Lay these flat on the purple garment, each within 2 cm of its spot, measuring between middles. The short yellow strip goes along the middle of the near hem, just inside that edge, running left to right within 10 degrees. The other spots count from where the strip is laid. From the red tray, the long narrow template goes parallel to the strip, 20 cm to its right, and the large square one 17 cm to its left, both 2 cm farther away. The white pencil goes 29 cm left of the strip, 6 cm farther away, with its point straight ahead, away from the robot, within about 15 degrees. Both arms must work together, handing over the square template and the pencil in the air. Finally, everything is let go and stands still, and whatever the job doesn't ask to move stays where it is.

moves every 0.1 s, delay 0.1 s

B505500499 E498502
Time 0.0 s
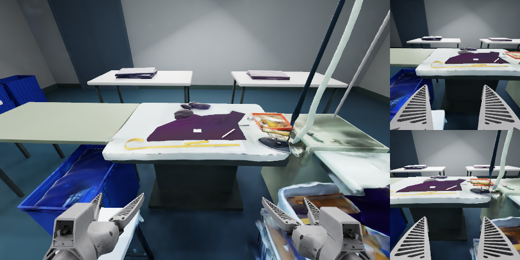C533 R573616327500538592600501500119e553562167 L445611328502536593600499499119e442559164 E500533

B510500499
B515500499
B519500500
B520500499
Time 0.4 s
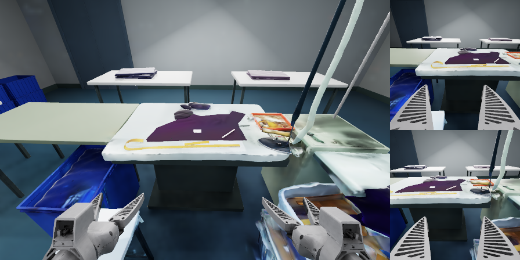C533 R573616327500538592600501500119e553562168 L445611328502536593600499499119e442559165 E500533

B521500499
B521501499
B521501499
B521501499
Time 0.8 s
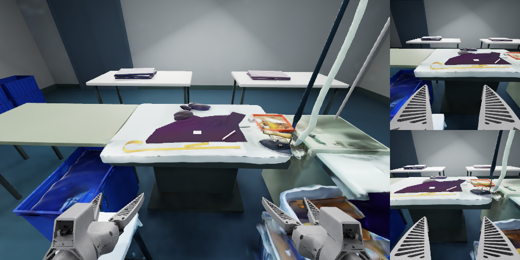C533 R572615326499538592600501500119e552562166 L444610327501536593600499499119e441558163 E500533

B521501499
B521501499
B521501500
B521501500
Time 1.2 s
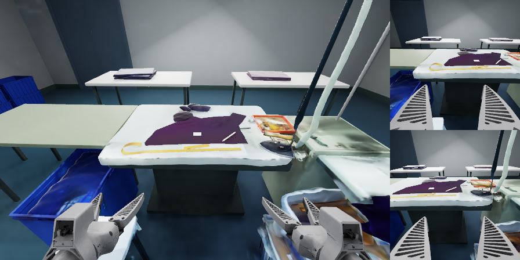C533 R571617325499538592600501500119e552563164 L444612325501536593600499499119e441559162 E500533

B521501499
B521501499
B521501499
B521501499
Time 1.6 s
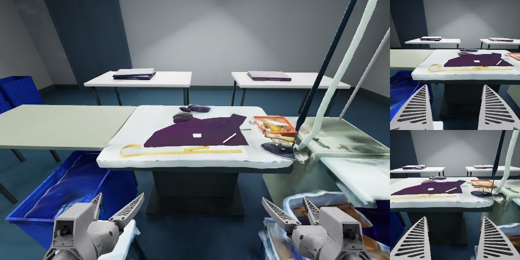C533 R571616324500538592600501499119e550562164 L444611326502536593600499498119e439558162 E500533

B521501500
B521501500
B522501499
B522502499
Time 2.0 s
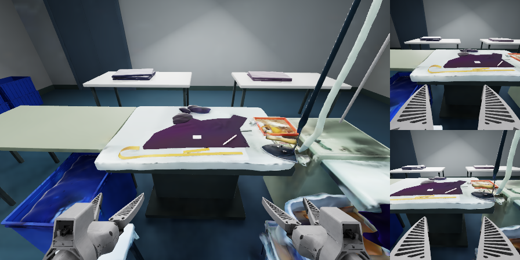C533 R570616327498538592600501501119e552562167 L442611326500536593600499500119e441558163 E500533

B522502499
B521502499
B521501499
B521501500
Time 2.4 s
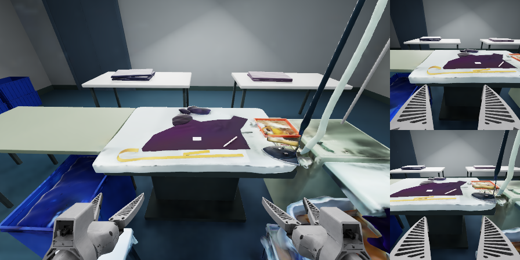C532 R569614328499538592600501501119e550561168 L441610328501536593600499499119e439557165 E500533

B521501500
B521501499
B521501499
B521501499
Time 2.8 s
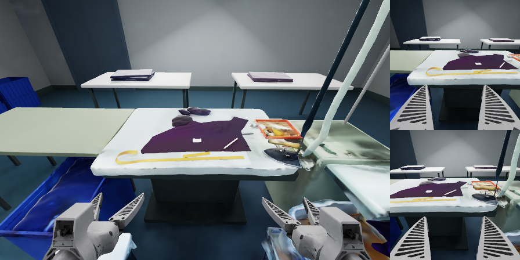C533 R570615328499538592600501501119e552562167 L443610327500536593600499500119e441558164 E500533

B521502499
B521502499
B521502499
B521501500
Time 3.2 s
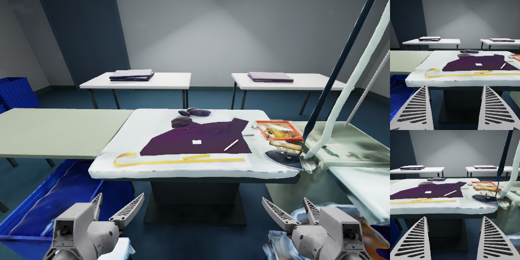C533 R570616329501538592600501499119e548562169 L442611331503536593600499498119e437558168 E500533

B521501500
B521501499
B522501499
B522501499
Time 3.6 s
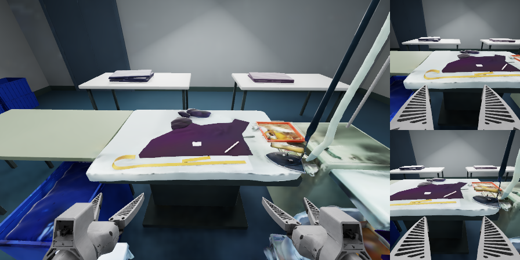C534 R574616325499538592600501501119e555563165 L446611325501536593600499499119e444559161 E500533

B522501499
B521501499
B521501500
B521502500
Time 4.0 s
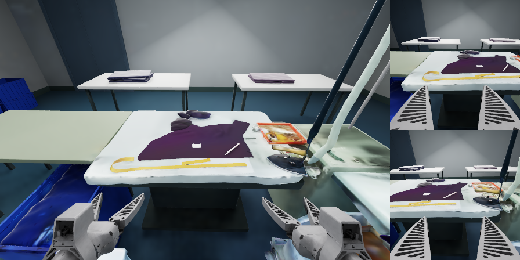C533 R572616326501538592600501499119e550562166 L444611328502536593600499498119e439558165 E500533

B521502499
B521502499
B521501499
B521501499
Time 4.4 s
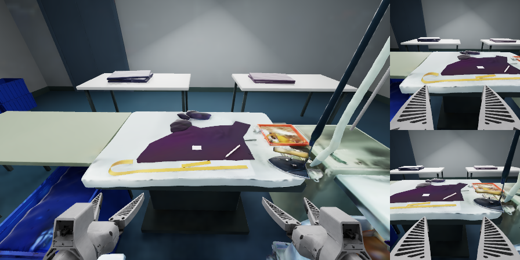C532 R572616328500538592600501500119e551562168 L444611329502536593600499499119e440558166 E500533

B521501499
B521501500
B521501500
B521501499
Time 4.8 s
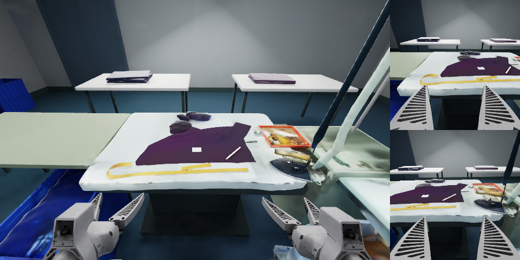C533 R570615329499538592600501501119e552562168 L442610328500536593600499500119e441558164 E500533

B521501499
B521501499
B522501499
B522501500
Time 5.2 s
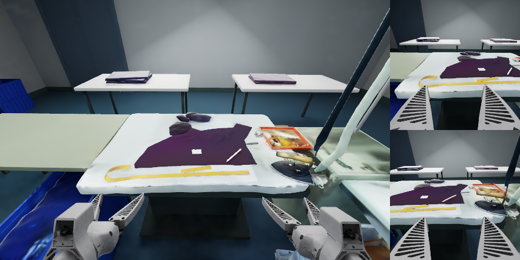C533 R568611325500538592600501499119e547558165 L440606327502536593600499498119e436554163 E500533

B522501499
B521501499
B521501499
B521501499
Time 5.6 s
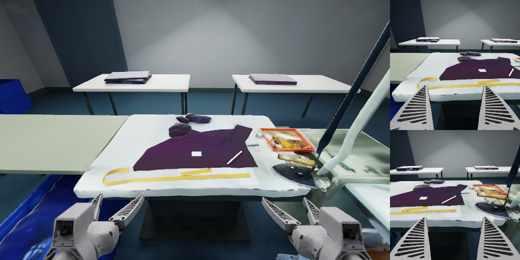C533 R569613324500538592600501499119e548560164 L441608326502536593600499498119e437556162 E500533

B521501499
B521501500
B521501499
B521502499
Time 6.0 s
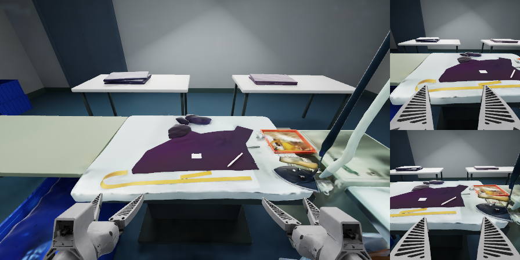C533 R568616330499538592600501500119e549563169 L441611330501536593600499499119e438559167 E500533

B521502499
B521502500
B521501500
B521501499
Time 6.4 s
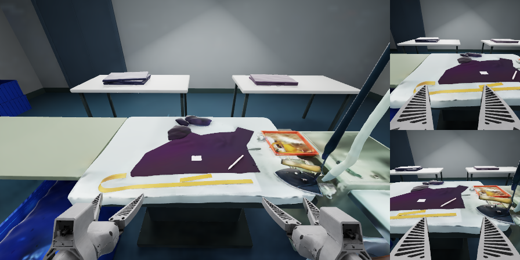C533 R570617328499538592600501500119e551563168 L443612329501536593600499499119e440559165 E500533

B521501499
B521501499
B521501499
B521501499
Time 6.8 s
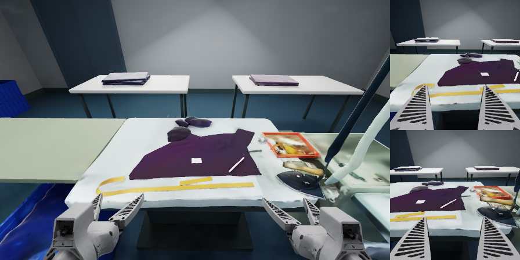C533 R570615325501538592600501499119e548561165 L443610327503536593600499498119e437558164 E500533

B521501500
B521501500
B522501499
B522501499
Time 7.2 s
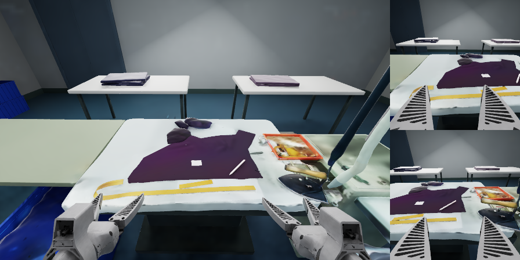C533 R570615326500538592600501499119e549562166 L442611327502536593600499498119e438558164 E500533

B522501499
B521501499
B521501499
B521501500
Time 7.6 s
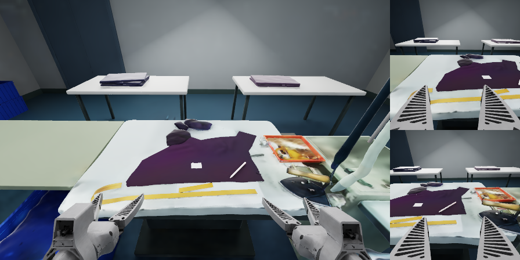C533 R571616327500538592600501500119e550563167 L443611328502536593600499498119e439559165 E500533

B521501500
B521501499
B521501499
B521501499
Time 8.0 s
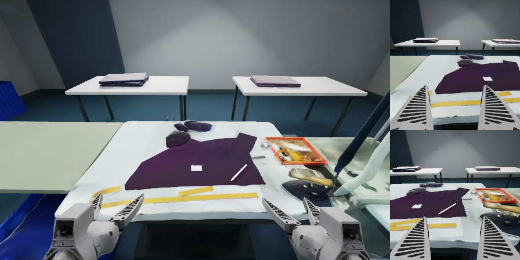C533 R569615329499538592600501501119e551561168 L442610328500536593600499500119e440557164 E500533

B521501499
B521501499
B521501500
B521501500
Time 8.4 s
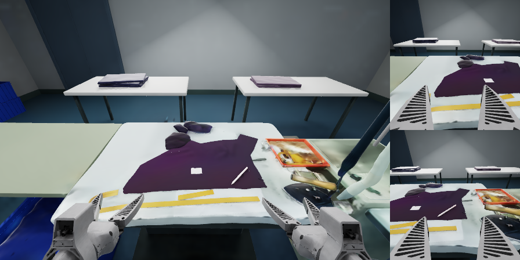C533 R574617330500538592600501500119e554564170 L447612331502536593600499499119e443560167 E500533

B521501499
B521501499
B521501499
B521501499
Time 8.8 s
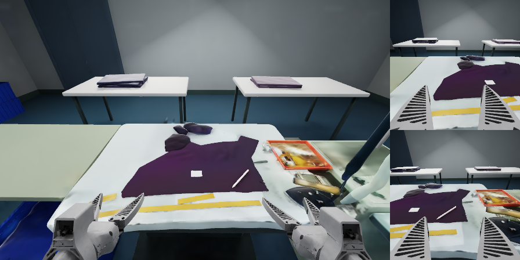C533 R569617328500538592600501500119e549563168 L441612329501536593600499499119e438559166 E500533

B521501500
B521501500
B521501499
B522501499
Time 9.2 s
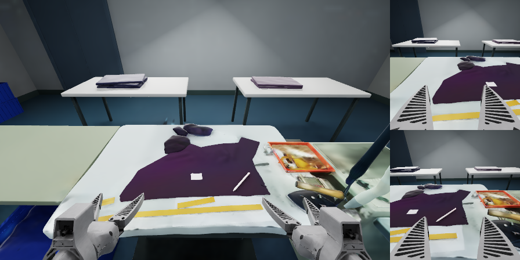C533 R568618324500538592600501500119e548565163 L440614324501536593600499499119e437561161 E500533

B522501499
B522501499
B521501499
B521501499
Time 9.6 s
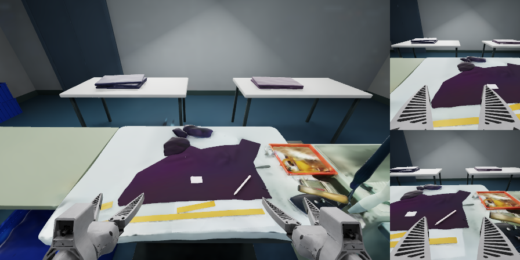C533 R571615328500538592600501500119e551562168 L444610329502536593600499498119e440558166 E500533

B521501500
B521500500
B521500499
B521500499
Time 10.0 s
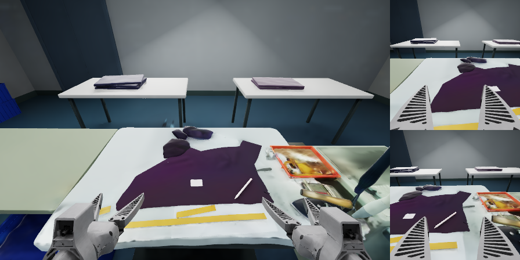C533 R573617328499538592600501500119e553564168 L445613328501536593600499499119e442560165 E500533

B521500499
B521500499
B521500500
B521500499
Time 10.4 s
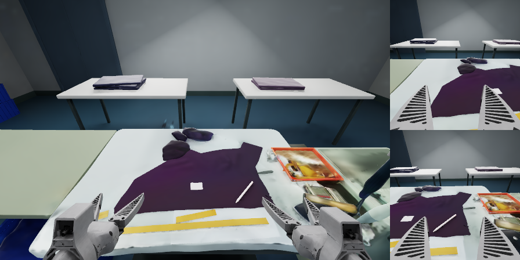C533 R570616327499538592600501500119e550563167 L442611327501536593600499499119e439559164 E500533

B521500499
B521500499
B521500499
B521500499
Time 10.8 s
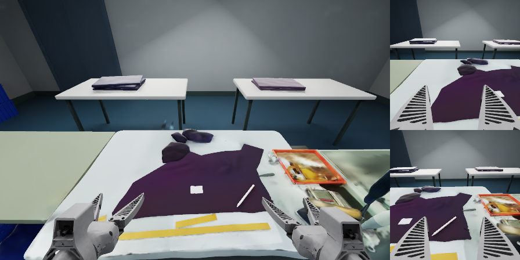C533 R570616327499538592600501500119e550563167 L442612327501536593600499499119e439559164 E500533

B521500500
B521500499
B522500499
B522500499
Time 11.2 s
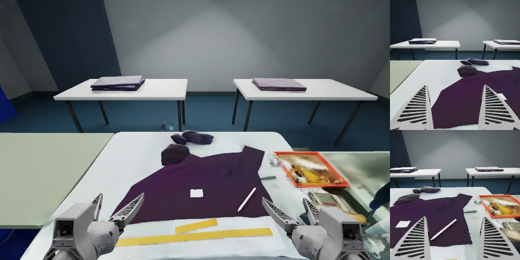C533 R571614326500538592600501500119e551561166 L443609327501536593600499499119e440557164 E500533

B522500500
B521500500
B521500499
B516499499
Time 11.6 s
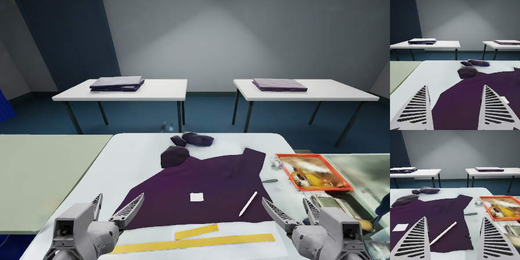C533 R570617327500538592600501500119e549564167 L442612329502536593600499498119e438560165 E500533

B511499500
B507499500
hold
hold
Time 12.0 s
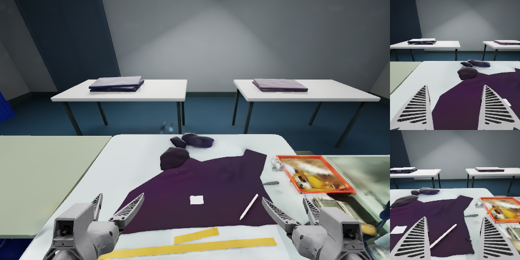C533 R569613327500538592600501500119e548560167 L441608328502536593600499498119e437556165 E500533

hold
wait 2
R500501501499498499500 L500501501499501500500
R500501502499497499500 L500501502498502501500
R499501504498494498500 L501502504496504502500
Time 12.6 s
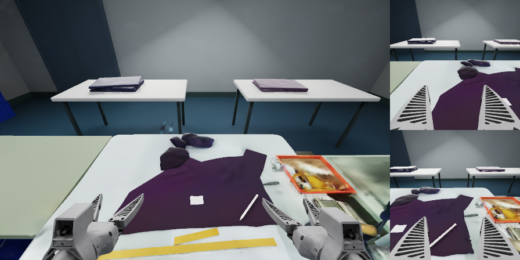C533 R569614327499539592600500501119e550561168 L441609328502537593600500498119e437556165 E500533

R499502505496491497500 L501502506495506502500
R497502508495488496500 L502502508494508503500
R496502509495486495500 L503503510493510504500
R496502510494483494500 L503504512491512504500
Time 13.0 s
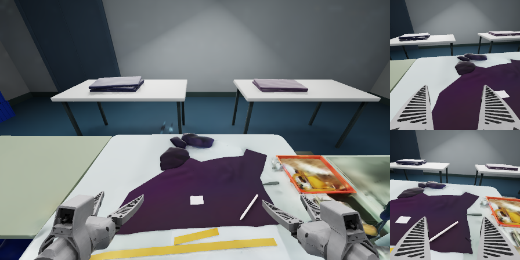C533 R569615329489545589599496515119e558569172 L441611330509545589599503489119e431563170 E500533

R497502511493482494500 L503503513490513504500
R497501513494482494460 L503502515490514505460e447542561
R497502513494482493460e566521542 L503501516490514506460e441531571
R498503512493481493460e568511546 L500503516490514507460
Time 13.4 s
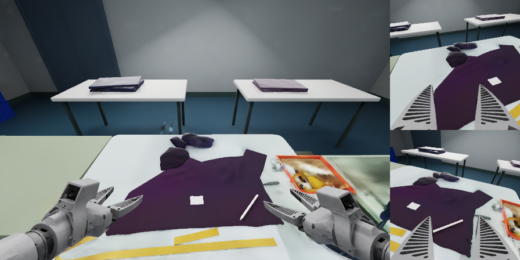C533 R568617332472554579592491539088e579581184 L442614334522559578595505470087e414577188 E500533

R498504511493481492460 L498502515490513507460
R500503512493482492460 L497502515489513507465
R500503511493482493479 L494505515488514508489e431433564
R502502512494482493495 L492506516486516509500e441428570
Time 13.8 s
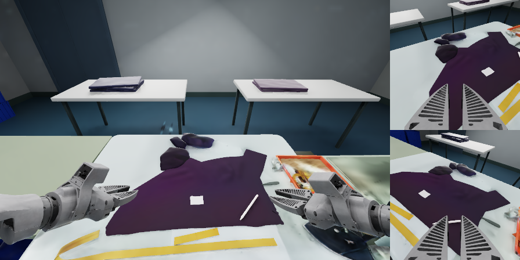C533 R566619336458566563577489563025e603582203 L444617338531570564588504452029e392572212 E500533

R501501512494481492500 L490502518488515510500e459428567
R500501512494481492500 L493501517490514509500
R499502512493481493500 L496503515490514507500
R500501512494482493500 L495502516490513507500
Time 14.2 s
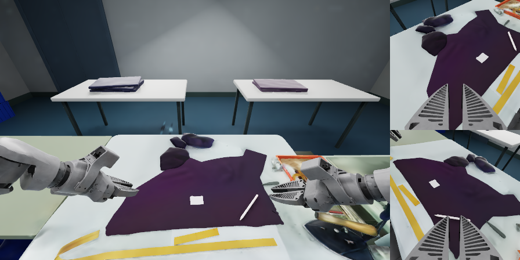C533 R566622339451575544557490582022e620574222 L443620342535583542575502434029e377546236 E500533

R501500513495482492500 L494500516490513507500e507435553
R500501512495482492500 L495498517491513507500
R502501513497482491500 L493488527494513507500
R502502514499482490500 L504487526494515507500e506517560
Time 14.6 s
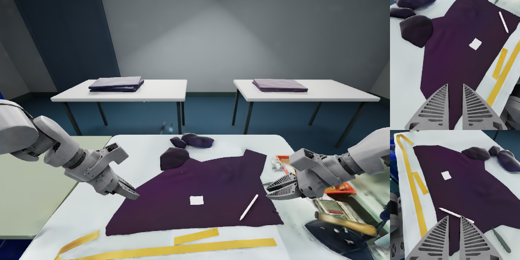C533 R566625342450583523533494594022e628561241 L442627343534591522564494423029e377529255 E500533

R501502513500482490500 L513489522492517508500e511517569
R504501517503482489500e497504538 L527490518493518509500e516512572
R500496523505480489500e489527538 L536491513494517509500e520502572
R493494525506479491500e486530538 L542491508498515509500e521479563
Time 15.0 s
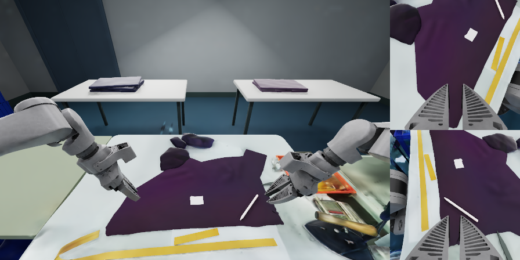C533 R567633341457590508511496599022e630553254 L444631343530595507552489415029e379533270 E500533

R489492526507480492500e485523536 L542492504501512508500e521463552
R490489523506487495500 L530491505503508506500e517463537
R494497514504489495500 L527491506505506505500e517467530
R497503510503488494500 L529495504505505505500
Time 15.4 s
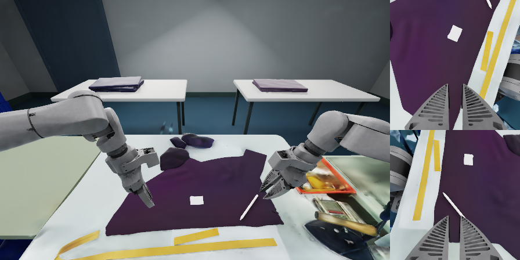C533 R565635346466594503486492599022e626561265 L458634339522598498541489409029e387526289 E500533

R499500512503488494500 L530499499504505504500
R499498514504489494500 L529505493502505505500
R499498516504488494500 L529508489501505505500
R498501512503488494500 L529507491501506505500
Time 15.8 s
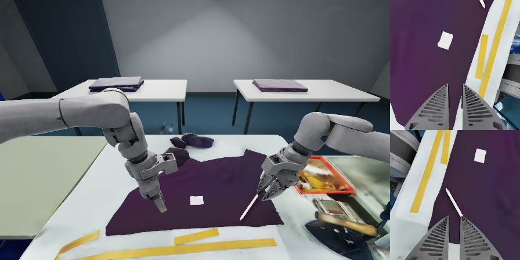C533 R564639347474597499469493595022e624559272 L470637335516599500536494407029e396521300 E500533

R499497516504488494500 L529509488501506505500
R498500513504488494500 L531510487501506504500
R498500514504488494500 L530510486500506504500e539491525
R498504510503488493500 L530513485500505504500e543487524
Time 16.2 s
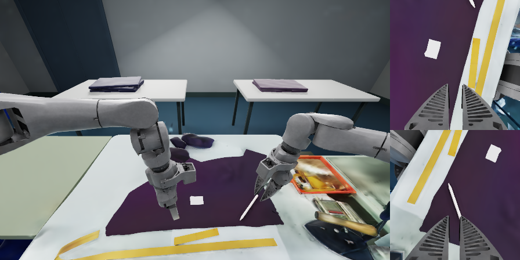C533 R563643349483598498452494588022e623556278 L482642329509600499529496404029e408521311 E500533

R498504512503488493500 L533510493502505504500
R497503511503489494500 L528510492501505503500
R497504510503490495500 L523511491501504502500
R498507507502492496500 L519512490500503502500e535490509
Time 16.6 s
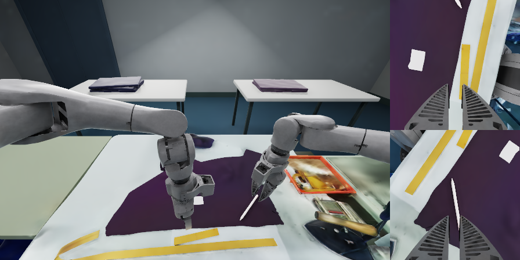C533 R563646351492600498438496578022e620554284 L492647325504600499524498403029e424519318 E500533

R499508505501493496500e495493511 L517511491500503502500e535486507
R499506503500495497500e497489510 L515502500
R498498511502497499500 L510503499501502501500
R498500509502497499500 L507506497e519493502
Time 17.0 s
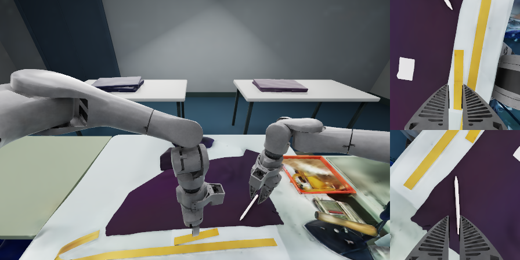C533 R562650352497600498431499573022e618553288 L498651322502600500521499402029e435516321 E500533

R500505503501497498500 L507506496e519491501
R500504503e499490506 L508502499
R500503503501498499500e500486507 L506501499500501500500
R499494510 L503501498
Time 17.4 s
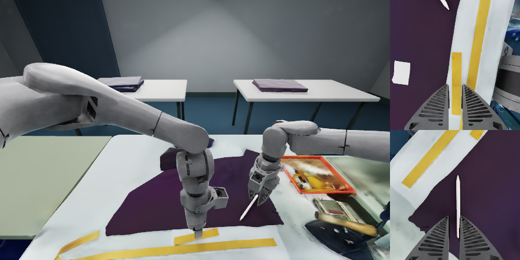C533 R562654351499600498428501570022e617552290 L500654321501600500520500402029e440514321 E500533

R498497507 L502502498e510494500
R499502502 L501504498e511494500
R500504501e499491505 L503502502
R501504501e499489506 L502502502
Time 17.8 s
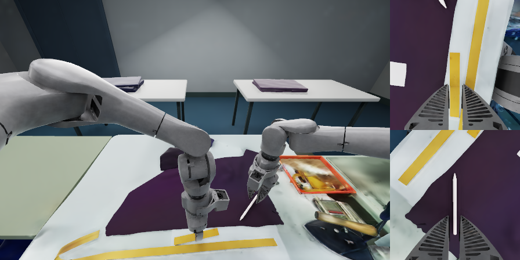C533 R562654352499600499428500569022e617549291 L500655320501600499520499402029e442513321 E500533

R499495509
R499496506
R500499502
R500499502
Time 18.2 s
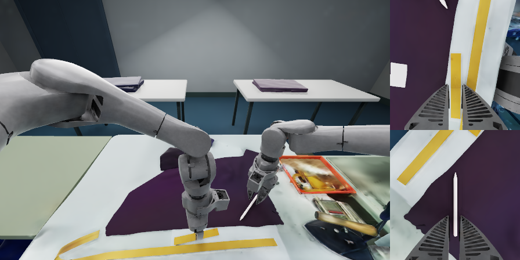C533 R562654353499600500427500569022e617547292 L501656321501600500520499402029e443513321 E500533

R500498502
R500498501
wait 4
R500503500500499499500 L499503500
R499506499 L499505500500500501500
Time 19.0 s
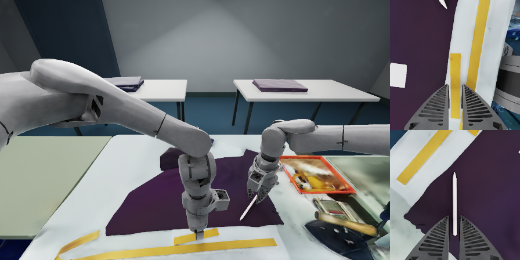C533 R562654354499600500428500569022e617547292 L501656321501600500519499402029e443514321 E500533

R499507499 L498505499
R500507500e498494505 L498505499
R500507500e498492506 L498505499
R499499506 L499503500e506497500
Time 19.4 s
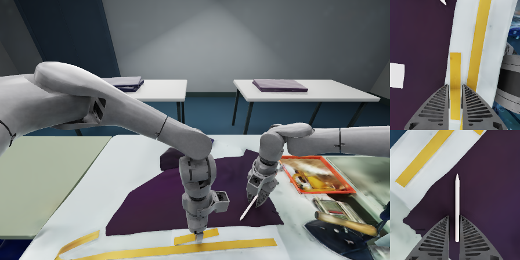C533 R562658352500600499427501569022e617547293 L500658320500600499519499402029e444515322 E500533

R499500505 L500503500e506496500
R500503502 L502501502
R500504500 L500502501
R500503499e498491505
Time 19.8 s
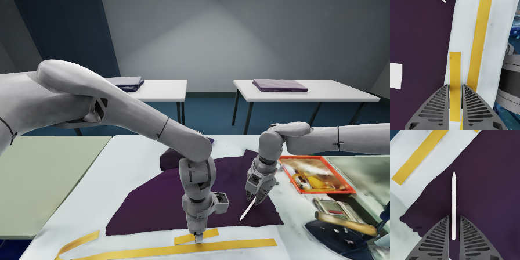C533 R561657354500600500427500569022e616545294 L500659320500600499519499402029e445514322 E500533

R500502499e498491505
R500498503
hold
hold
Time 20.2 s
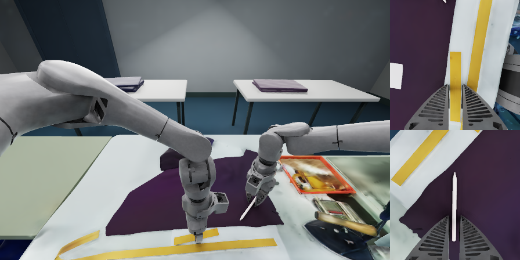C533 R561658353500600500427500569022e616543295 L500659321500600499519499402029e445514322 E500533

hold
hold
R500501501
L500501500
hold
hold
hold
hold
R500502499
R500502499
R500502499
R501502499
R501502499
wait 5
R500500499 L500501500500501500491
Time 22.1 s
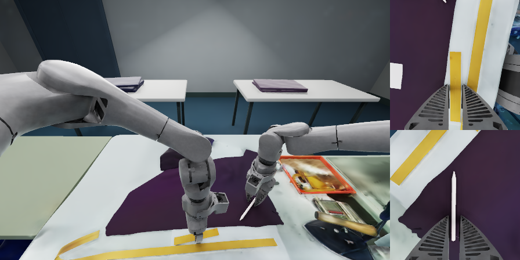C533 R561658354500600500427500569022e616543295 L500659321500600499519499402029e445514322 E500533

L500501500500501500491
R501500499499500500485 L500500500
R501500499499500500485 L500499499
R500500499500500500495e499493503 L500499499
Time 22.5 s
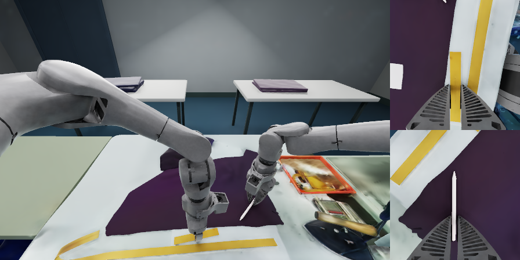C533 R561658354500600500427500569009e616543295 L500659321500600500519500402022e445514322 E500533

Re499493503
L500496499
L500492499
R499494499 L499489499
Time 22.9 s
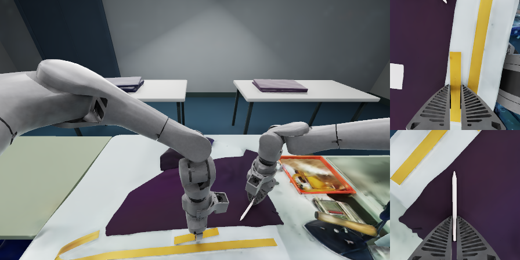C533 R561659354500600500427500568007e616541295 L500659321500600500519500402022e445513321 E500533

R499487500 L499487500
R500481502 L499489500
R500480504e502484502 L499493500
R500482504e501483503 L499495499
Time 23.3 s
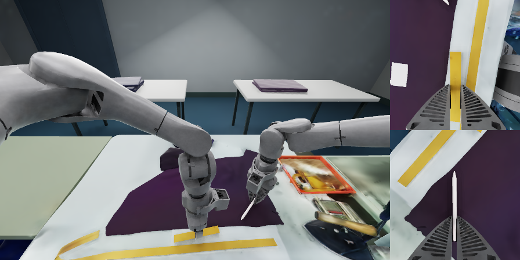C533 R561654352500600499427501569007e616539295 L500655321500600500519500402022e444511321 E500533

R500484506 L499496499e504493499
R499487504 L499496500e504493499
R501493501 L501497500
R501494501 L501499499
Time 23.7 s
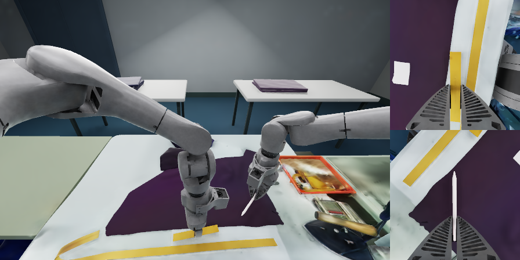C533 R561649353500600500427500568007e617535295 L499653321500600500519500402022e445509321 E500533

R500494501e499488503 L501499498
R500493501e498486504 L501499498
R499490506
R499492504
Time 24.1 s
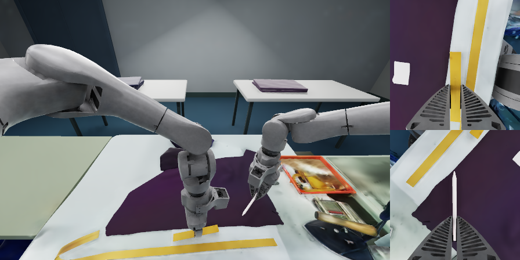C533 R561647353500600499427501569007e617532296 L500653321500600500519500402022e445508320 E500533

R500495501
R501497500
Re499493502
Re498494503
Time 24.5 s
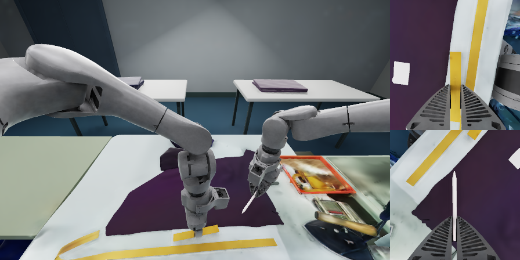C533 R561646353500600499427500569007e617531296 L500653321500600500519500402022e445508320 E500533

R499497504
R499498503
R499499502
hold
hold
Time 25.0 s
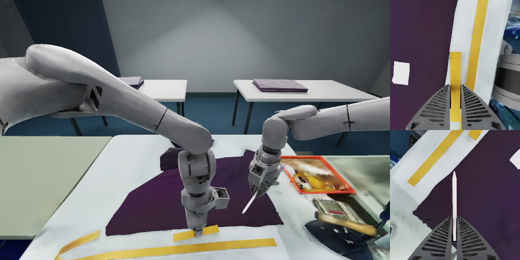C533 R561645353500600500427500569007e617529296 L500653321500600500519500402022e445508320 E500533

hold
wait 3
L501500507500503500500
L501500514500506500500
L499503520500507501500
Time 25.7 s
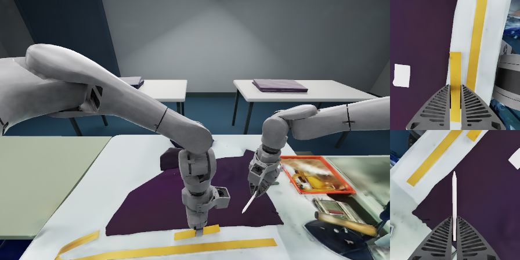C533 R561645353500600500427500569007e617529296 L501653322501600500516499401022e445508320 E500533

L498505518500507501500
L498504515500506501500
L498504512499505501500
L497503510500503501500
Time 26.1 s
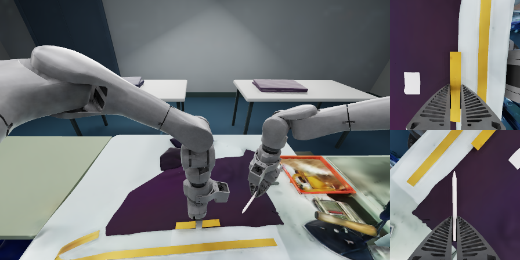C533 R561645353500600500427500569007e617529296 L501654329501600500506500400022e447509321 E500533

L496505508e506496499
L497506506500501500500e507497499
L501504508
L500504507
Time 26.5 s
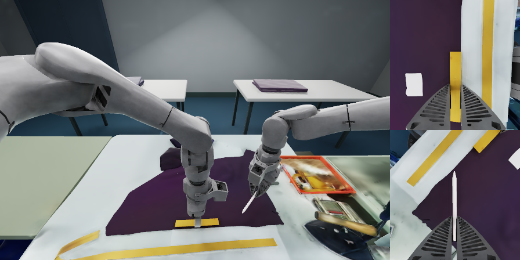C533 R561645353500600500427500569007e617529296 L501656331500600499503499400022e449508320 E500533

L499505507
L499506505500501501500
L499504503
L498502502
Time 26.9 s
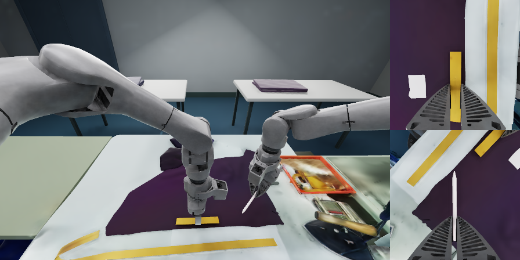C533 R561645353500600500427500569007e617529296 L501657333500600499503499400022e450509320 E500533

L498502502
L498502502
L498502501
L498502501
L499501501
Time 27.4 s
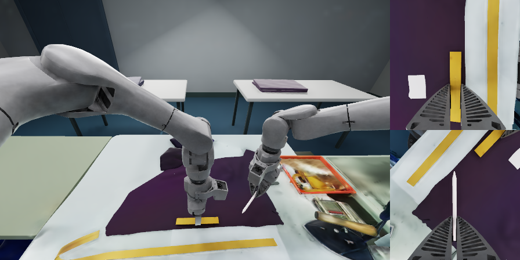C533 R561645353500600500427500569007e617529296 L501657334500600499502499400022e450509321 E500533

hold
hold
hold
hold
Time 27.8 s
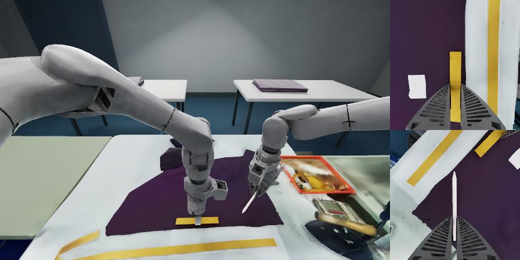C533 R561645353500600500427500569007e617529296 L501657334500600499502499400022e450509321 E500533

hold
hold
L500500500500500500508
L500500500500500500508
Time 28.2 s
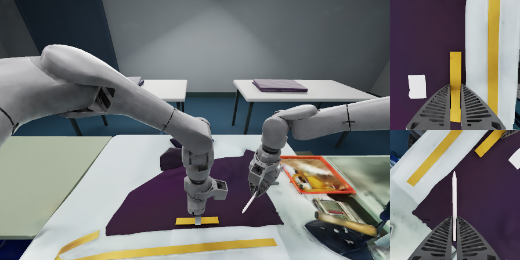C533 R561645353500600500427500569007e617529296 L501657334500600499502499400023e450509321 E500533

L500500500500500500505
hold
R498500501501501501500 L500496500
R496499501503502502500 L500491501
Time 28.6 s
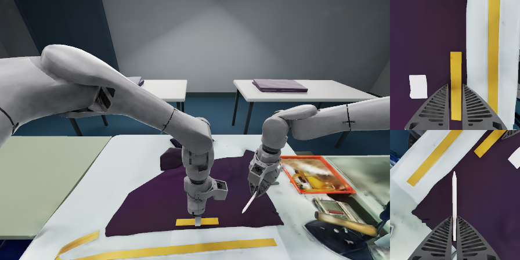C533 R561645354500600500427500569007e617529296 L501657334500600499502499400027e450508320 E500533

R491497502505503504500e507494492 L500480504498497499500
R488496504508504505500e509496488 L500472506496494499500
R484493507510505506500 L500468513495491499500
R484494506510505507500 L501466517494490499500
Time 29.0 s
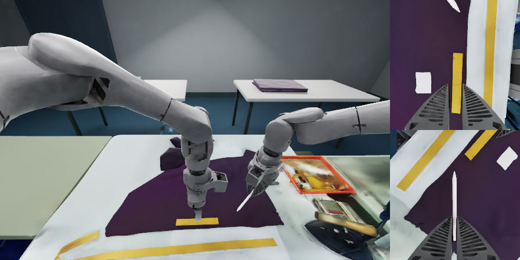C533 R556644355494599509431490572007e620528292 L501649335501600495508495400027e449504319 E500533

R488496504508504506500 L501472516495491499500
R488496504508505506500 L501472517495490499500
R486495505510506506500 L502469517493489498500
R487496503508505506500 L503471517494490498500
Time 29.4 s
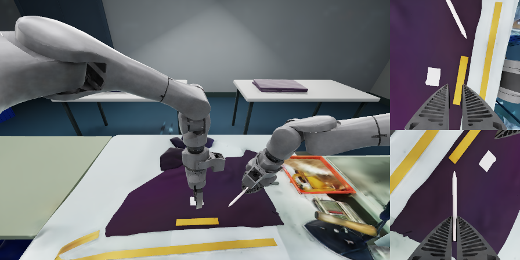C533 R550642357486596522438474574007e624530286 L501638341504599486522486403027e449499318 E500533

R485497503509505507500 L503472519495489499500
R482496505512506508500 L504469520493488499500e519490495
R488498500507504505500 L503479514496492499500e518491495
R488498500507504505500 L506487513499496499500
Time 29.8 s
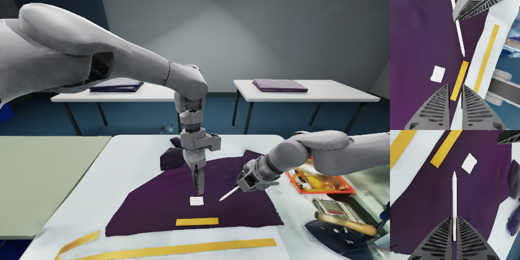C533 R544640359479591537447458574007e626534280 L502627347509597478536476410027e453497317 E500533

R481495506511506508500 L511488511497496498500
R478496502512507509500 L512495511498497499500
R479496502512507509500 L512503507
R476495499510506508500 L511506503
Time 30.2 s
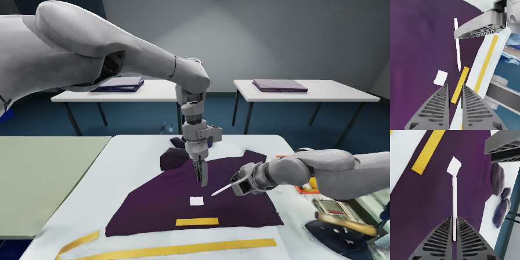C533 R537637362473581553460441570007e627538278 L506623352512596476540474412027e459497316 E500533

R476495496507504506500 L510506503e520505497
R481498493504502504500 L507505502e518503497
R484498493502501502500 L510501503
R486496494501501501500 L508501502
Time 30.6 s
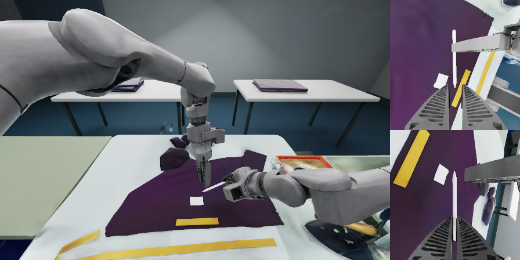C533 R529635362471573562468431565007e625544280 L509626354511596476540474412027e466499315 E500533

R486496495501500501500 L506502501
R489497496501500501500 L504502500
R491498497 L503501500
R492498497 L503501501
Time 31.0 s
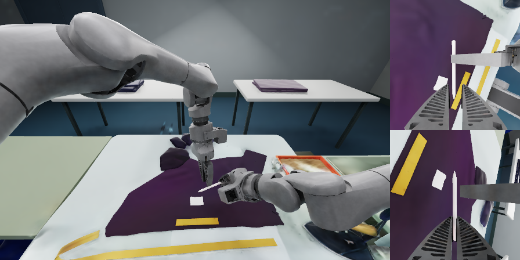C533 R525634360471571564470430565007e623546283 L511626354511596476540474412027e468500315 E500533

R493497497 L503501501e508500498
R493497497 L502501500e508500497
R493497497 L505499500
R494497497 L505499500
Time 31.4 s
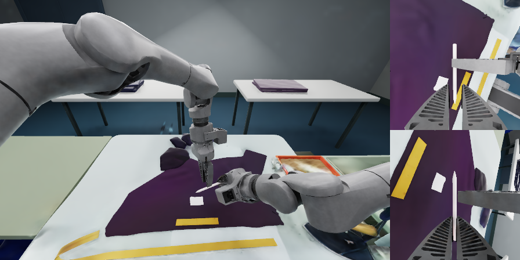C533 R523633359471571564470430565007e621547285 L511627354511596476540474412027e470501314 E500533

R495498498 L503499500
R497498500 L502499500
R498499500 L502499500
R498499500 L502500500
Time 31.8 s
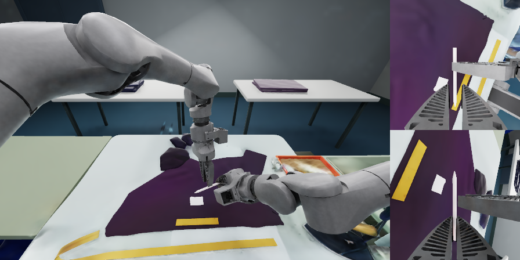C533 R522633359471571564469430565007e621548286 L511627355511596476540474412027e470501314 E500533

R498499500
R498498500
hold
hold
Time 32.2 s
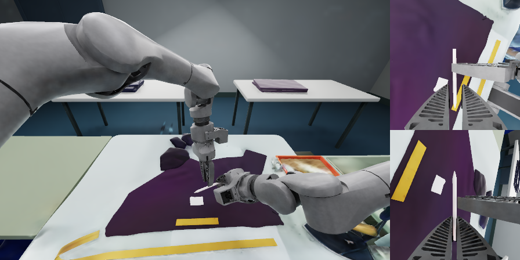C533 R522632359470571564470430564007e621548286 L512627355511596476540474412027e471501314 E500533

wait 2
L500505499
L500508498
L501509498
L501505499
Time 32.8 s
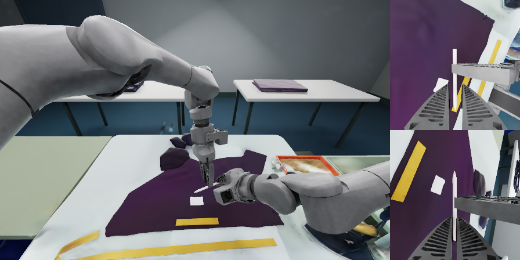C533 R521632359470571564470430564007e621548286 L512629354511596476540474412027e471502315 E500533

L501504499
L501505499
L501506499
L501506499
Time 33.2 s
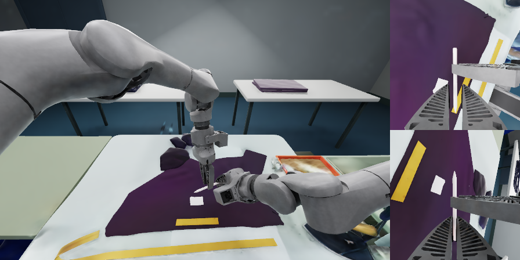C533 R521632359470571564470430564007e621548286 L512631354511596476540474412027e471503315 E500533

L501506499
L501504499
hold
L501500500500499500479
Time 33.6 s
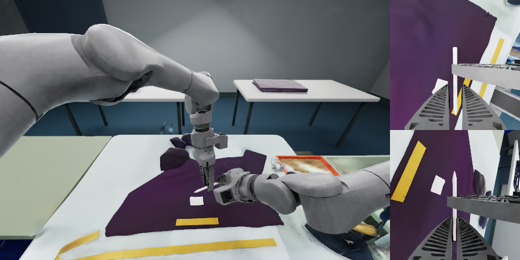C533 R521632359470571564470430564007e621548286 L512632354511596476540473412028e471504315 E500533

L501500500500499500479
L500500500500500500494
hold
hold
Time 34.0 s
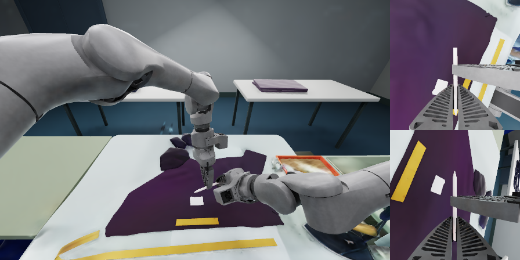C533 R521632359470571564470430564007e621548286 L512633354511596476540474412008e471504315 E500533

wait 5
R500501500500500501517
R500501500500500501517
R499500500501500500511
hold
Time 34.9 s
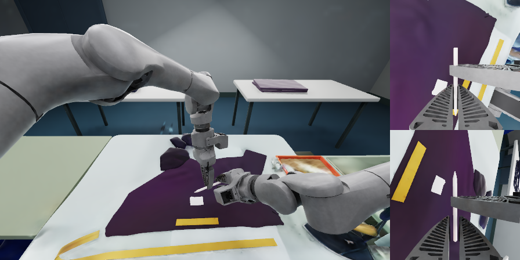C533 R522632359470571564470430564021e621548285 L512632354511596476540473412008e471504315 E500533

R501498499
R503496498
R506493496500500500500 L496501501500502500500
R509491495499501500500 L494501501501504500500
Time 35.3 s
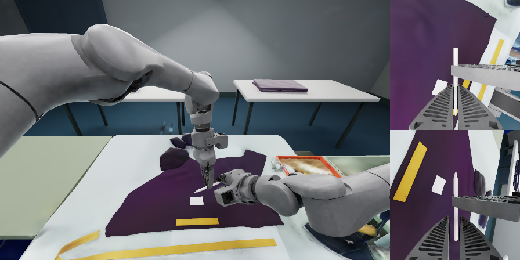C533 R522632358470571564470430564022e622547285 L512632353511596476540473412008e470504315 E500533

R516490498497502499500 L489502501502508499500
R522492499495503498500 L483503502502512499500
R529494504492505497500 L478504501502516498500
R534497506490506497500 L476504500502519498500
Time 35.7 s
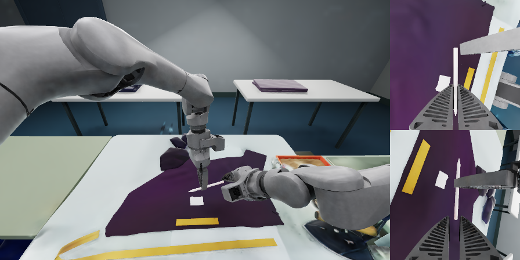C533 R530629356474576560471435570022e625543281 L506634353508597476527475407008e467502316 E500533

R536497514491506497500 L477504500502518498500
R536499515491506497500 L479504500502517497500
R526498513494505498500 L485502500502512498500
R525498512493505497500 L485502500502512498500
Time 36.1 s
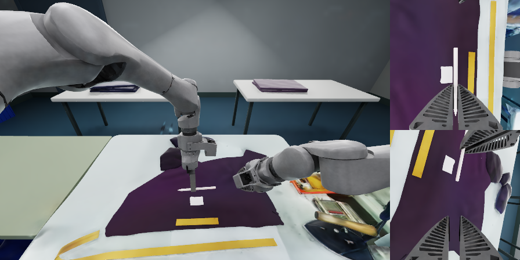C533 R543630359482585550474447581022e627537277 L496636353505597477503477403008e460498316 E500533

R531502511490506496500 L480504501502515498500e480496502
R524499512493504497500 L485502500501511498500e483498502
R524500510494504498500 L486502498501511498500
R530502508492504498500 L481504499502515498500
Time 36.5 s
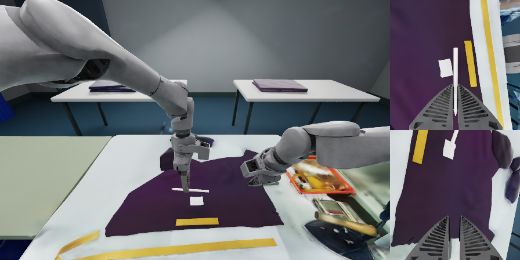C533 R554631362489591540478459588022e627534279 L489637353503598479486480403008e454497316 E500533

R526500508494504498500 L485503499501512498500
R527500507495503498500 L486503500501512498500
R532503504494503498500 L481504500502515499500
R528503505496503498500 L485503499501512499500
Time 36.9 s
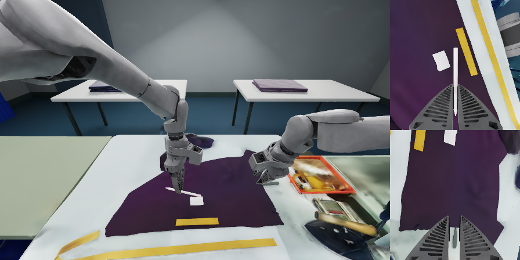C533 R565632364493595531481468593022e627533279 L481639353500598481467482407008e449495316 E500533

R529502504497502499500 L487502500501512498500e484499499
R534504501497502499500 L482503500502514498500e480499499
R531503502498502499500 L485503497501511498500
R530503501497502498500 L485504498501512498500
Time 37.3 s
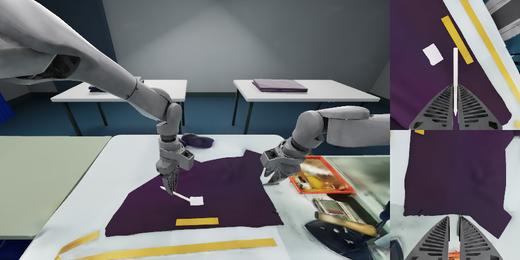C533 R577633364496596526484473595022e628533275 L474641353498599484450485415008e443495316 E500533

R535504500497502498500 L482504500502514498500
R531503501498502499500 L485503499501512498500
R531503500497502499500 L486502500501512498500
R535504500497502499500 L483504500502515498500
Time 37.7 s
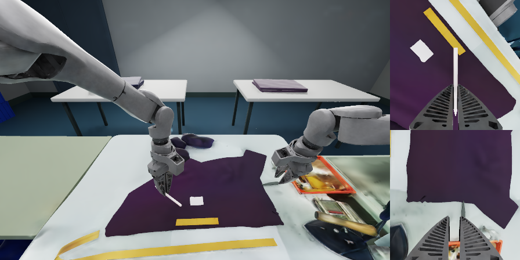C533 R590635364498597522486478596022e629533272 L466642353497599486436488425008e438494315 E500533

R531504500498502499500 L485503499502512498500
R531504499497502498500 L486503498501512498500
R535504499497501498500 L482503499502514498500
R531504500497501499500 L485503499501512498500
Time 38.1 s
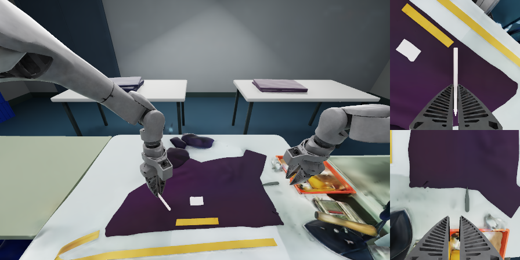C533 R602636364500598518488482598022e630534270 L459644353496599490422491438008e434494314 E500533

R532505500497502499500 L485503499501512498500e483503497
R535505499497502499500 L482504500502514498500e480504497
R529505498497501499500e499494504 L486504497501511498500
R529506498497501499500e499493506 L485504496500512498500
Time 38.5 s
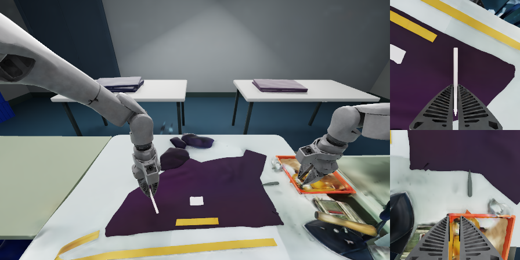C533 R616638363502599514490487599022e630534270 L451646353496600493412494454008e428494313 E500533

R532499507498501499500 L482504499501515498500
R528501504 L484503499501512498500
R527508500498501499500 L484503499501512498500e480505494
R531512500497502499500 L480503500502514499500e476506493
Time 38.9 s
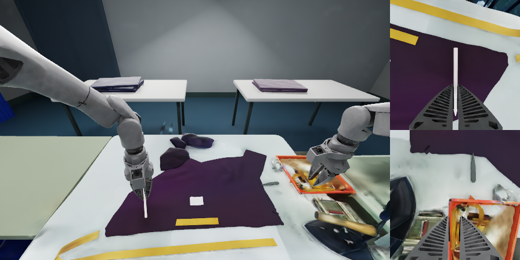C533 R628639364503599511491489599022e629532273 L444647353497600496404496472008e424495312 E500533

R526511501 L484504497501510498500
R523512504 L486507496500510498500
R523514505 L483509497501511499500
R521514503 L483509497501509499500
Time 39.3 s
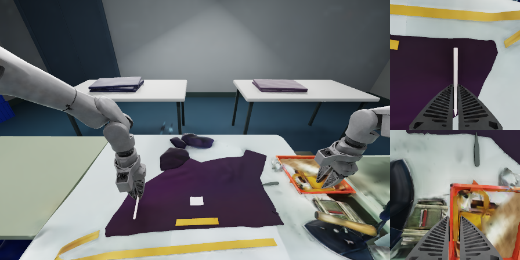C533 R639643365504600509493492599022e628533276 L437649353498600499401498488008e417497310 E500533

R510508502e496498510 L491505497500504499500e487508496
R507507502e496498510 L493506497499503499500e487510497
R510504507 L489510497499503499500
R510507505 L489511496499503499500
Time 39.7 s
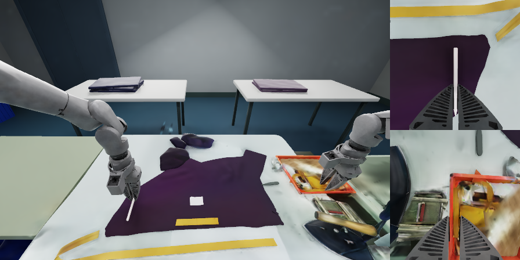C533 R644647365504600508493492599022e626534279 L432652353499600500400499496008e413500309 E500533

R507508502 L492508498500503500500
R504505502 L494506498
R503504502 L496506498
R502503503 L496506498
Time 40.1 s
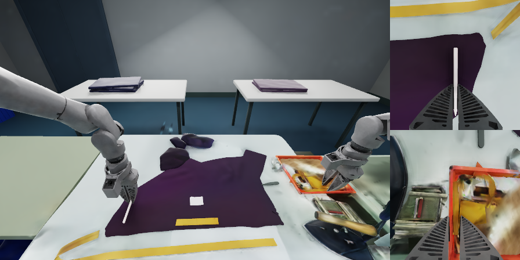C533 R648649366504600508493492599022e625535281 L430655353499600500400499500008e411502309 E500533

R501503503 L495505499e494507499
R501503503 L495505500e493507499
R502503503 L495506498
R501502502 L496505498
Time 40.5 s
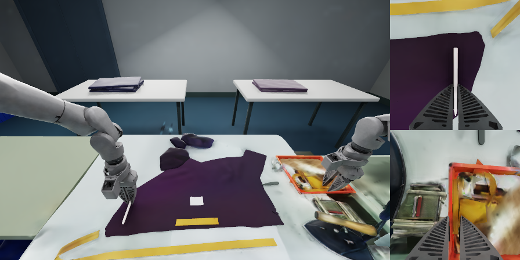C533 R649650366504600508493492599022e625536282 L428657353499600500400499499008e410504308 E500533

R500501502 L499502499
R499501502
R498500502
R498500503
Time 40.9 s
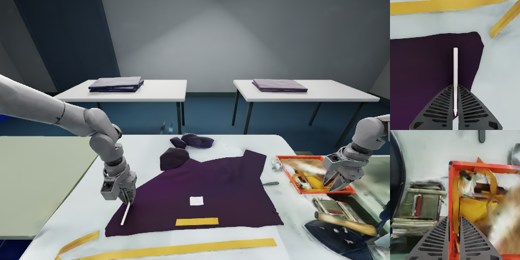C533 R650651366504600508493492599022e625537283 L427657352499600500400499499008e410504308 E500533

R499500502
R499500502
hold
hold
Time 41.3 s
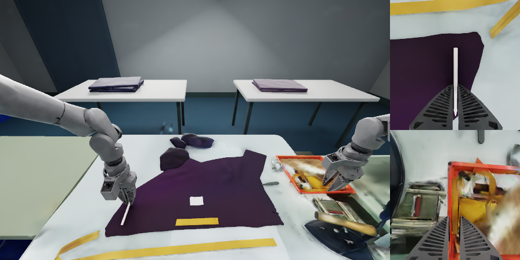C533 R649651366504600508493492599022e624537283 L427657352499600500400499499008e410504308 E500533

R499506502499500499500 L500500500500501500515
R499511504499499499500 L500500500500501500515
R501509503 L500500500500500500510
R500506499
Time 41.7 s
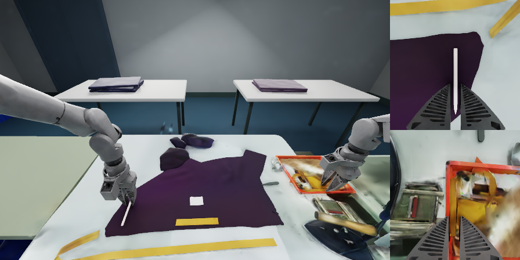C533 R649653368505600508492492599022e623538285 L427658352499600500400499500020e410504308 E500533

R500504499 L500493500
R500503500 L500486500
R500502500 L500480499
R500502499 L499480499
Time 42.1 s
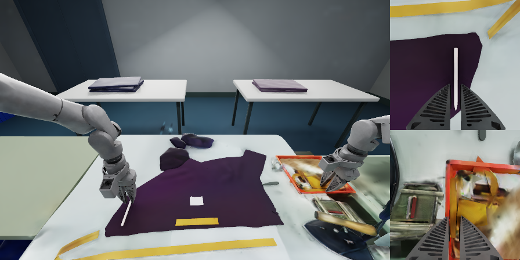C533 R649654368505600508492492599022e623539285 L427654352499600500400499500021e409502307 E500533

R501502498 L500482500
R501502498 L500486500
R501502498 L499488499e494496494
R501502498 L499493498e494499495
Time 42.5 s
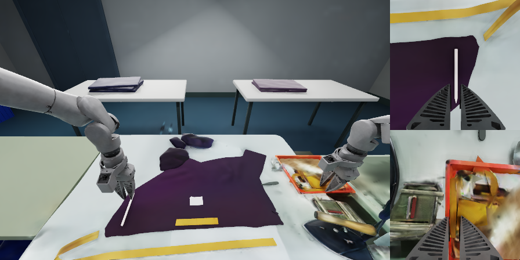C533 R649654368505600508492492599022e623539286 L427647353499600500400499500021e408498305 E500533

R501502498 L500494498
R501502498 L500494499
R501502498 L501494500
R501502498 L501494499
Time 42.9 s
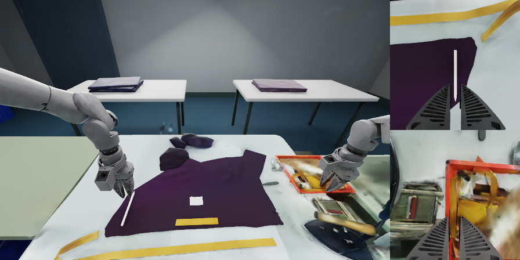C533 R649654368505600508492492599022e623539286 L427645352499600500400499500021e407498304 E500533

R501502498 L500494499
R501502498 L500494499
R501502498 L500497499
R501502498
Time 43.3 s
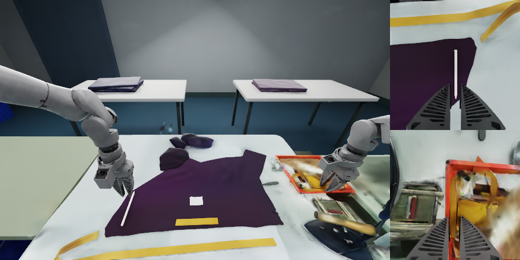C533 R649654368505600508492492599022e623539286 L427643353499600500400499500021e406496303 E500533

R501502498
R501502498
R501502498
R501502498
R501502498
R501502498
R501502498
R501502498499500500495
R501503498499500500495
R501503498499500500495
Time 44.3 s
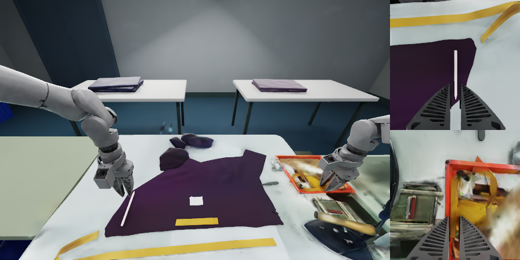C533 R649654368504600508492492599020e623539286 L427643352499600500400499500021e406496303 E500533

R501502497499500500495
R501502497499500499495
R501503497499500499495
R501502497499499500495
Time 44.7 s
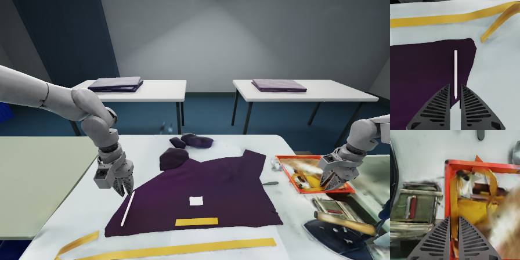C533 R649654369504600508492492599016e622539286 L427643352499600500400499500021e406496303 E500533

R502502496499499500495
R502503496499500499495
R502503497499500499495
R501502497499500500495
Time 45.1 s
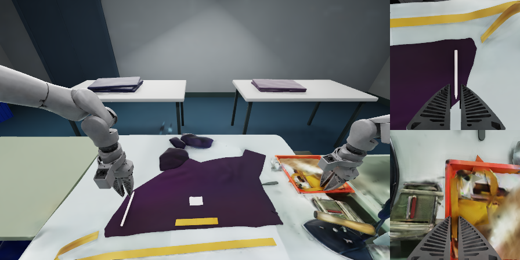C533 R649654369504600508492492599014e622539286 L427643352499600500400499500021e406496303 E500533

R502502497499500500495
R502502497
R502502497
R502502497
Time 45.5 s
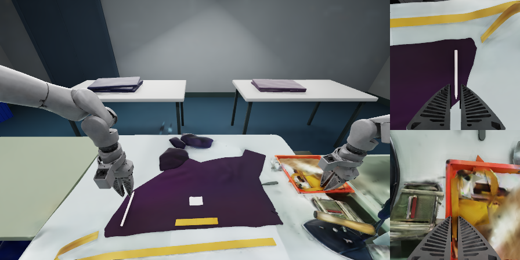C533 R649654368504600508492493599012e622539286 L427643352499600500400499500021e406496303 E500533

R502502497500500499509
R501502497500500499514
R501502498499500499509
R502502498499500499505
R502503497
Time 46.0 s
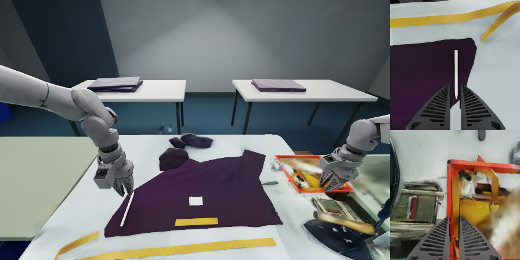C533 R648654369504600508492492599019e622539286 L427643352499600500400499500021e406496303 E500533

R502503497
R502502497
R502502497
R502502497
R502502497
R502502497
R502502497
R502503497
R502503497499500500495
R502503497499500500495
R502503496499500499495
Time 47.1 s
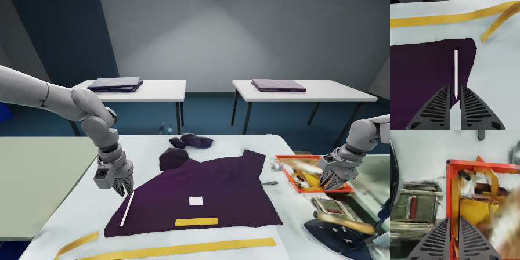C533 R648654369504600508492492599016e622539286 L427643352499600500400499500021e406496303 E500533

R502503496499500499495
R502503496499499500495
R502503495
R502503495
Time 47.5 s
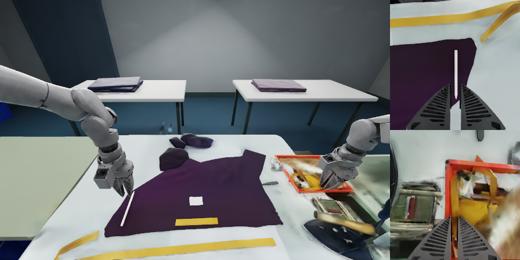C533 R648654369504600508492492599012e622539286 L427643352499600500400499500021e406496303 E500533

R502503495
R502503495
R502503495
R502503495
R502503495
R502503495
R502503495
R502503495
R502503495
R502498495
R502494495
R503488496
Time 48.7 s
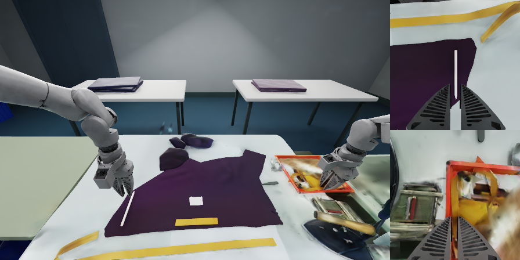C533 R648653369503600508491492599011e623539286 L427643352499600500400499500021e406496303 E500533

R504482497
R504484498
R505488499
R505494497
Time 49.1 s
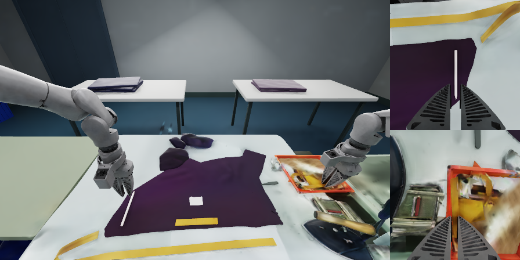C533 R648647369503600508491492599011e624536284 L427643352499600500400499500021e406496303 E500533

R504499497
R504501497
R505501496
R505501496
R505501497
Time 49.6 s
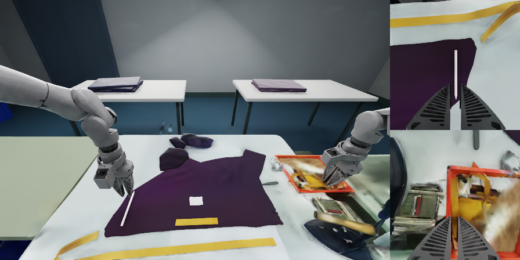C533 R648646368503600508491492599011e624535284 L427643352499600500400499500021e406496303 E500533

R503501498
R502501498
hold
hold
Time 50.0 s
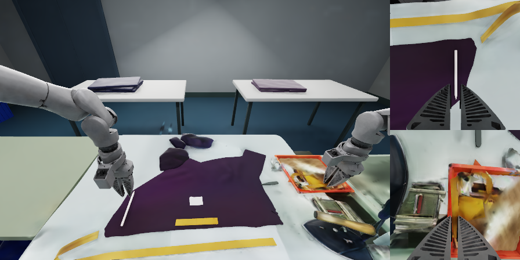C533 R649646368504600507491493599011e624535284 L427643352499600500400499500021e406496303 E500533

hold
R494499500
R488497500
R476493500
R468491499
R476492501
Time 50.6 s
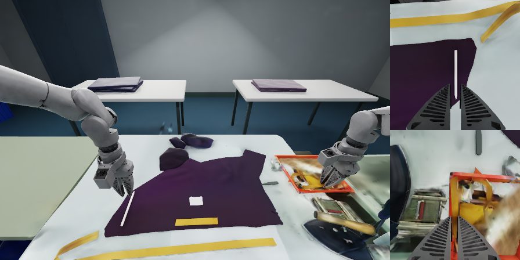C533 R642645367505600507491494599011e625533282 L427643352499600500400499500021e406496303 E500533

R476494499
R470496495
R464496495501501500500
R465498493
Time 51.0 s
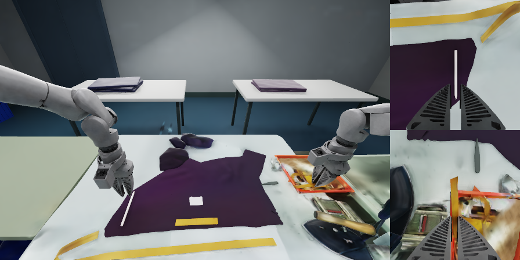C533 R630643365505600507491493599009e627531279 L427643352499600500400499500021e406496303 E500533

R465500491
R465501491500501500500
R479501496
R500500500
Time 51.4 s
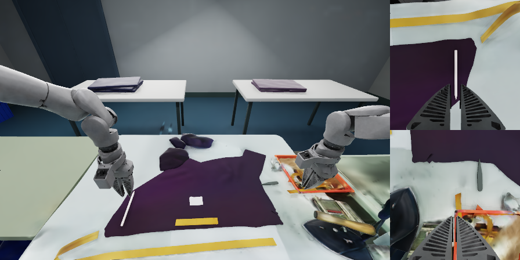C533 R618643361506600507493493600006e628530276 L427643352499600500400499500021e406496303 E500533

R500500500
R497500500
R496500500
hold
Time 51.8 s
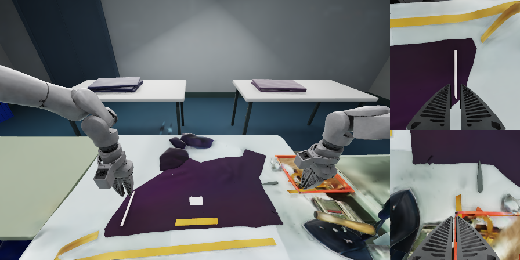C533 R617643361505600507493493600006e628529276 L427643352499600500400499500021e406496303 E500533

hold
hold
hold
R495506503498499501522
R492509505496498502522
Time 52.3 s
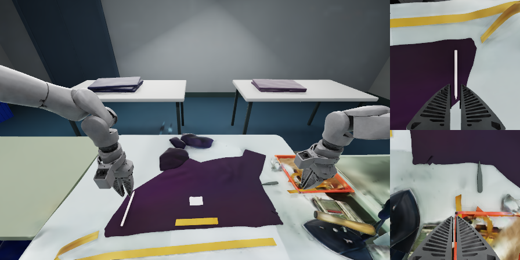C533 R617644361505600507493494600011e628529277 L427643352499600500400499500021e406496303 E500533

R490509507497497503512
R493507504498498502500
R495506503498499501500
R494506504499499502500
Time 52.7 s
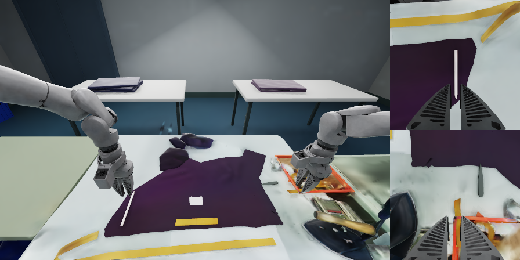C533 R615647363503600503491498600027e626530282 L427643352499600500400499500021e406496303 E500533

R494506503499498502500
R495505503e496498509
R494504504499499501500e495497509
R495503505
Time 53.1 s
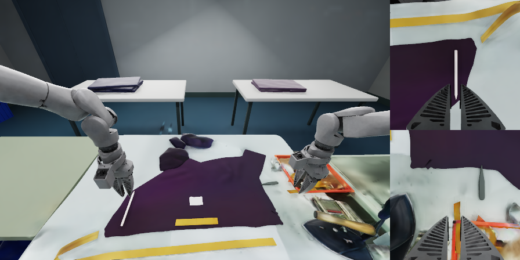C533 R614649363501600501490499599027e624530284 L427643352499600500400499500021e406496303 E500533

R495504504499499501500
R495503503
R497501502
R497500501
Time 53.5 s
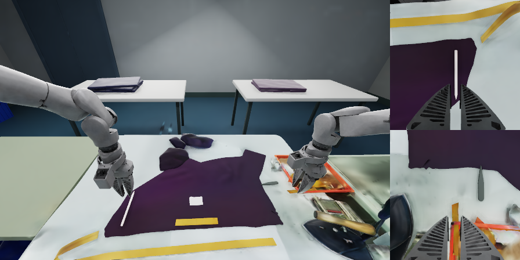C533 R613650364501600500489500599027e623530287 L427643352499600500400499500021e406496303 E500533

R497500501
R497500501
R497500501
R498500501
hold
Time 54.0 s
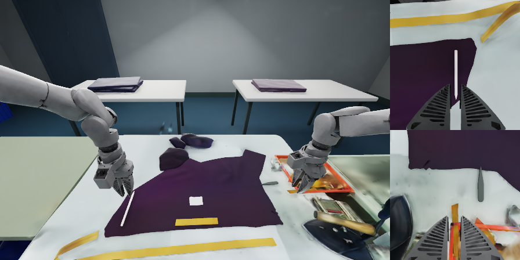C533 R613650364501600500489500599027e623530287 L427643352499600500400499500021e406496303 E500533

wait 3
R496503500
R494505499
R494506500500499501500
R495505501
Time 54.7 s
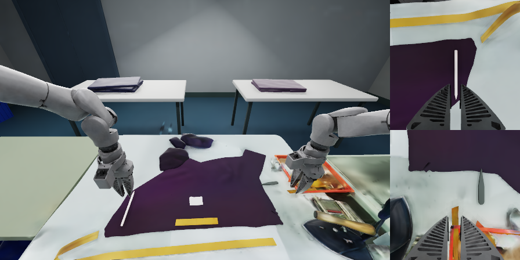C533 R611651364500600500489500599027e623530287 L427643352499600500400499500021e406496303 E500533

R497504501
R499504501
R500505501
R500504501
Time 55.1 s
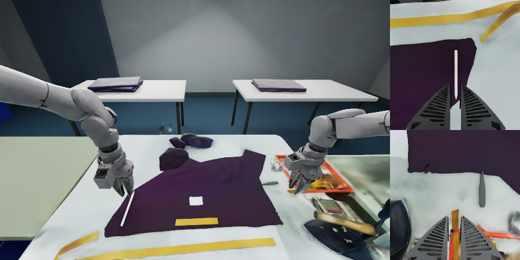C533 R610653364499600499488501599027e622531288 L427643352499600500400499500021e406496303 E500533

R500504501
R500504502
R500503501
hold
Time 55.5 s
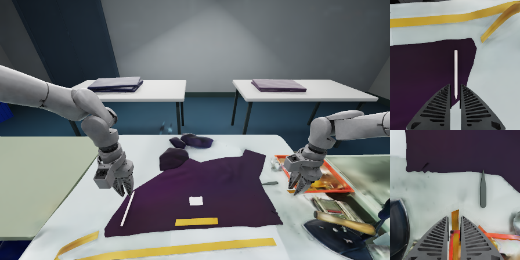C533 R610654364499600499488501599027e622532288 L427643352499600500400499500021e406496303 E500533

hold
hold
R499501501500500500483
R499501501500500500483
R500500501500500500492
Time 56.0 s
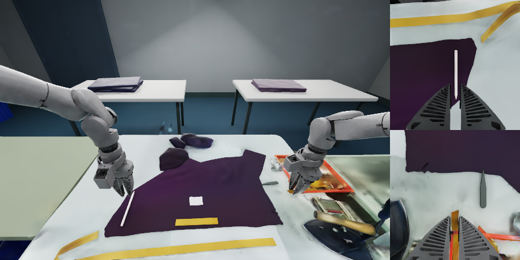C533 R610654364499600499488500599017e622532288 L427643352499600500400499500021e406496303 E500533

R500500501500500500495
R500500500500500500495
hold
R500500500500500500505
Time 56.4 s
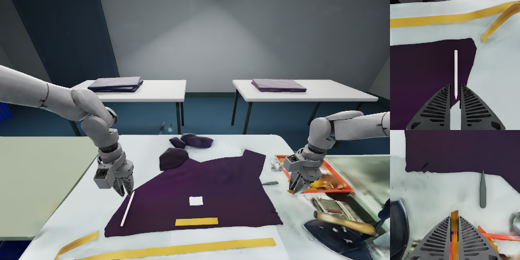C533 R610654364499600500488500599015e622532288 L427643352499600500400499500021e406496303 E500533

hold
R499496500
R498492500
R498485500
R498480500
R499482500
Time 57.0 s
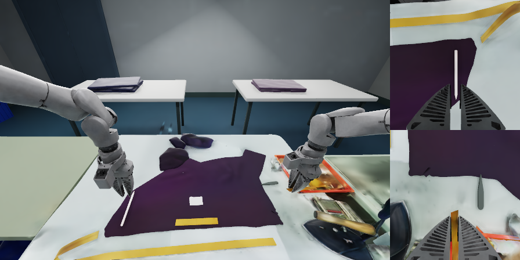C533 R608650364498600500488500599015e623530288 L427643352499600500400499500021e406496303 E500533

R501487499
R503494498
R504499499
R505501498
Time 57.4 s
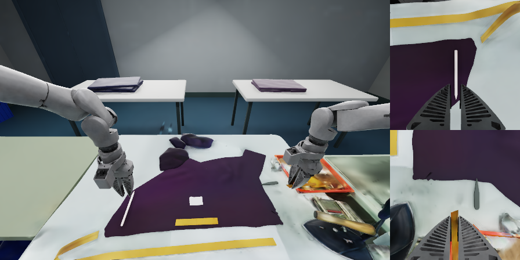C533 R606645365498600500488500599015e623528287 L427643352499600500400499500021e406496303 E500533

R505502498
R505502498
R504501498
R503501498
R502501499
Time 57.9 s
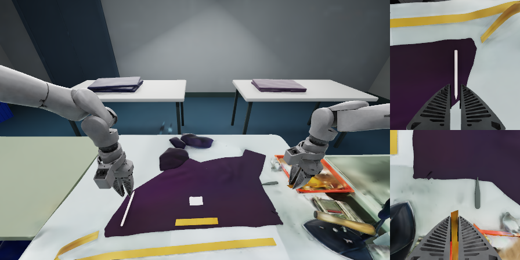C533 R607645364499600500488500599015e623528287 L427643352499600500400499500021e406496303 E500533

hold
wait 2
R494501498
R489501496
R477502493500501500500
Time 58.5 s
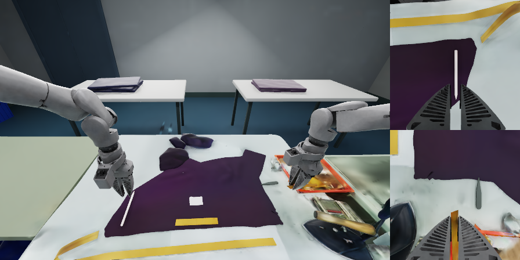C533 R606646363499600499488501599015e623528286 L427643352499600500400499500021e406496303 E500533

R469503490501502500500
R476502492
R476501492
R469502490500502500500
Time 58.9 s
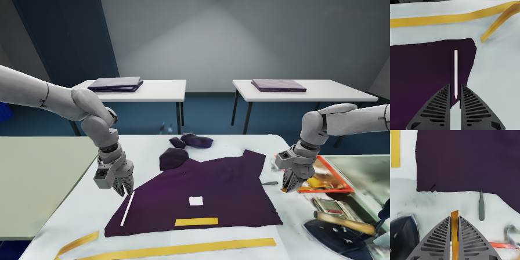C533 R597646360500600500489500599015e623527287 L427643352499600500400499500021e406496303 E500533

R463503487
R477501494
R477501494500501500500
R468502491
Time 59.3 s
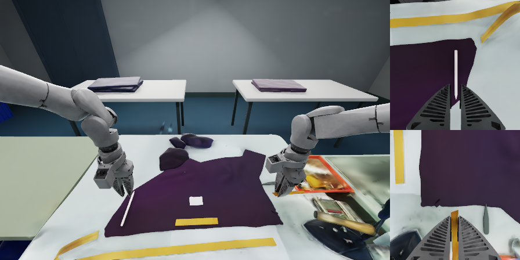C533 R587647356501600500491500600015e622526289 L427643352499600500400499500021e406496303 E500533

R462503488500501500500
R476503492e496507507
R477503491e495509507
R471505487499501500500
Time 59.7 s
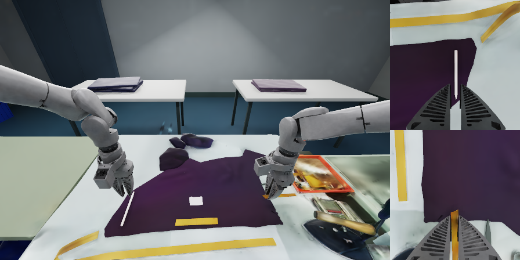C533 R575648353501600501493499600015e619527292 L427643352499600500400499500021e406496303 E500533

R464505485499502500500
R477503491
R478504490
R469503489
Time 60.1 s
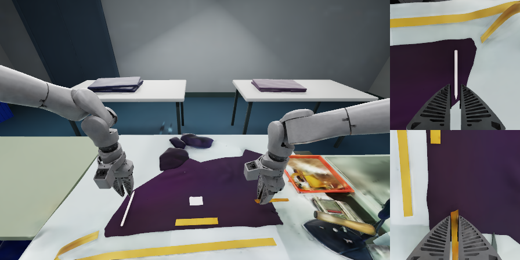C533 R565649349502600500495500600015e616529297 L427643352499600500400499500021e406496303 E500533

R463504486500501500500
R477504490
R478507489
R471508488499501500500
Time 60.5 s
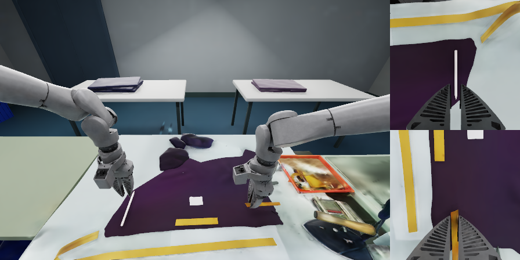C533 R555650345502600501496499600015e611532302 L427643352499600500400499500021e406496303 E500533

R469510486
R480508489
R485508492
R484509494
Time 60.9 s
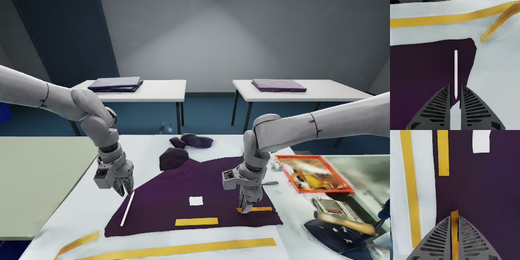C533 R545652341502600500497500600015e606536306 L427643352499600500400499500021e406496303 E500533

R485509493500501500500
R488508494
R490507495
R492504496e493495506
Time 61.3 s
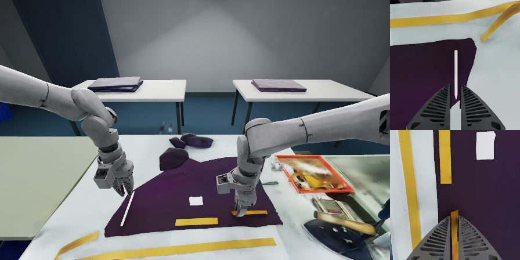C533 R541655340503600501497499600015e602540308 L427643352499600500400499500021e406496303 E500533

R494504497e493492506
R494502503
R493503501
R494505498
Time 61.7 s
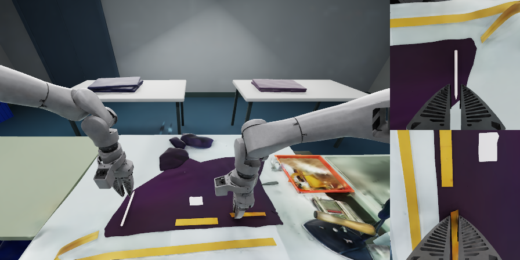C533 R539657339503600501497499600015e600539310 L427643352499600500400499500021e406496303 E500533

R494505497e494496505
R494503499e494493505
R495500503
R496500502
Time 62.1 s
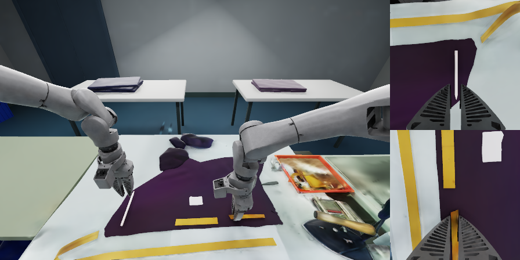C533 R538658338503600500497500600015e599538311 L427643352499600500400499500021e406496303 E500533

R497501499
R497501499
R498501499
R498501500
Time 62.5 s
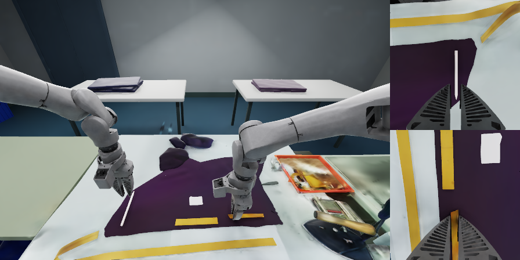C533 R538658338503600500497500600015e599537311 L427643352499600500400499500021e406496303 E500533

hold
hold
hold
R500500500500500500514
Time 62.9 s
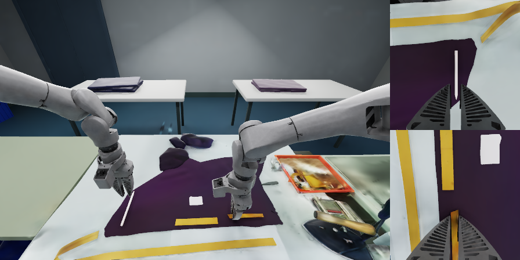C533 R537658338502600500498500600015e598537311 L427643352499600500400499500021e406496303 E500533

R500500500500500500509
R500500500500500500505
Re498496502
R500496499e498491503
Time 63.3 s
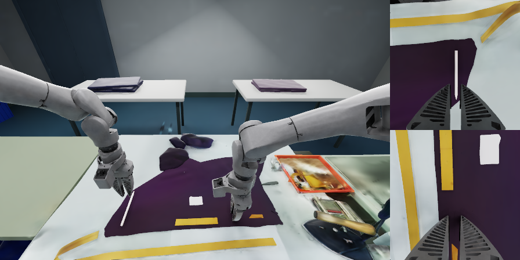C533 R537658338502600501498499600023e599537311 L427643352499600500400499500021e406496303 E500533

R501492500
R509487506500499499500
R516484508500499498500
R525485515502499497540
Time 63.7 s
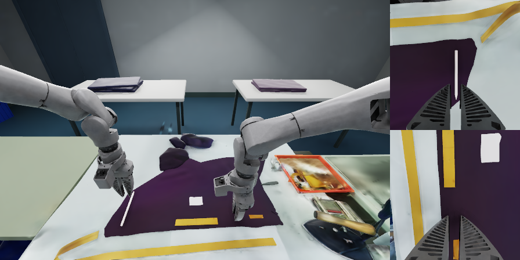C533 R540655338504600499497501600023e599533311 L427643352499600500400499500021e406496303 E500533

R530488517502498497540
R527490515501498498533e509480494
R526491516501498498515
R530492520502498497507
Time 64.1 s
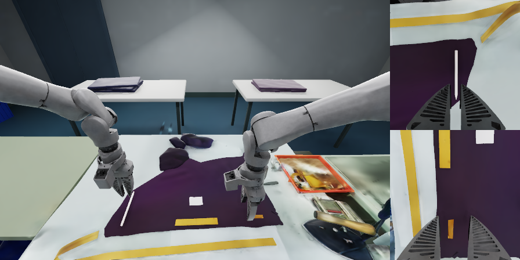C533 R551652342508600499495501600069e603526309 L427643352499600500400499500021e406496303 E500533

R532493519502499497500
R520495513
R521495513501499498500
R530496515501498497500
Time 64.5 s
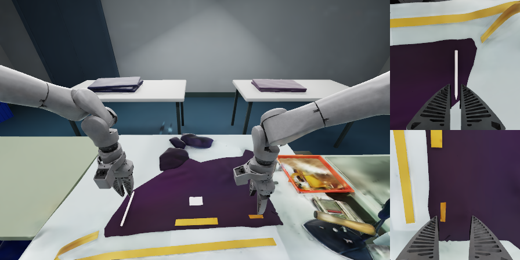C533 R562650347511599501493500600072e606521306 L427643352499600500400499500021e406496303 E500533

R534495518501498496500
R520495513
R520495513501499498500e507500494
R529496515501498497500e509500492
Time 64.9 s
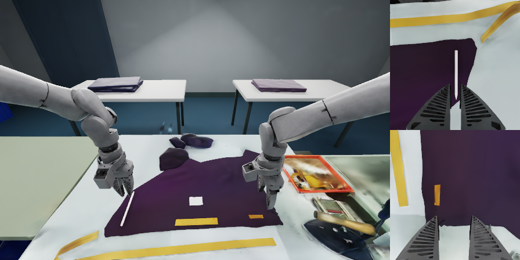C533 R572649352515599501491500600072e608519304 L427643352499600500400499500021e406496303 E500533

R535497514501499497500
R521496511
R521495512501499498500
R530496514501498497500
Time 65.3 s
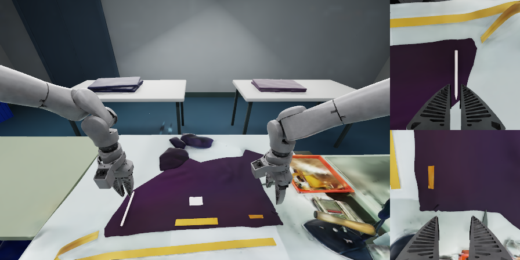C533 R583648356519598502489500599072e611518301 L427643352499600500400499500021e406496303 E500533

R535495517501498496500
R521496512
R521496512501498498500
R530496513500498497500
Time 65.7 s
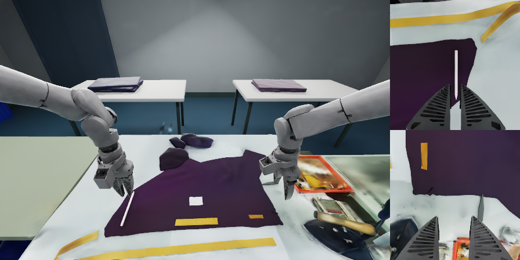C533 R594647361522597503487500599072e613517300 L427643352499600500400499500021e406496303 E500533

R535495516501498496500
R522496512501499497500
R522496510500499498500e505505496
R530496513500498497500e506506495
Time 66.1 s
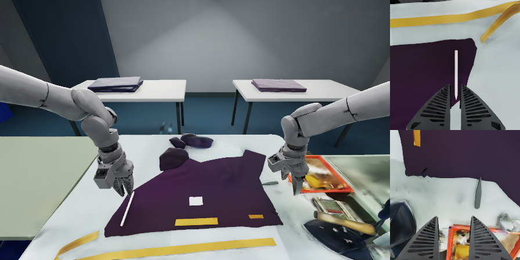C533 R605645365526596504485500599072e614517299 L427643352499600500400499500021e406496303 E500533

R534497514501498497500
R521498509
R522499508500499498500
R530500512500499497500
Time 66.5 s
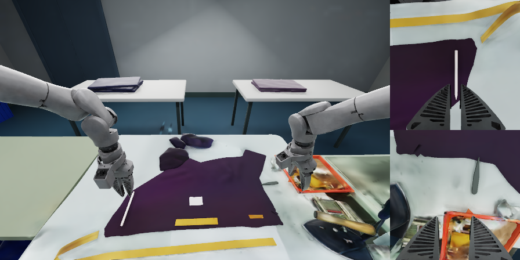C533 R615644370529595506483500598072e615518297 L427643352499600500400499500021e406496303 E500533

R537501513500499497500
R523501507
R523504506500499498500
R530507508
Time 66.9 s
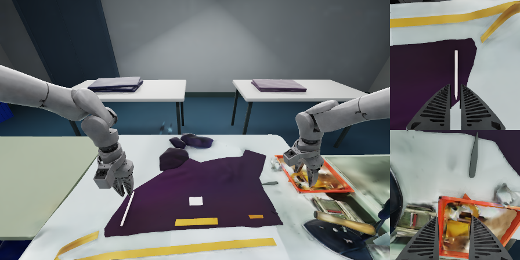C533 R626644374532595506481500598072e615520297 L427643352499600500400499500021e406496303 E500533

R534508509
R523506506
R517507505
R516507506
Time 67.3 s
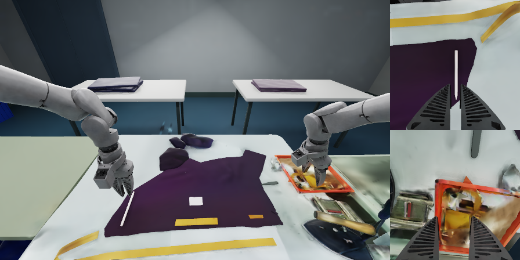C533 R637647377533594506481500598072e615524297 L427643352499600500400499500021e406496303 E500533

R515506506
R512504506
R510503506e500511500
R507503505e500510500
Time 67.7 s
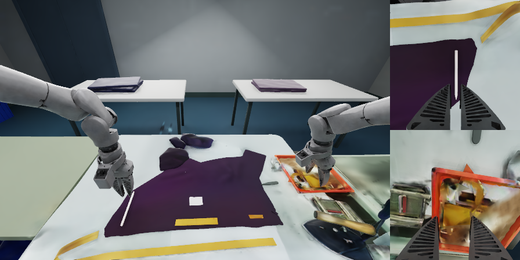C533 R642649379533594506481500598072e615527298 L427643352499600500400499500021e406496303 E500533

R508505499
R507503500
R505501503
R505501503
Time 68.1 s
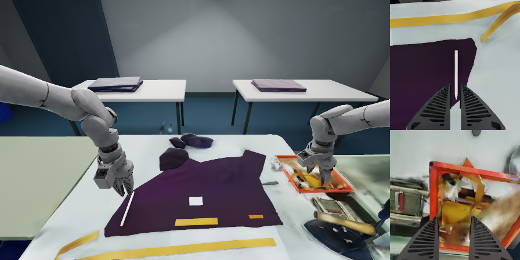C533 R645650379533594506481500598072e615530298 L427643352499600500400499500021e406496303 E500533

R505502503
R504502504
R501501504
R499500503
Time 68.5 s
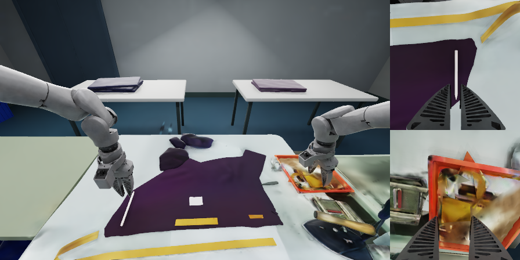C533 R647651379533594506481500598072e615531298 L427643352499600500400499500021e406496303 E500533

R499499502
R499499502
R499499503
R500499503
hold
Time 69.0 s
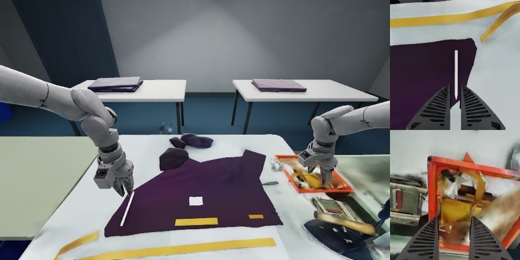C533 R646651380533594506481500598072e615531298 L427643352499600500400499500021e406496303 E500533

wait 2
R498503500
R497505500500500499500
R496507500
R496506499
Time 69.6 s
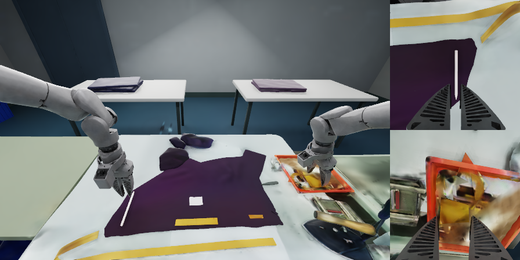C533 R646651380533594507481500598072e614531298 L427643352499600500400499500021e406496303 E500533

R496506499
R497505499
R499505499
R499505499
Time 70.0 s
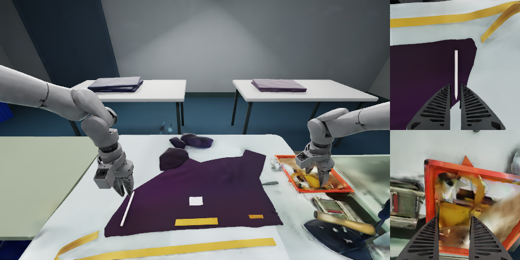C533 R645653380534594507480500598072e614532299 L427643352499600500400499500021e406496303 E500533

R500504499
R500503500
R500502499
R499502499
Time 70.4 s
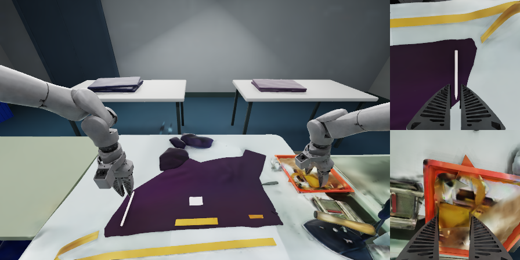C533 R645654380534594507480500598072e614533299 L427643352499600500400499500021e406496303 E500533

R499502498
R499502498
R499502499
R499502499
R499502498
R499502498
R499502499500501500495
R499502498500501500495
R499502498500501500495
R498501499500500500495
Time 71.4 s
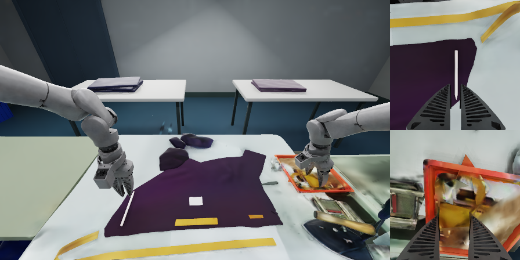C533 R645654380534594507481500598069e614533299 L427643352499600500400499500021e406496303 E500533

R498501499500500500495
R499502499500500501495
R500502499500500501495
R499502499500500500495
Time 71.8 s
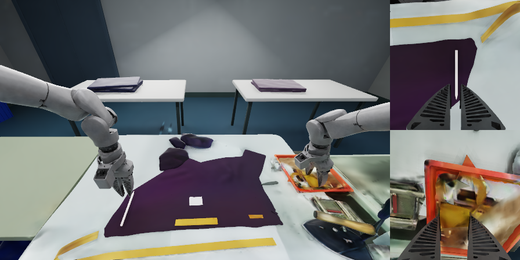C533 R645654380534594507481500598064e614532299 L427643352499600500400499500021e406496303 E500533

R499502499500500500495
R500502499500500500508
R499497499500500495500
R499492499500500490500
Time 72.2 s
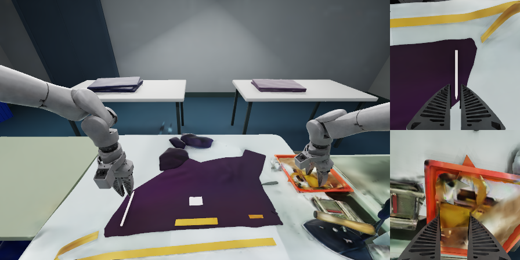C533 R644653380535593507481500598064e613532300 L427643352499600500400499500021e406496303 E500533

R499490500500500485500
R500490500500500482500
R504494498500500487500
R509498496500500493500
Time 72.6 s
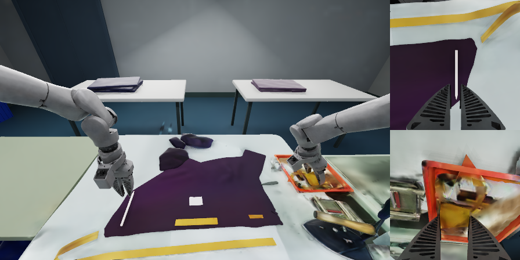C533 R644650380552585508482503598064e609530304 L427643352499600500400499500021e406496303 E500533

R512499495499500496500
R508499497499500501500
R505498497499500506500
R506494498499500512500
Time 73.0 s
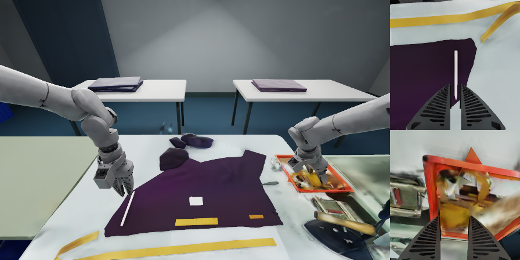C533 R646650379554584507481504598064e610530303 L427643352499600500400499500021e406496303 E500533

R506492499500501517500
R505492500500501515500
R504494500500501511500
R501498499500501506500
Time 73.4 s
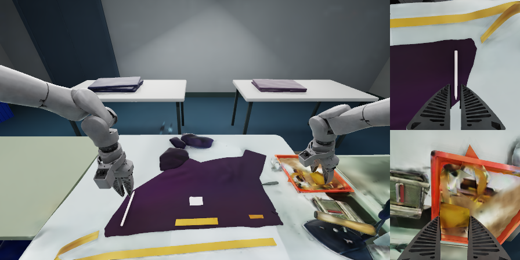C533 R648647379537593507481501598064e615528298 L427643352499600500400499500021e406496303 E500533

R501500498
hold
hold
hold
hold
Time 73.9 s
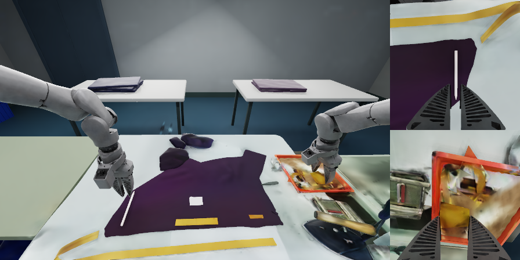C533 R649647379534594506481500598064e616528297 L427643352499600500400499500021e406496303 E500533

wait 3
R496499499500498500500 L502500500499499499500
R492498499500495500500 L503499500499498499500
R486497497500491499500 L507499500498496499500
R480496496500487499500 L509498501498494499500
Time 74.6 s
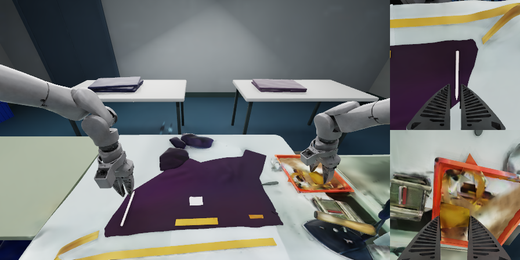C533 R645646378533594508476500597064e617526295 L428642352500600499400500498021e407496303 E500533

R472494495500484499500 L512497502497492498500
R468492495501482500500 L515497503497490497500
R480494498501489500500 L508499503498494499500
R479494498501489500500e508498487 L509499503498493499540
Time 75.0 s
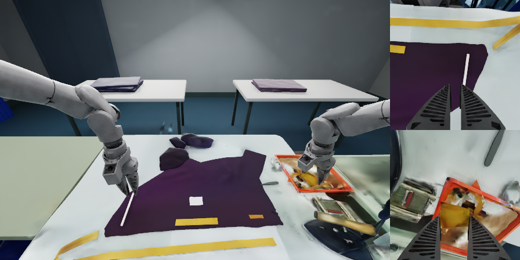C533 R634644376531594514456501590064e620520291 L434641352504600495401503487021e409497305 E500533

R472495495500483499500e510499484 L516497503497489497540
R478498495500489501500 L510498503498493498540
R478497495500488501500 L509498503498493499532
R472495494500483500500 L516497502496489498520
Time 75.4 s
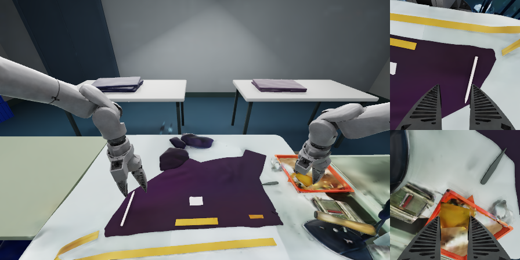C533 R625642374528594520441500581064e623519286 L439640352508599492403505475075e411497307 E500533

R478496495500488500500 L510499503498492499507
R478496496501488500500e506506489 L510499503498493499500e500505502
R471498494500483500500e507508487 L516497502496489497500
R477501493499489501500 L509500502497492498500
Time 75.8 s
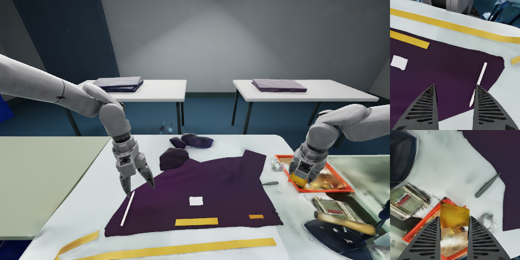C533 R616640372524594526426500567064e625518282 L445638353512599488407507463087e413498308 E500533

R478500495500489500500 L508500502498492499500
R470499496501483500500 L516497502497489497500
R463501491500480500500 L518496503496488497500
R463501491499480500500e503507495 L518496503495487497500
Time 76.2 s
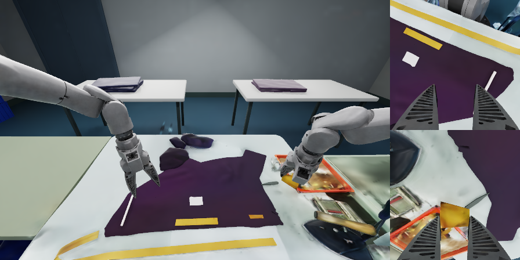C533 R604640370517594530414500551064e626519280 L451637353518597486414508450087e413499309 E500533

R463501492499480500500e502508496 L518497503496487497500
R465505488499481500500 L518498503496487497500
R463504489500480500500 L518497502495488497500
R463503490500480500500 L518497502495488497500
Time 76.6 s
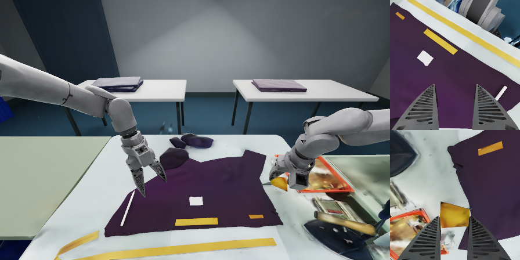C533 R590640367509594534403500525064e627520279 L459635354526595483425509434087e414500309 E500533

R463503490499480500500 L518497502496487498500
R463503490499480500500 L518497502496487498500
R463502490499480500500e497502508 L519496502496487497500e494504499
R462501491500479500500e496503509 L518496502495487497500e493505498
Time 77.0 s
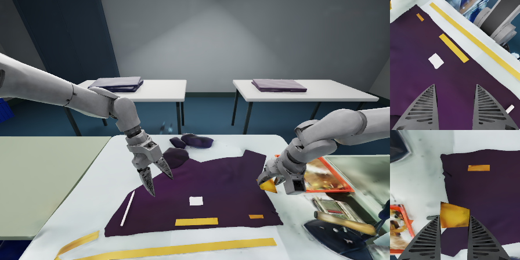C533 R575640364499594535400500497064e625518281 L467633355533593483439507421087e414500310 E500533

R464505487499480500500 L516498500494487497500
R463503488499480500500 L517498500495487497500
R463502490500480500500 L518497501496487497500
R463502490500480499500 L519496502496487497500
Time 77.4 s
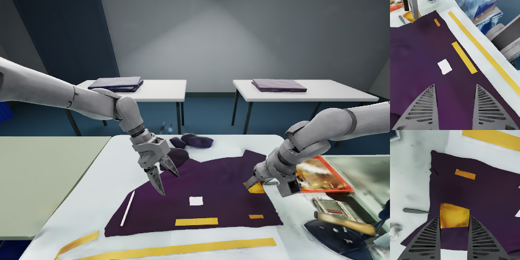C533 R560640361489594533405500469064e623517286 L475631356540590483455504411087e413501309 E500533

R462501489499479499500 L519497502496489497500
R462501489499479500500e489500517 L518498501497490498500
R464502489499480500500e489502516 L518501499497492498500
R466504487499480499500 L519501498498494499500
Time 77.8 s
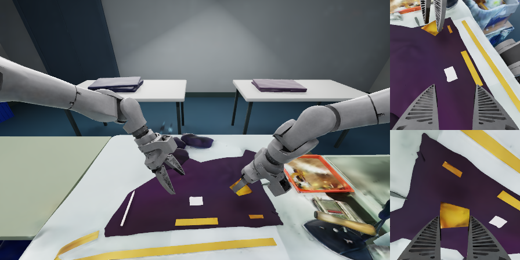C533 R545639358480594529418500443064e618515293 L482630356547587486469501405087e413501309 E500533

R465503489499480499500 L519504497499496499500
R464502490499480500500 L519505495e502506504
R465502490500480500500 L519506494
R465503489500480499500 L517509493
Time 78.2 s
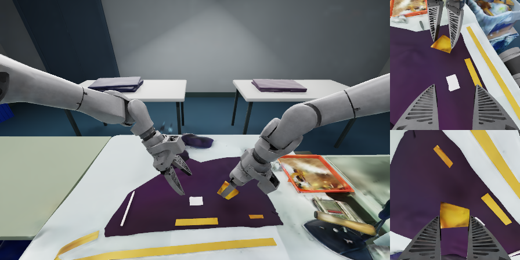C533 R530639355473594522437500423064e612514300 L491630355549586487474501404087e414501310 E500533

R479503492500488499500 L511506496
R482503493499489499500e490505510 L509504497
R479502493499487500500e488505511 L510504497
R480503492499488500500 L510504496
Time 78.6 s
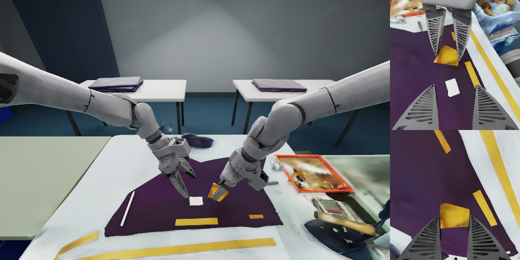C533 R520638352470594516453500412064e607514305 L495632354548587487474500404087e416502311 E500533

R488503495500493500500 L506503498
R488501497500494500500 L505503499
R487501497500493500500 L505502499
R487501497500493500500 L505502499
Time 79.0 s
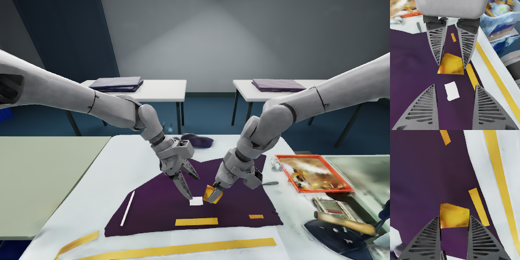C533 R515639351468594513463500407064e603514308 L498633353548587487473500404087e417502312 E500533

R489501497500494500500 L504502499
R491501498500495500500 L503502499
R492501498500496501500 L503502499
R493501498500497501500 L503501499
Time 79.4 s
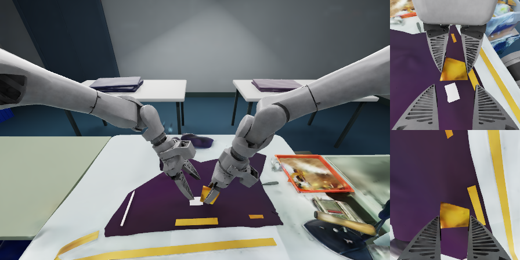C533 R512639350468594510469500405064e600513310 L499633353548587487474500404087e418503313 E500533

R493501498500497500500 L503501499
R492501499500496500500 L503501499
R493501498500496500500 L503502499
R495501498 L502501499
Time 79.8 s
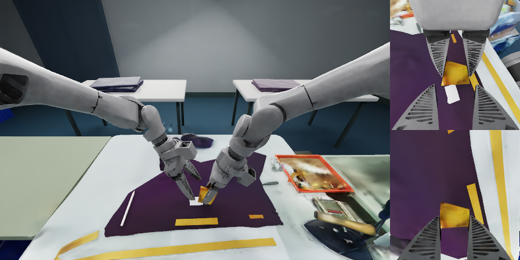C533 R510639349468594509473500404064e599513311 L500634352548587487473500404087e418503313 E500533

R497501499
R498501500
R498501500
R498501499
R498501499
R498501499
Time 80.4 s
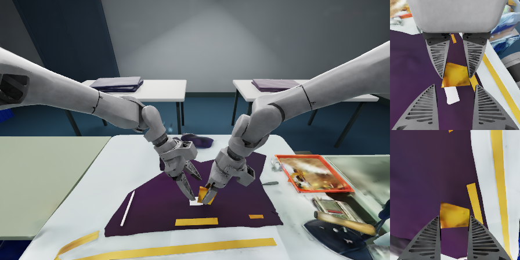C533 R509639349468594509474500403064e598513311 L500634352548587487474500404087e419503313 E500533

hold
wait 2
L504505499
L507509498
L507510497
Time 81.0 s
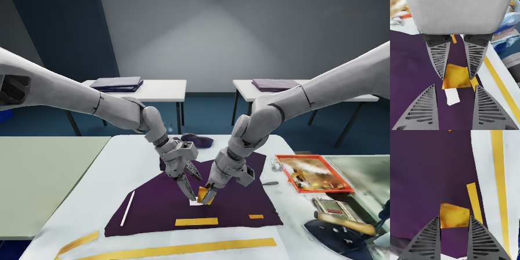C533 R509639349467594509474500403064e598513311 L501635352548586487474500404087e419503313 E500533

L505509498
L502506499
L500505500
L500506501
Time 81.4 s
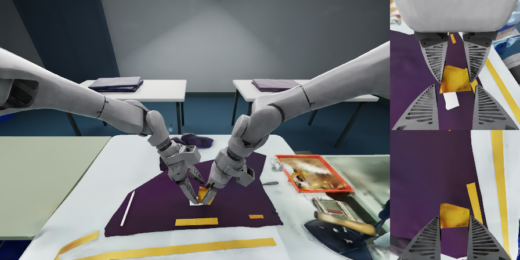C533 R509639349467594509475500403064e598513311 L503637351548586487474500404087e420505314 E500533

L500507501
L499506501
L499506501
L500504502
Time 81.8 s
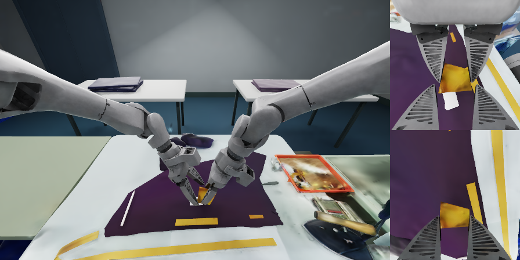C533 R509639349467594509475500403064e598513311 L503640351548587487474500403087e421506315 E500533

L500502501
L500501501500500500495
L500500501500500500495
L500500501500500500495
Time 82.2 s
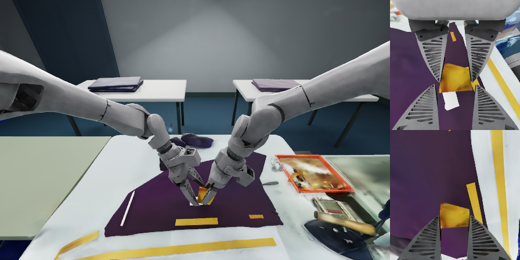C533 R509639349467594509475500403064e598513311 L503640351548587487474499403084e421507315 E500533

L500500501500500500495
L500500501500500500495
L500500500500500500495
L500500500500500500495
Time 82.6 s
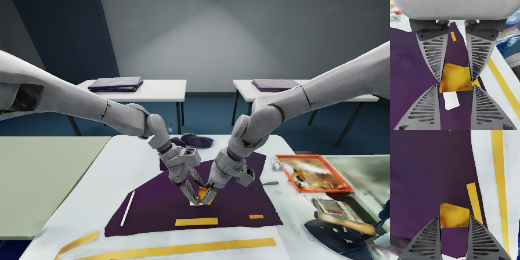C533 R509639349467594509475500403064e598513311 L503640351548587487474500403076e421507315 E500533

L500500500500500500495
L500500500500500500495
L500500500500500500495
L500500500500500500508
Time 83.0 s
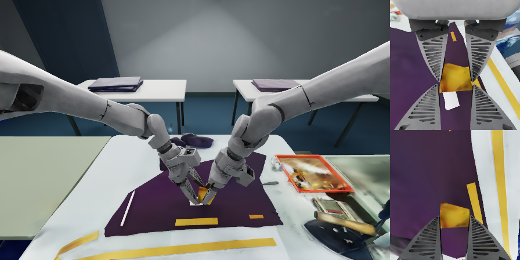C533 R509639349467594509475500403064e598513311 L503640351548587487474500403074e421507315 E500533

hold
R500500500500500500517
R501500500500500500517
R501500500500500500511
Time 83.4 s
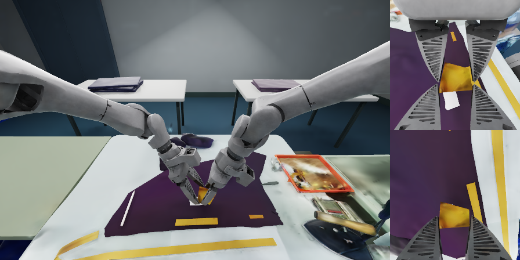C533 R509639349467594509475500403073e598513311 L503640351548587487474500403074e421507315 E500533

hold
R502499501
R503497500
R508493500 L494501499
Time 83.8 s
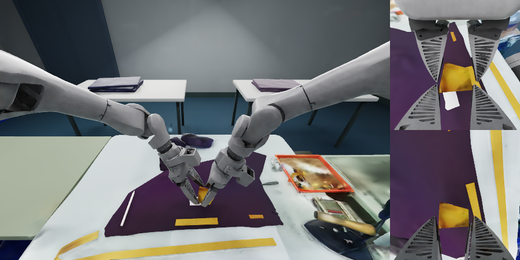C533 R509638349467594508475500403079e598513311 L503640351548587487474500403074e421507315 E500533

R513491500 L488502498
R520490501 L476504496
R525489502 L468505493
R519491502 L477503495
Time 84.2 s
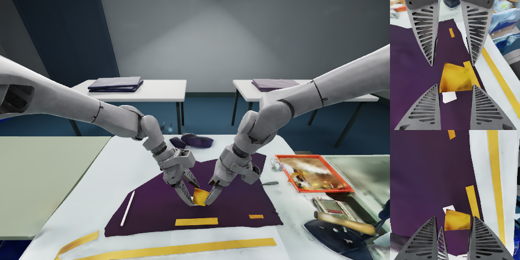C533 R513635348466594508475500403079e602511308 L497642350548587487474500403074e417507313 E500533

R519492503 L477503495
R524493502 L470505493500499500500
R527492503 L465505492e472507484
R518495502 L478502496e479507489
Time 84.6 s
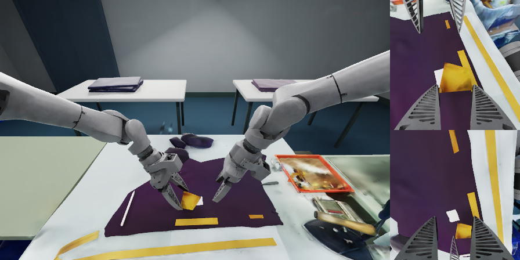C533 R521631349467594508475500403079e607509303 L485644347548587487475500403074e410507310 E500533

R519495503e513503488 L477504495
R526495503e517503484 L470506492
R529493504 L464507492
R520495502 L477503497
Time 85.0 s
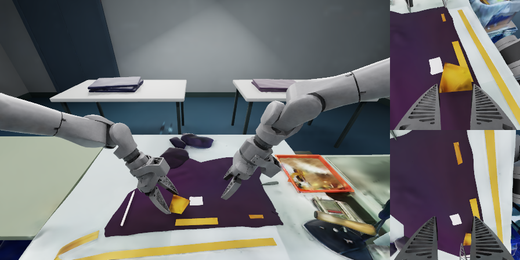C533 R529629350467594508475500403079e613509298 L474646344548587487475499403074e402509305 E500533

R518494503 L477505497500499500500
R523495502 L470508494e482510486
R523494504 L467510494e481512484
R515495504 L478508495499498499500
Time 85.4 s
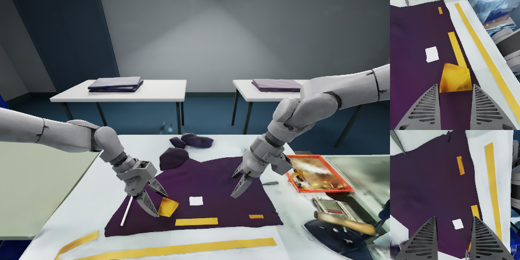C533 R537627350467594508475500403079e617509293 L463648343548587488475500403074e397512300 E500533

R512496504 L483509495
R512497503 L484510496
R512497503 L484511495
R510497503 L487509495
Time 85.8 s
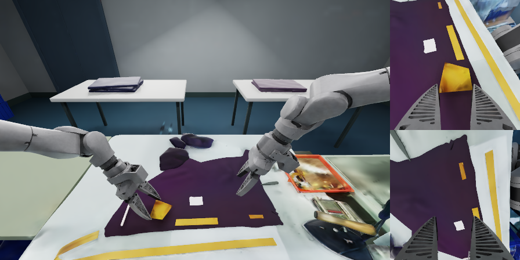C533 R542625351467594508475500403079e619508290 L457651342549586488477500403074e393515297 E500533

R508498503 L489508495
R506499502 L492506497
R506500501 L493506497
R506500501 L494506497
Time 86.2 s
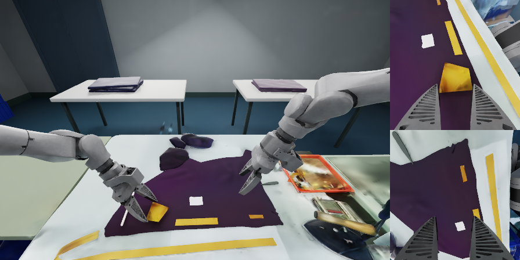C533 R544624351467594508475500403079e620508288 L454653341549586488477500403074e393516297 E500533

R505499501 L495507497
R505499502 L495507497
R506500502 L495506498
R506500502 L495506498
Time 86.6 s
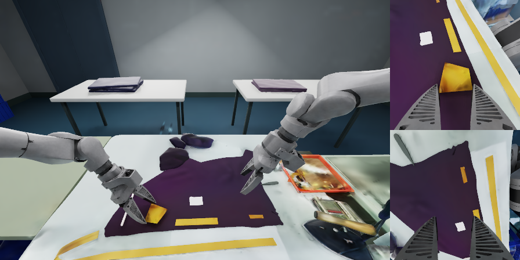C533 R545624351467594508475500403079e621508287 L452655340549586488477499403074e393517297 E500533

R504500501 L497504498
R502501501 L498503499
R502501501 L498502499
R502501501 L498502499
R502501501 L499501499
R502501500 L499501499
L499501499
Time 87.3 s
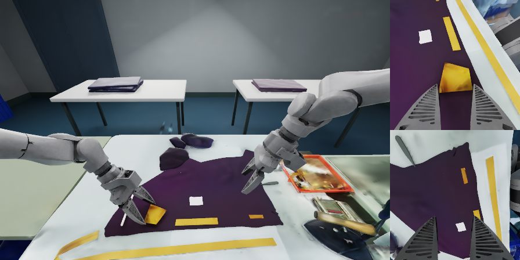C533 R546624352467594508475500403079e621508287 L451656340549586488477499403074e393518297 E500533

hold
hold
hold
L500501500500500500514
L500501500500500500514
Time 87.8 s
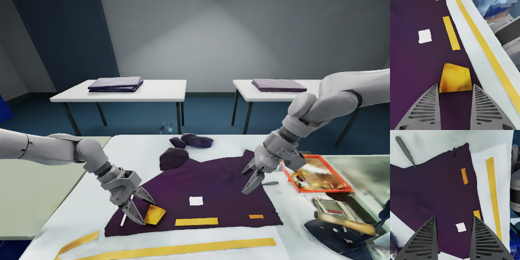C533 R546624352467594508475500403079e621508287 L451656340549586488477499403077e393518297 E500533

L500500500500500500509
hold
L500496500
L500492500
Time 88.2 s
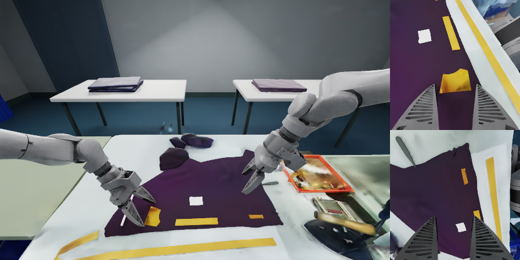C533 R546624352467594508475500403079e621508287 L451656340549586488477499403086e392518296 E500533

L498482502501500502500
L496474504501500504500
L494461510502499507500
L491454512503499509500
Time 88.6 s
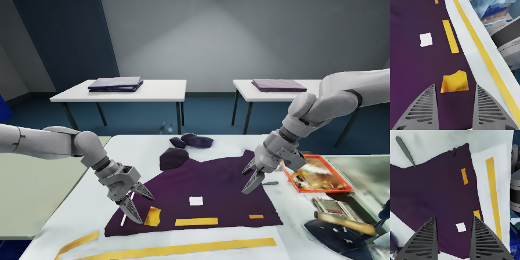C533 R546624352467594508475500403079e621508287 L450648340545588488477499403086e391512293 E500533

L491455514504500510500
L491459514503500510500
L493471510502500507500e499484491
L495480507502500505500e499490494
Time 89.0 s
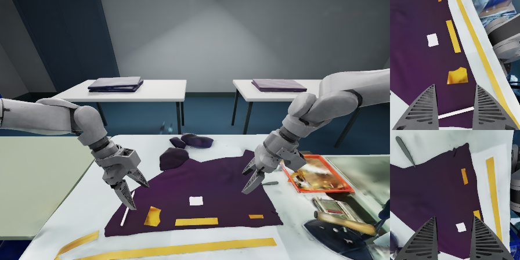C533 R546624352467594508475500403079e621508287 L446632344533594491477499403086e390502288 E500533

L497491502
L499496502
hold
hold
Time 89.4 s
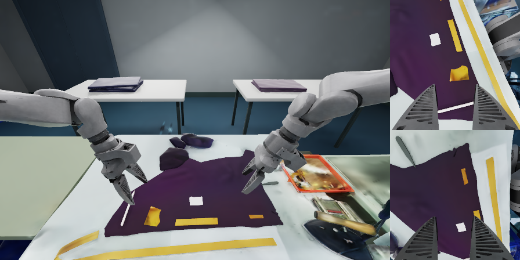C533 R546624352467594508475500403079e621508287 L445629345530595492477500403086e389500286 E500533

hold
hold
hold
hold
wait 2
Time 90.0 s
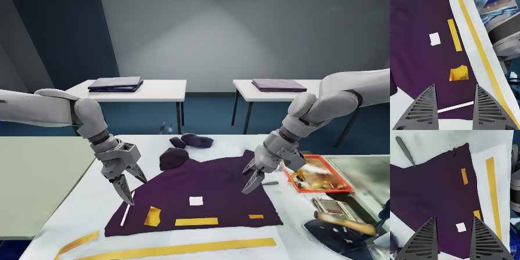C533 R546624352467594508475500403079e621508287 L445629345530595492477499403086e390500286 E500533

hold
hold
hold
hold
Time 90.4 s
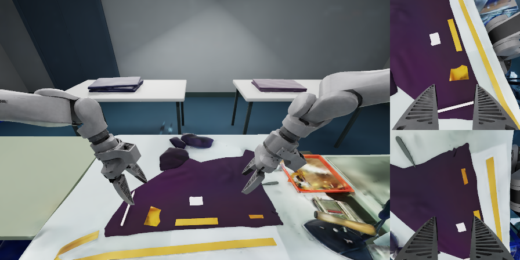C533 R546624352467594508475500403079e621508287 L445629345530595492477499403086e390500286 E500533

hold
hold
hold
hold
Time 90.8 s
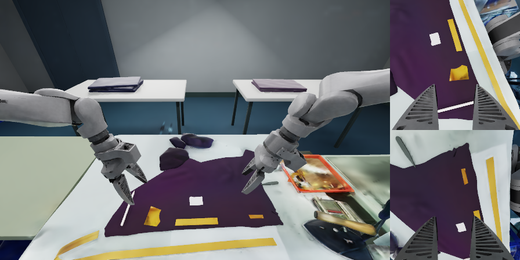C533 R546624352467594508475500403079e621508287 L445629345530595492477499403086e390500286 E500533

done
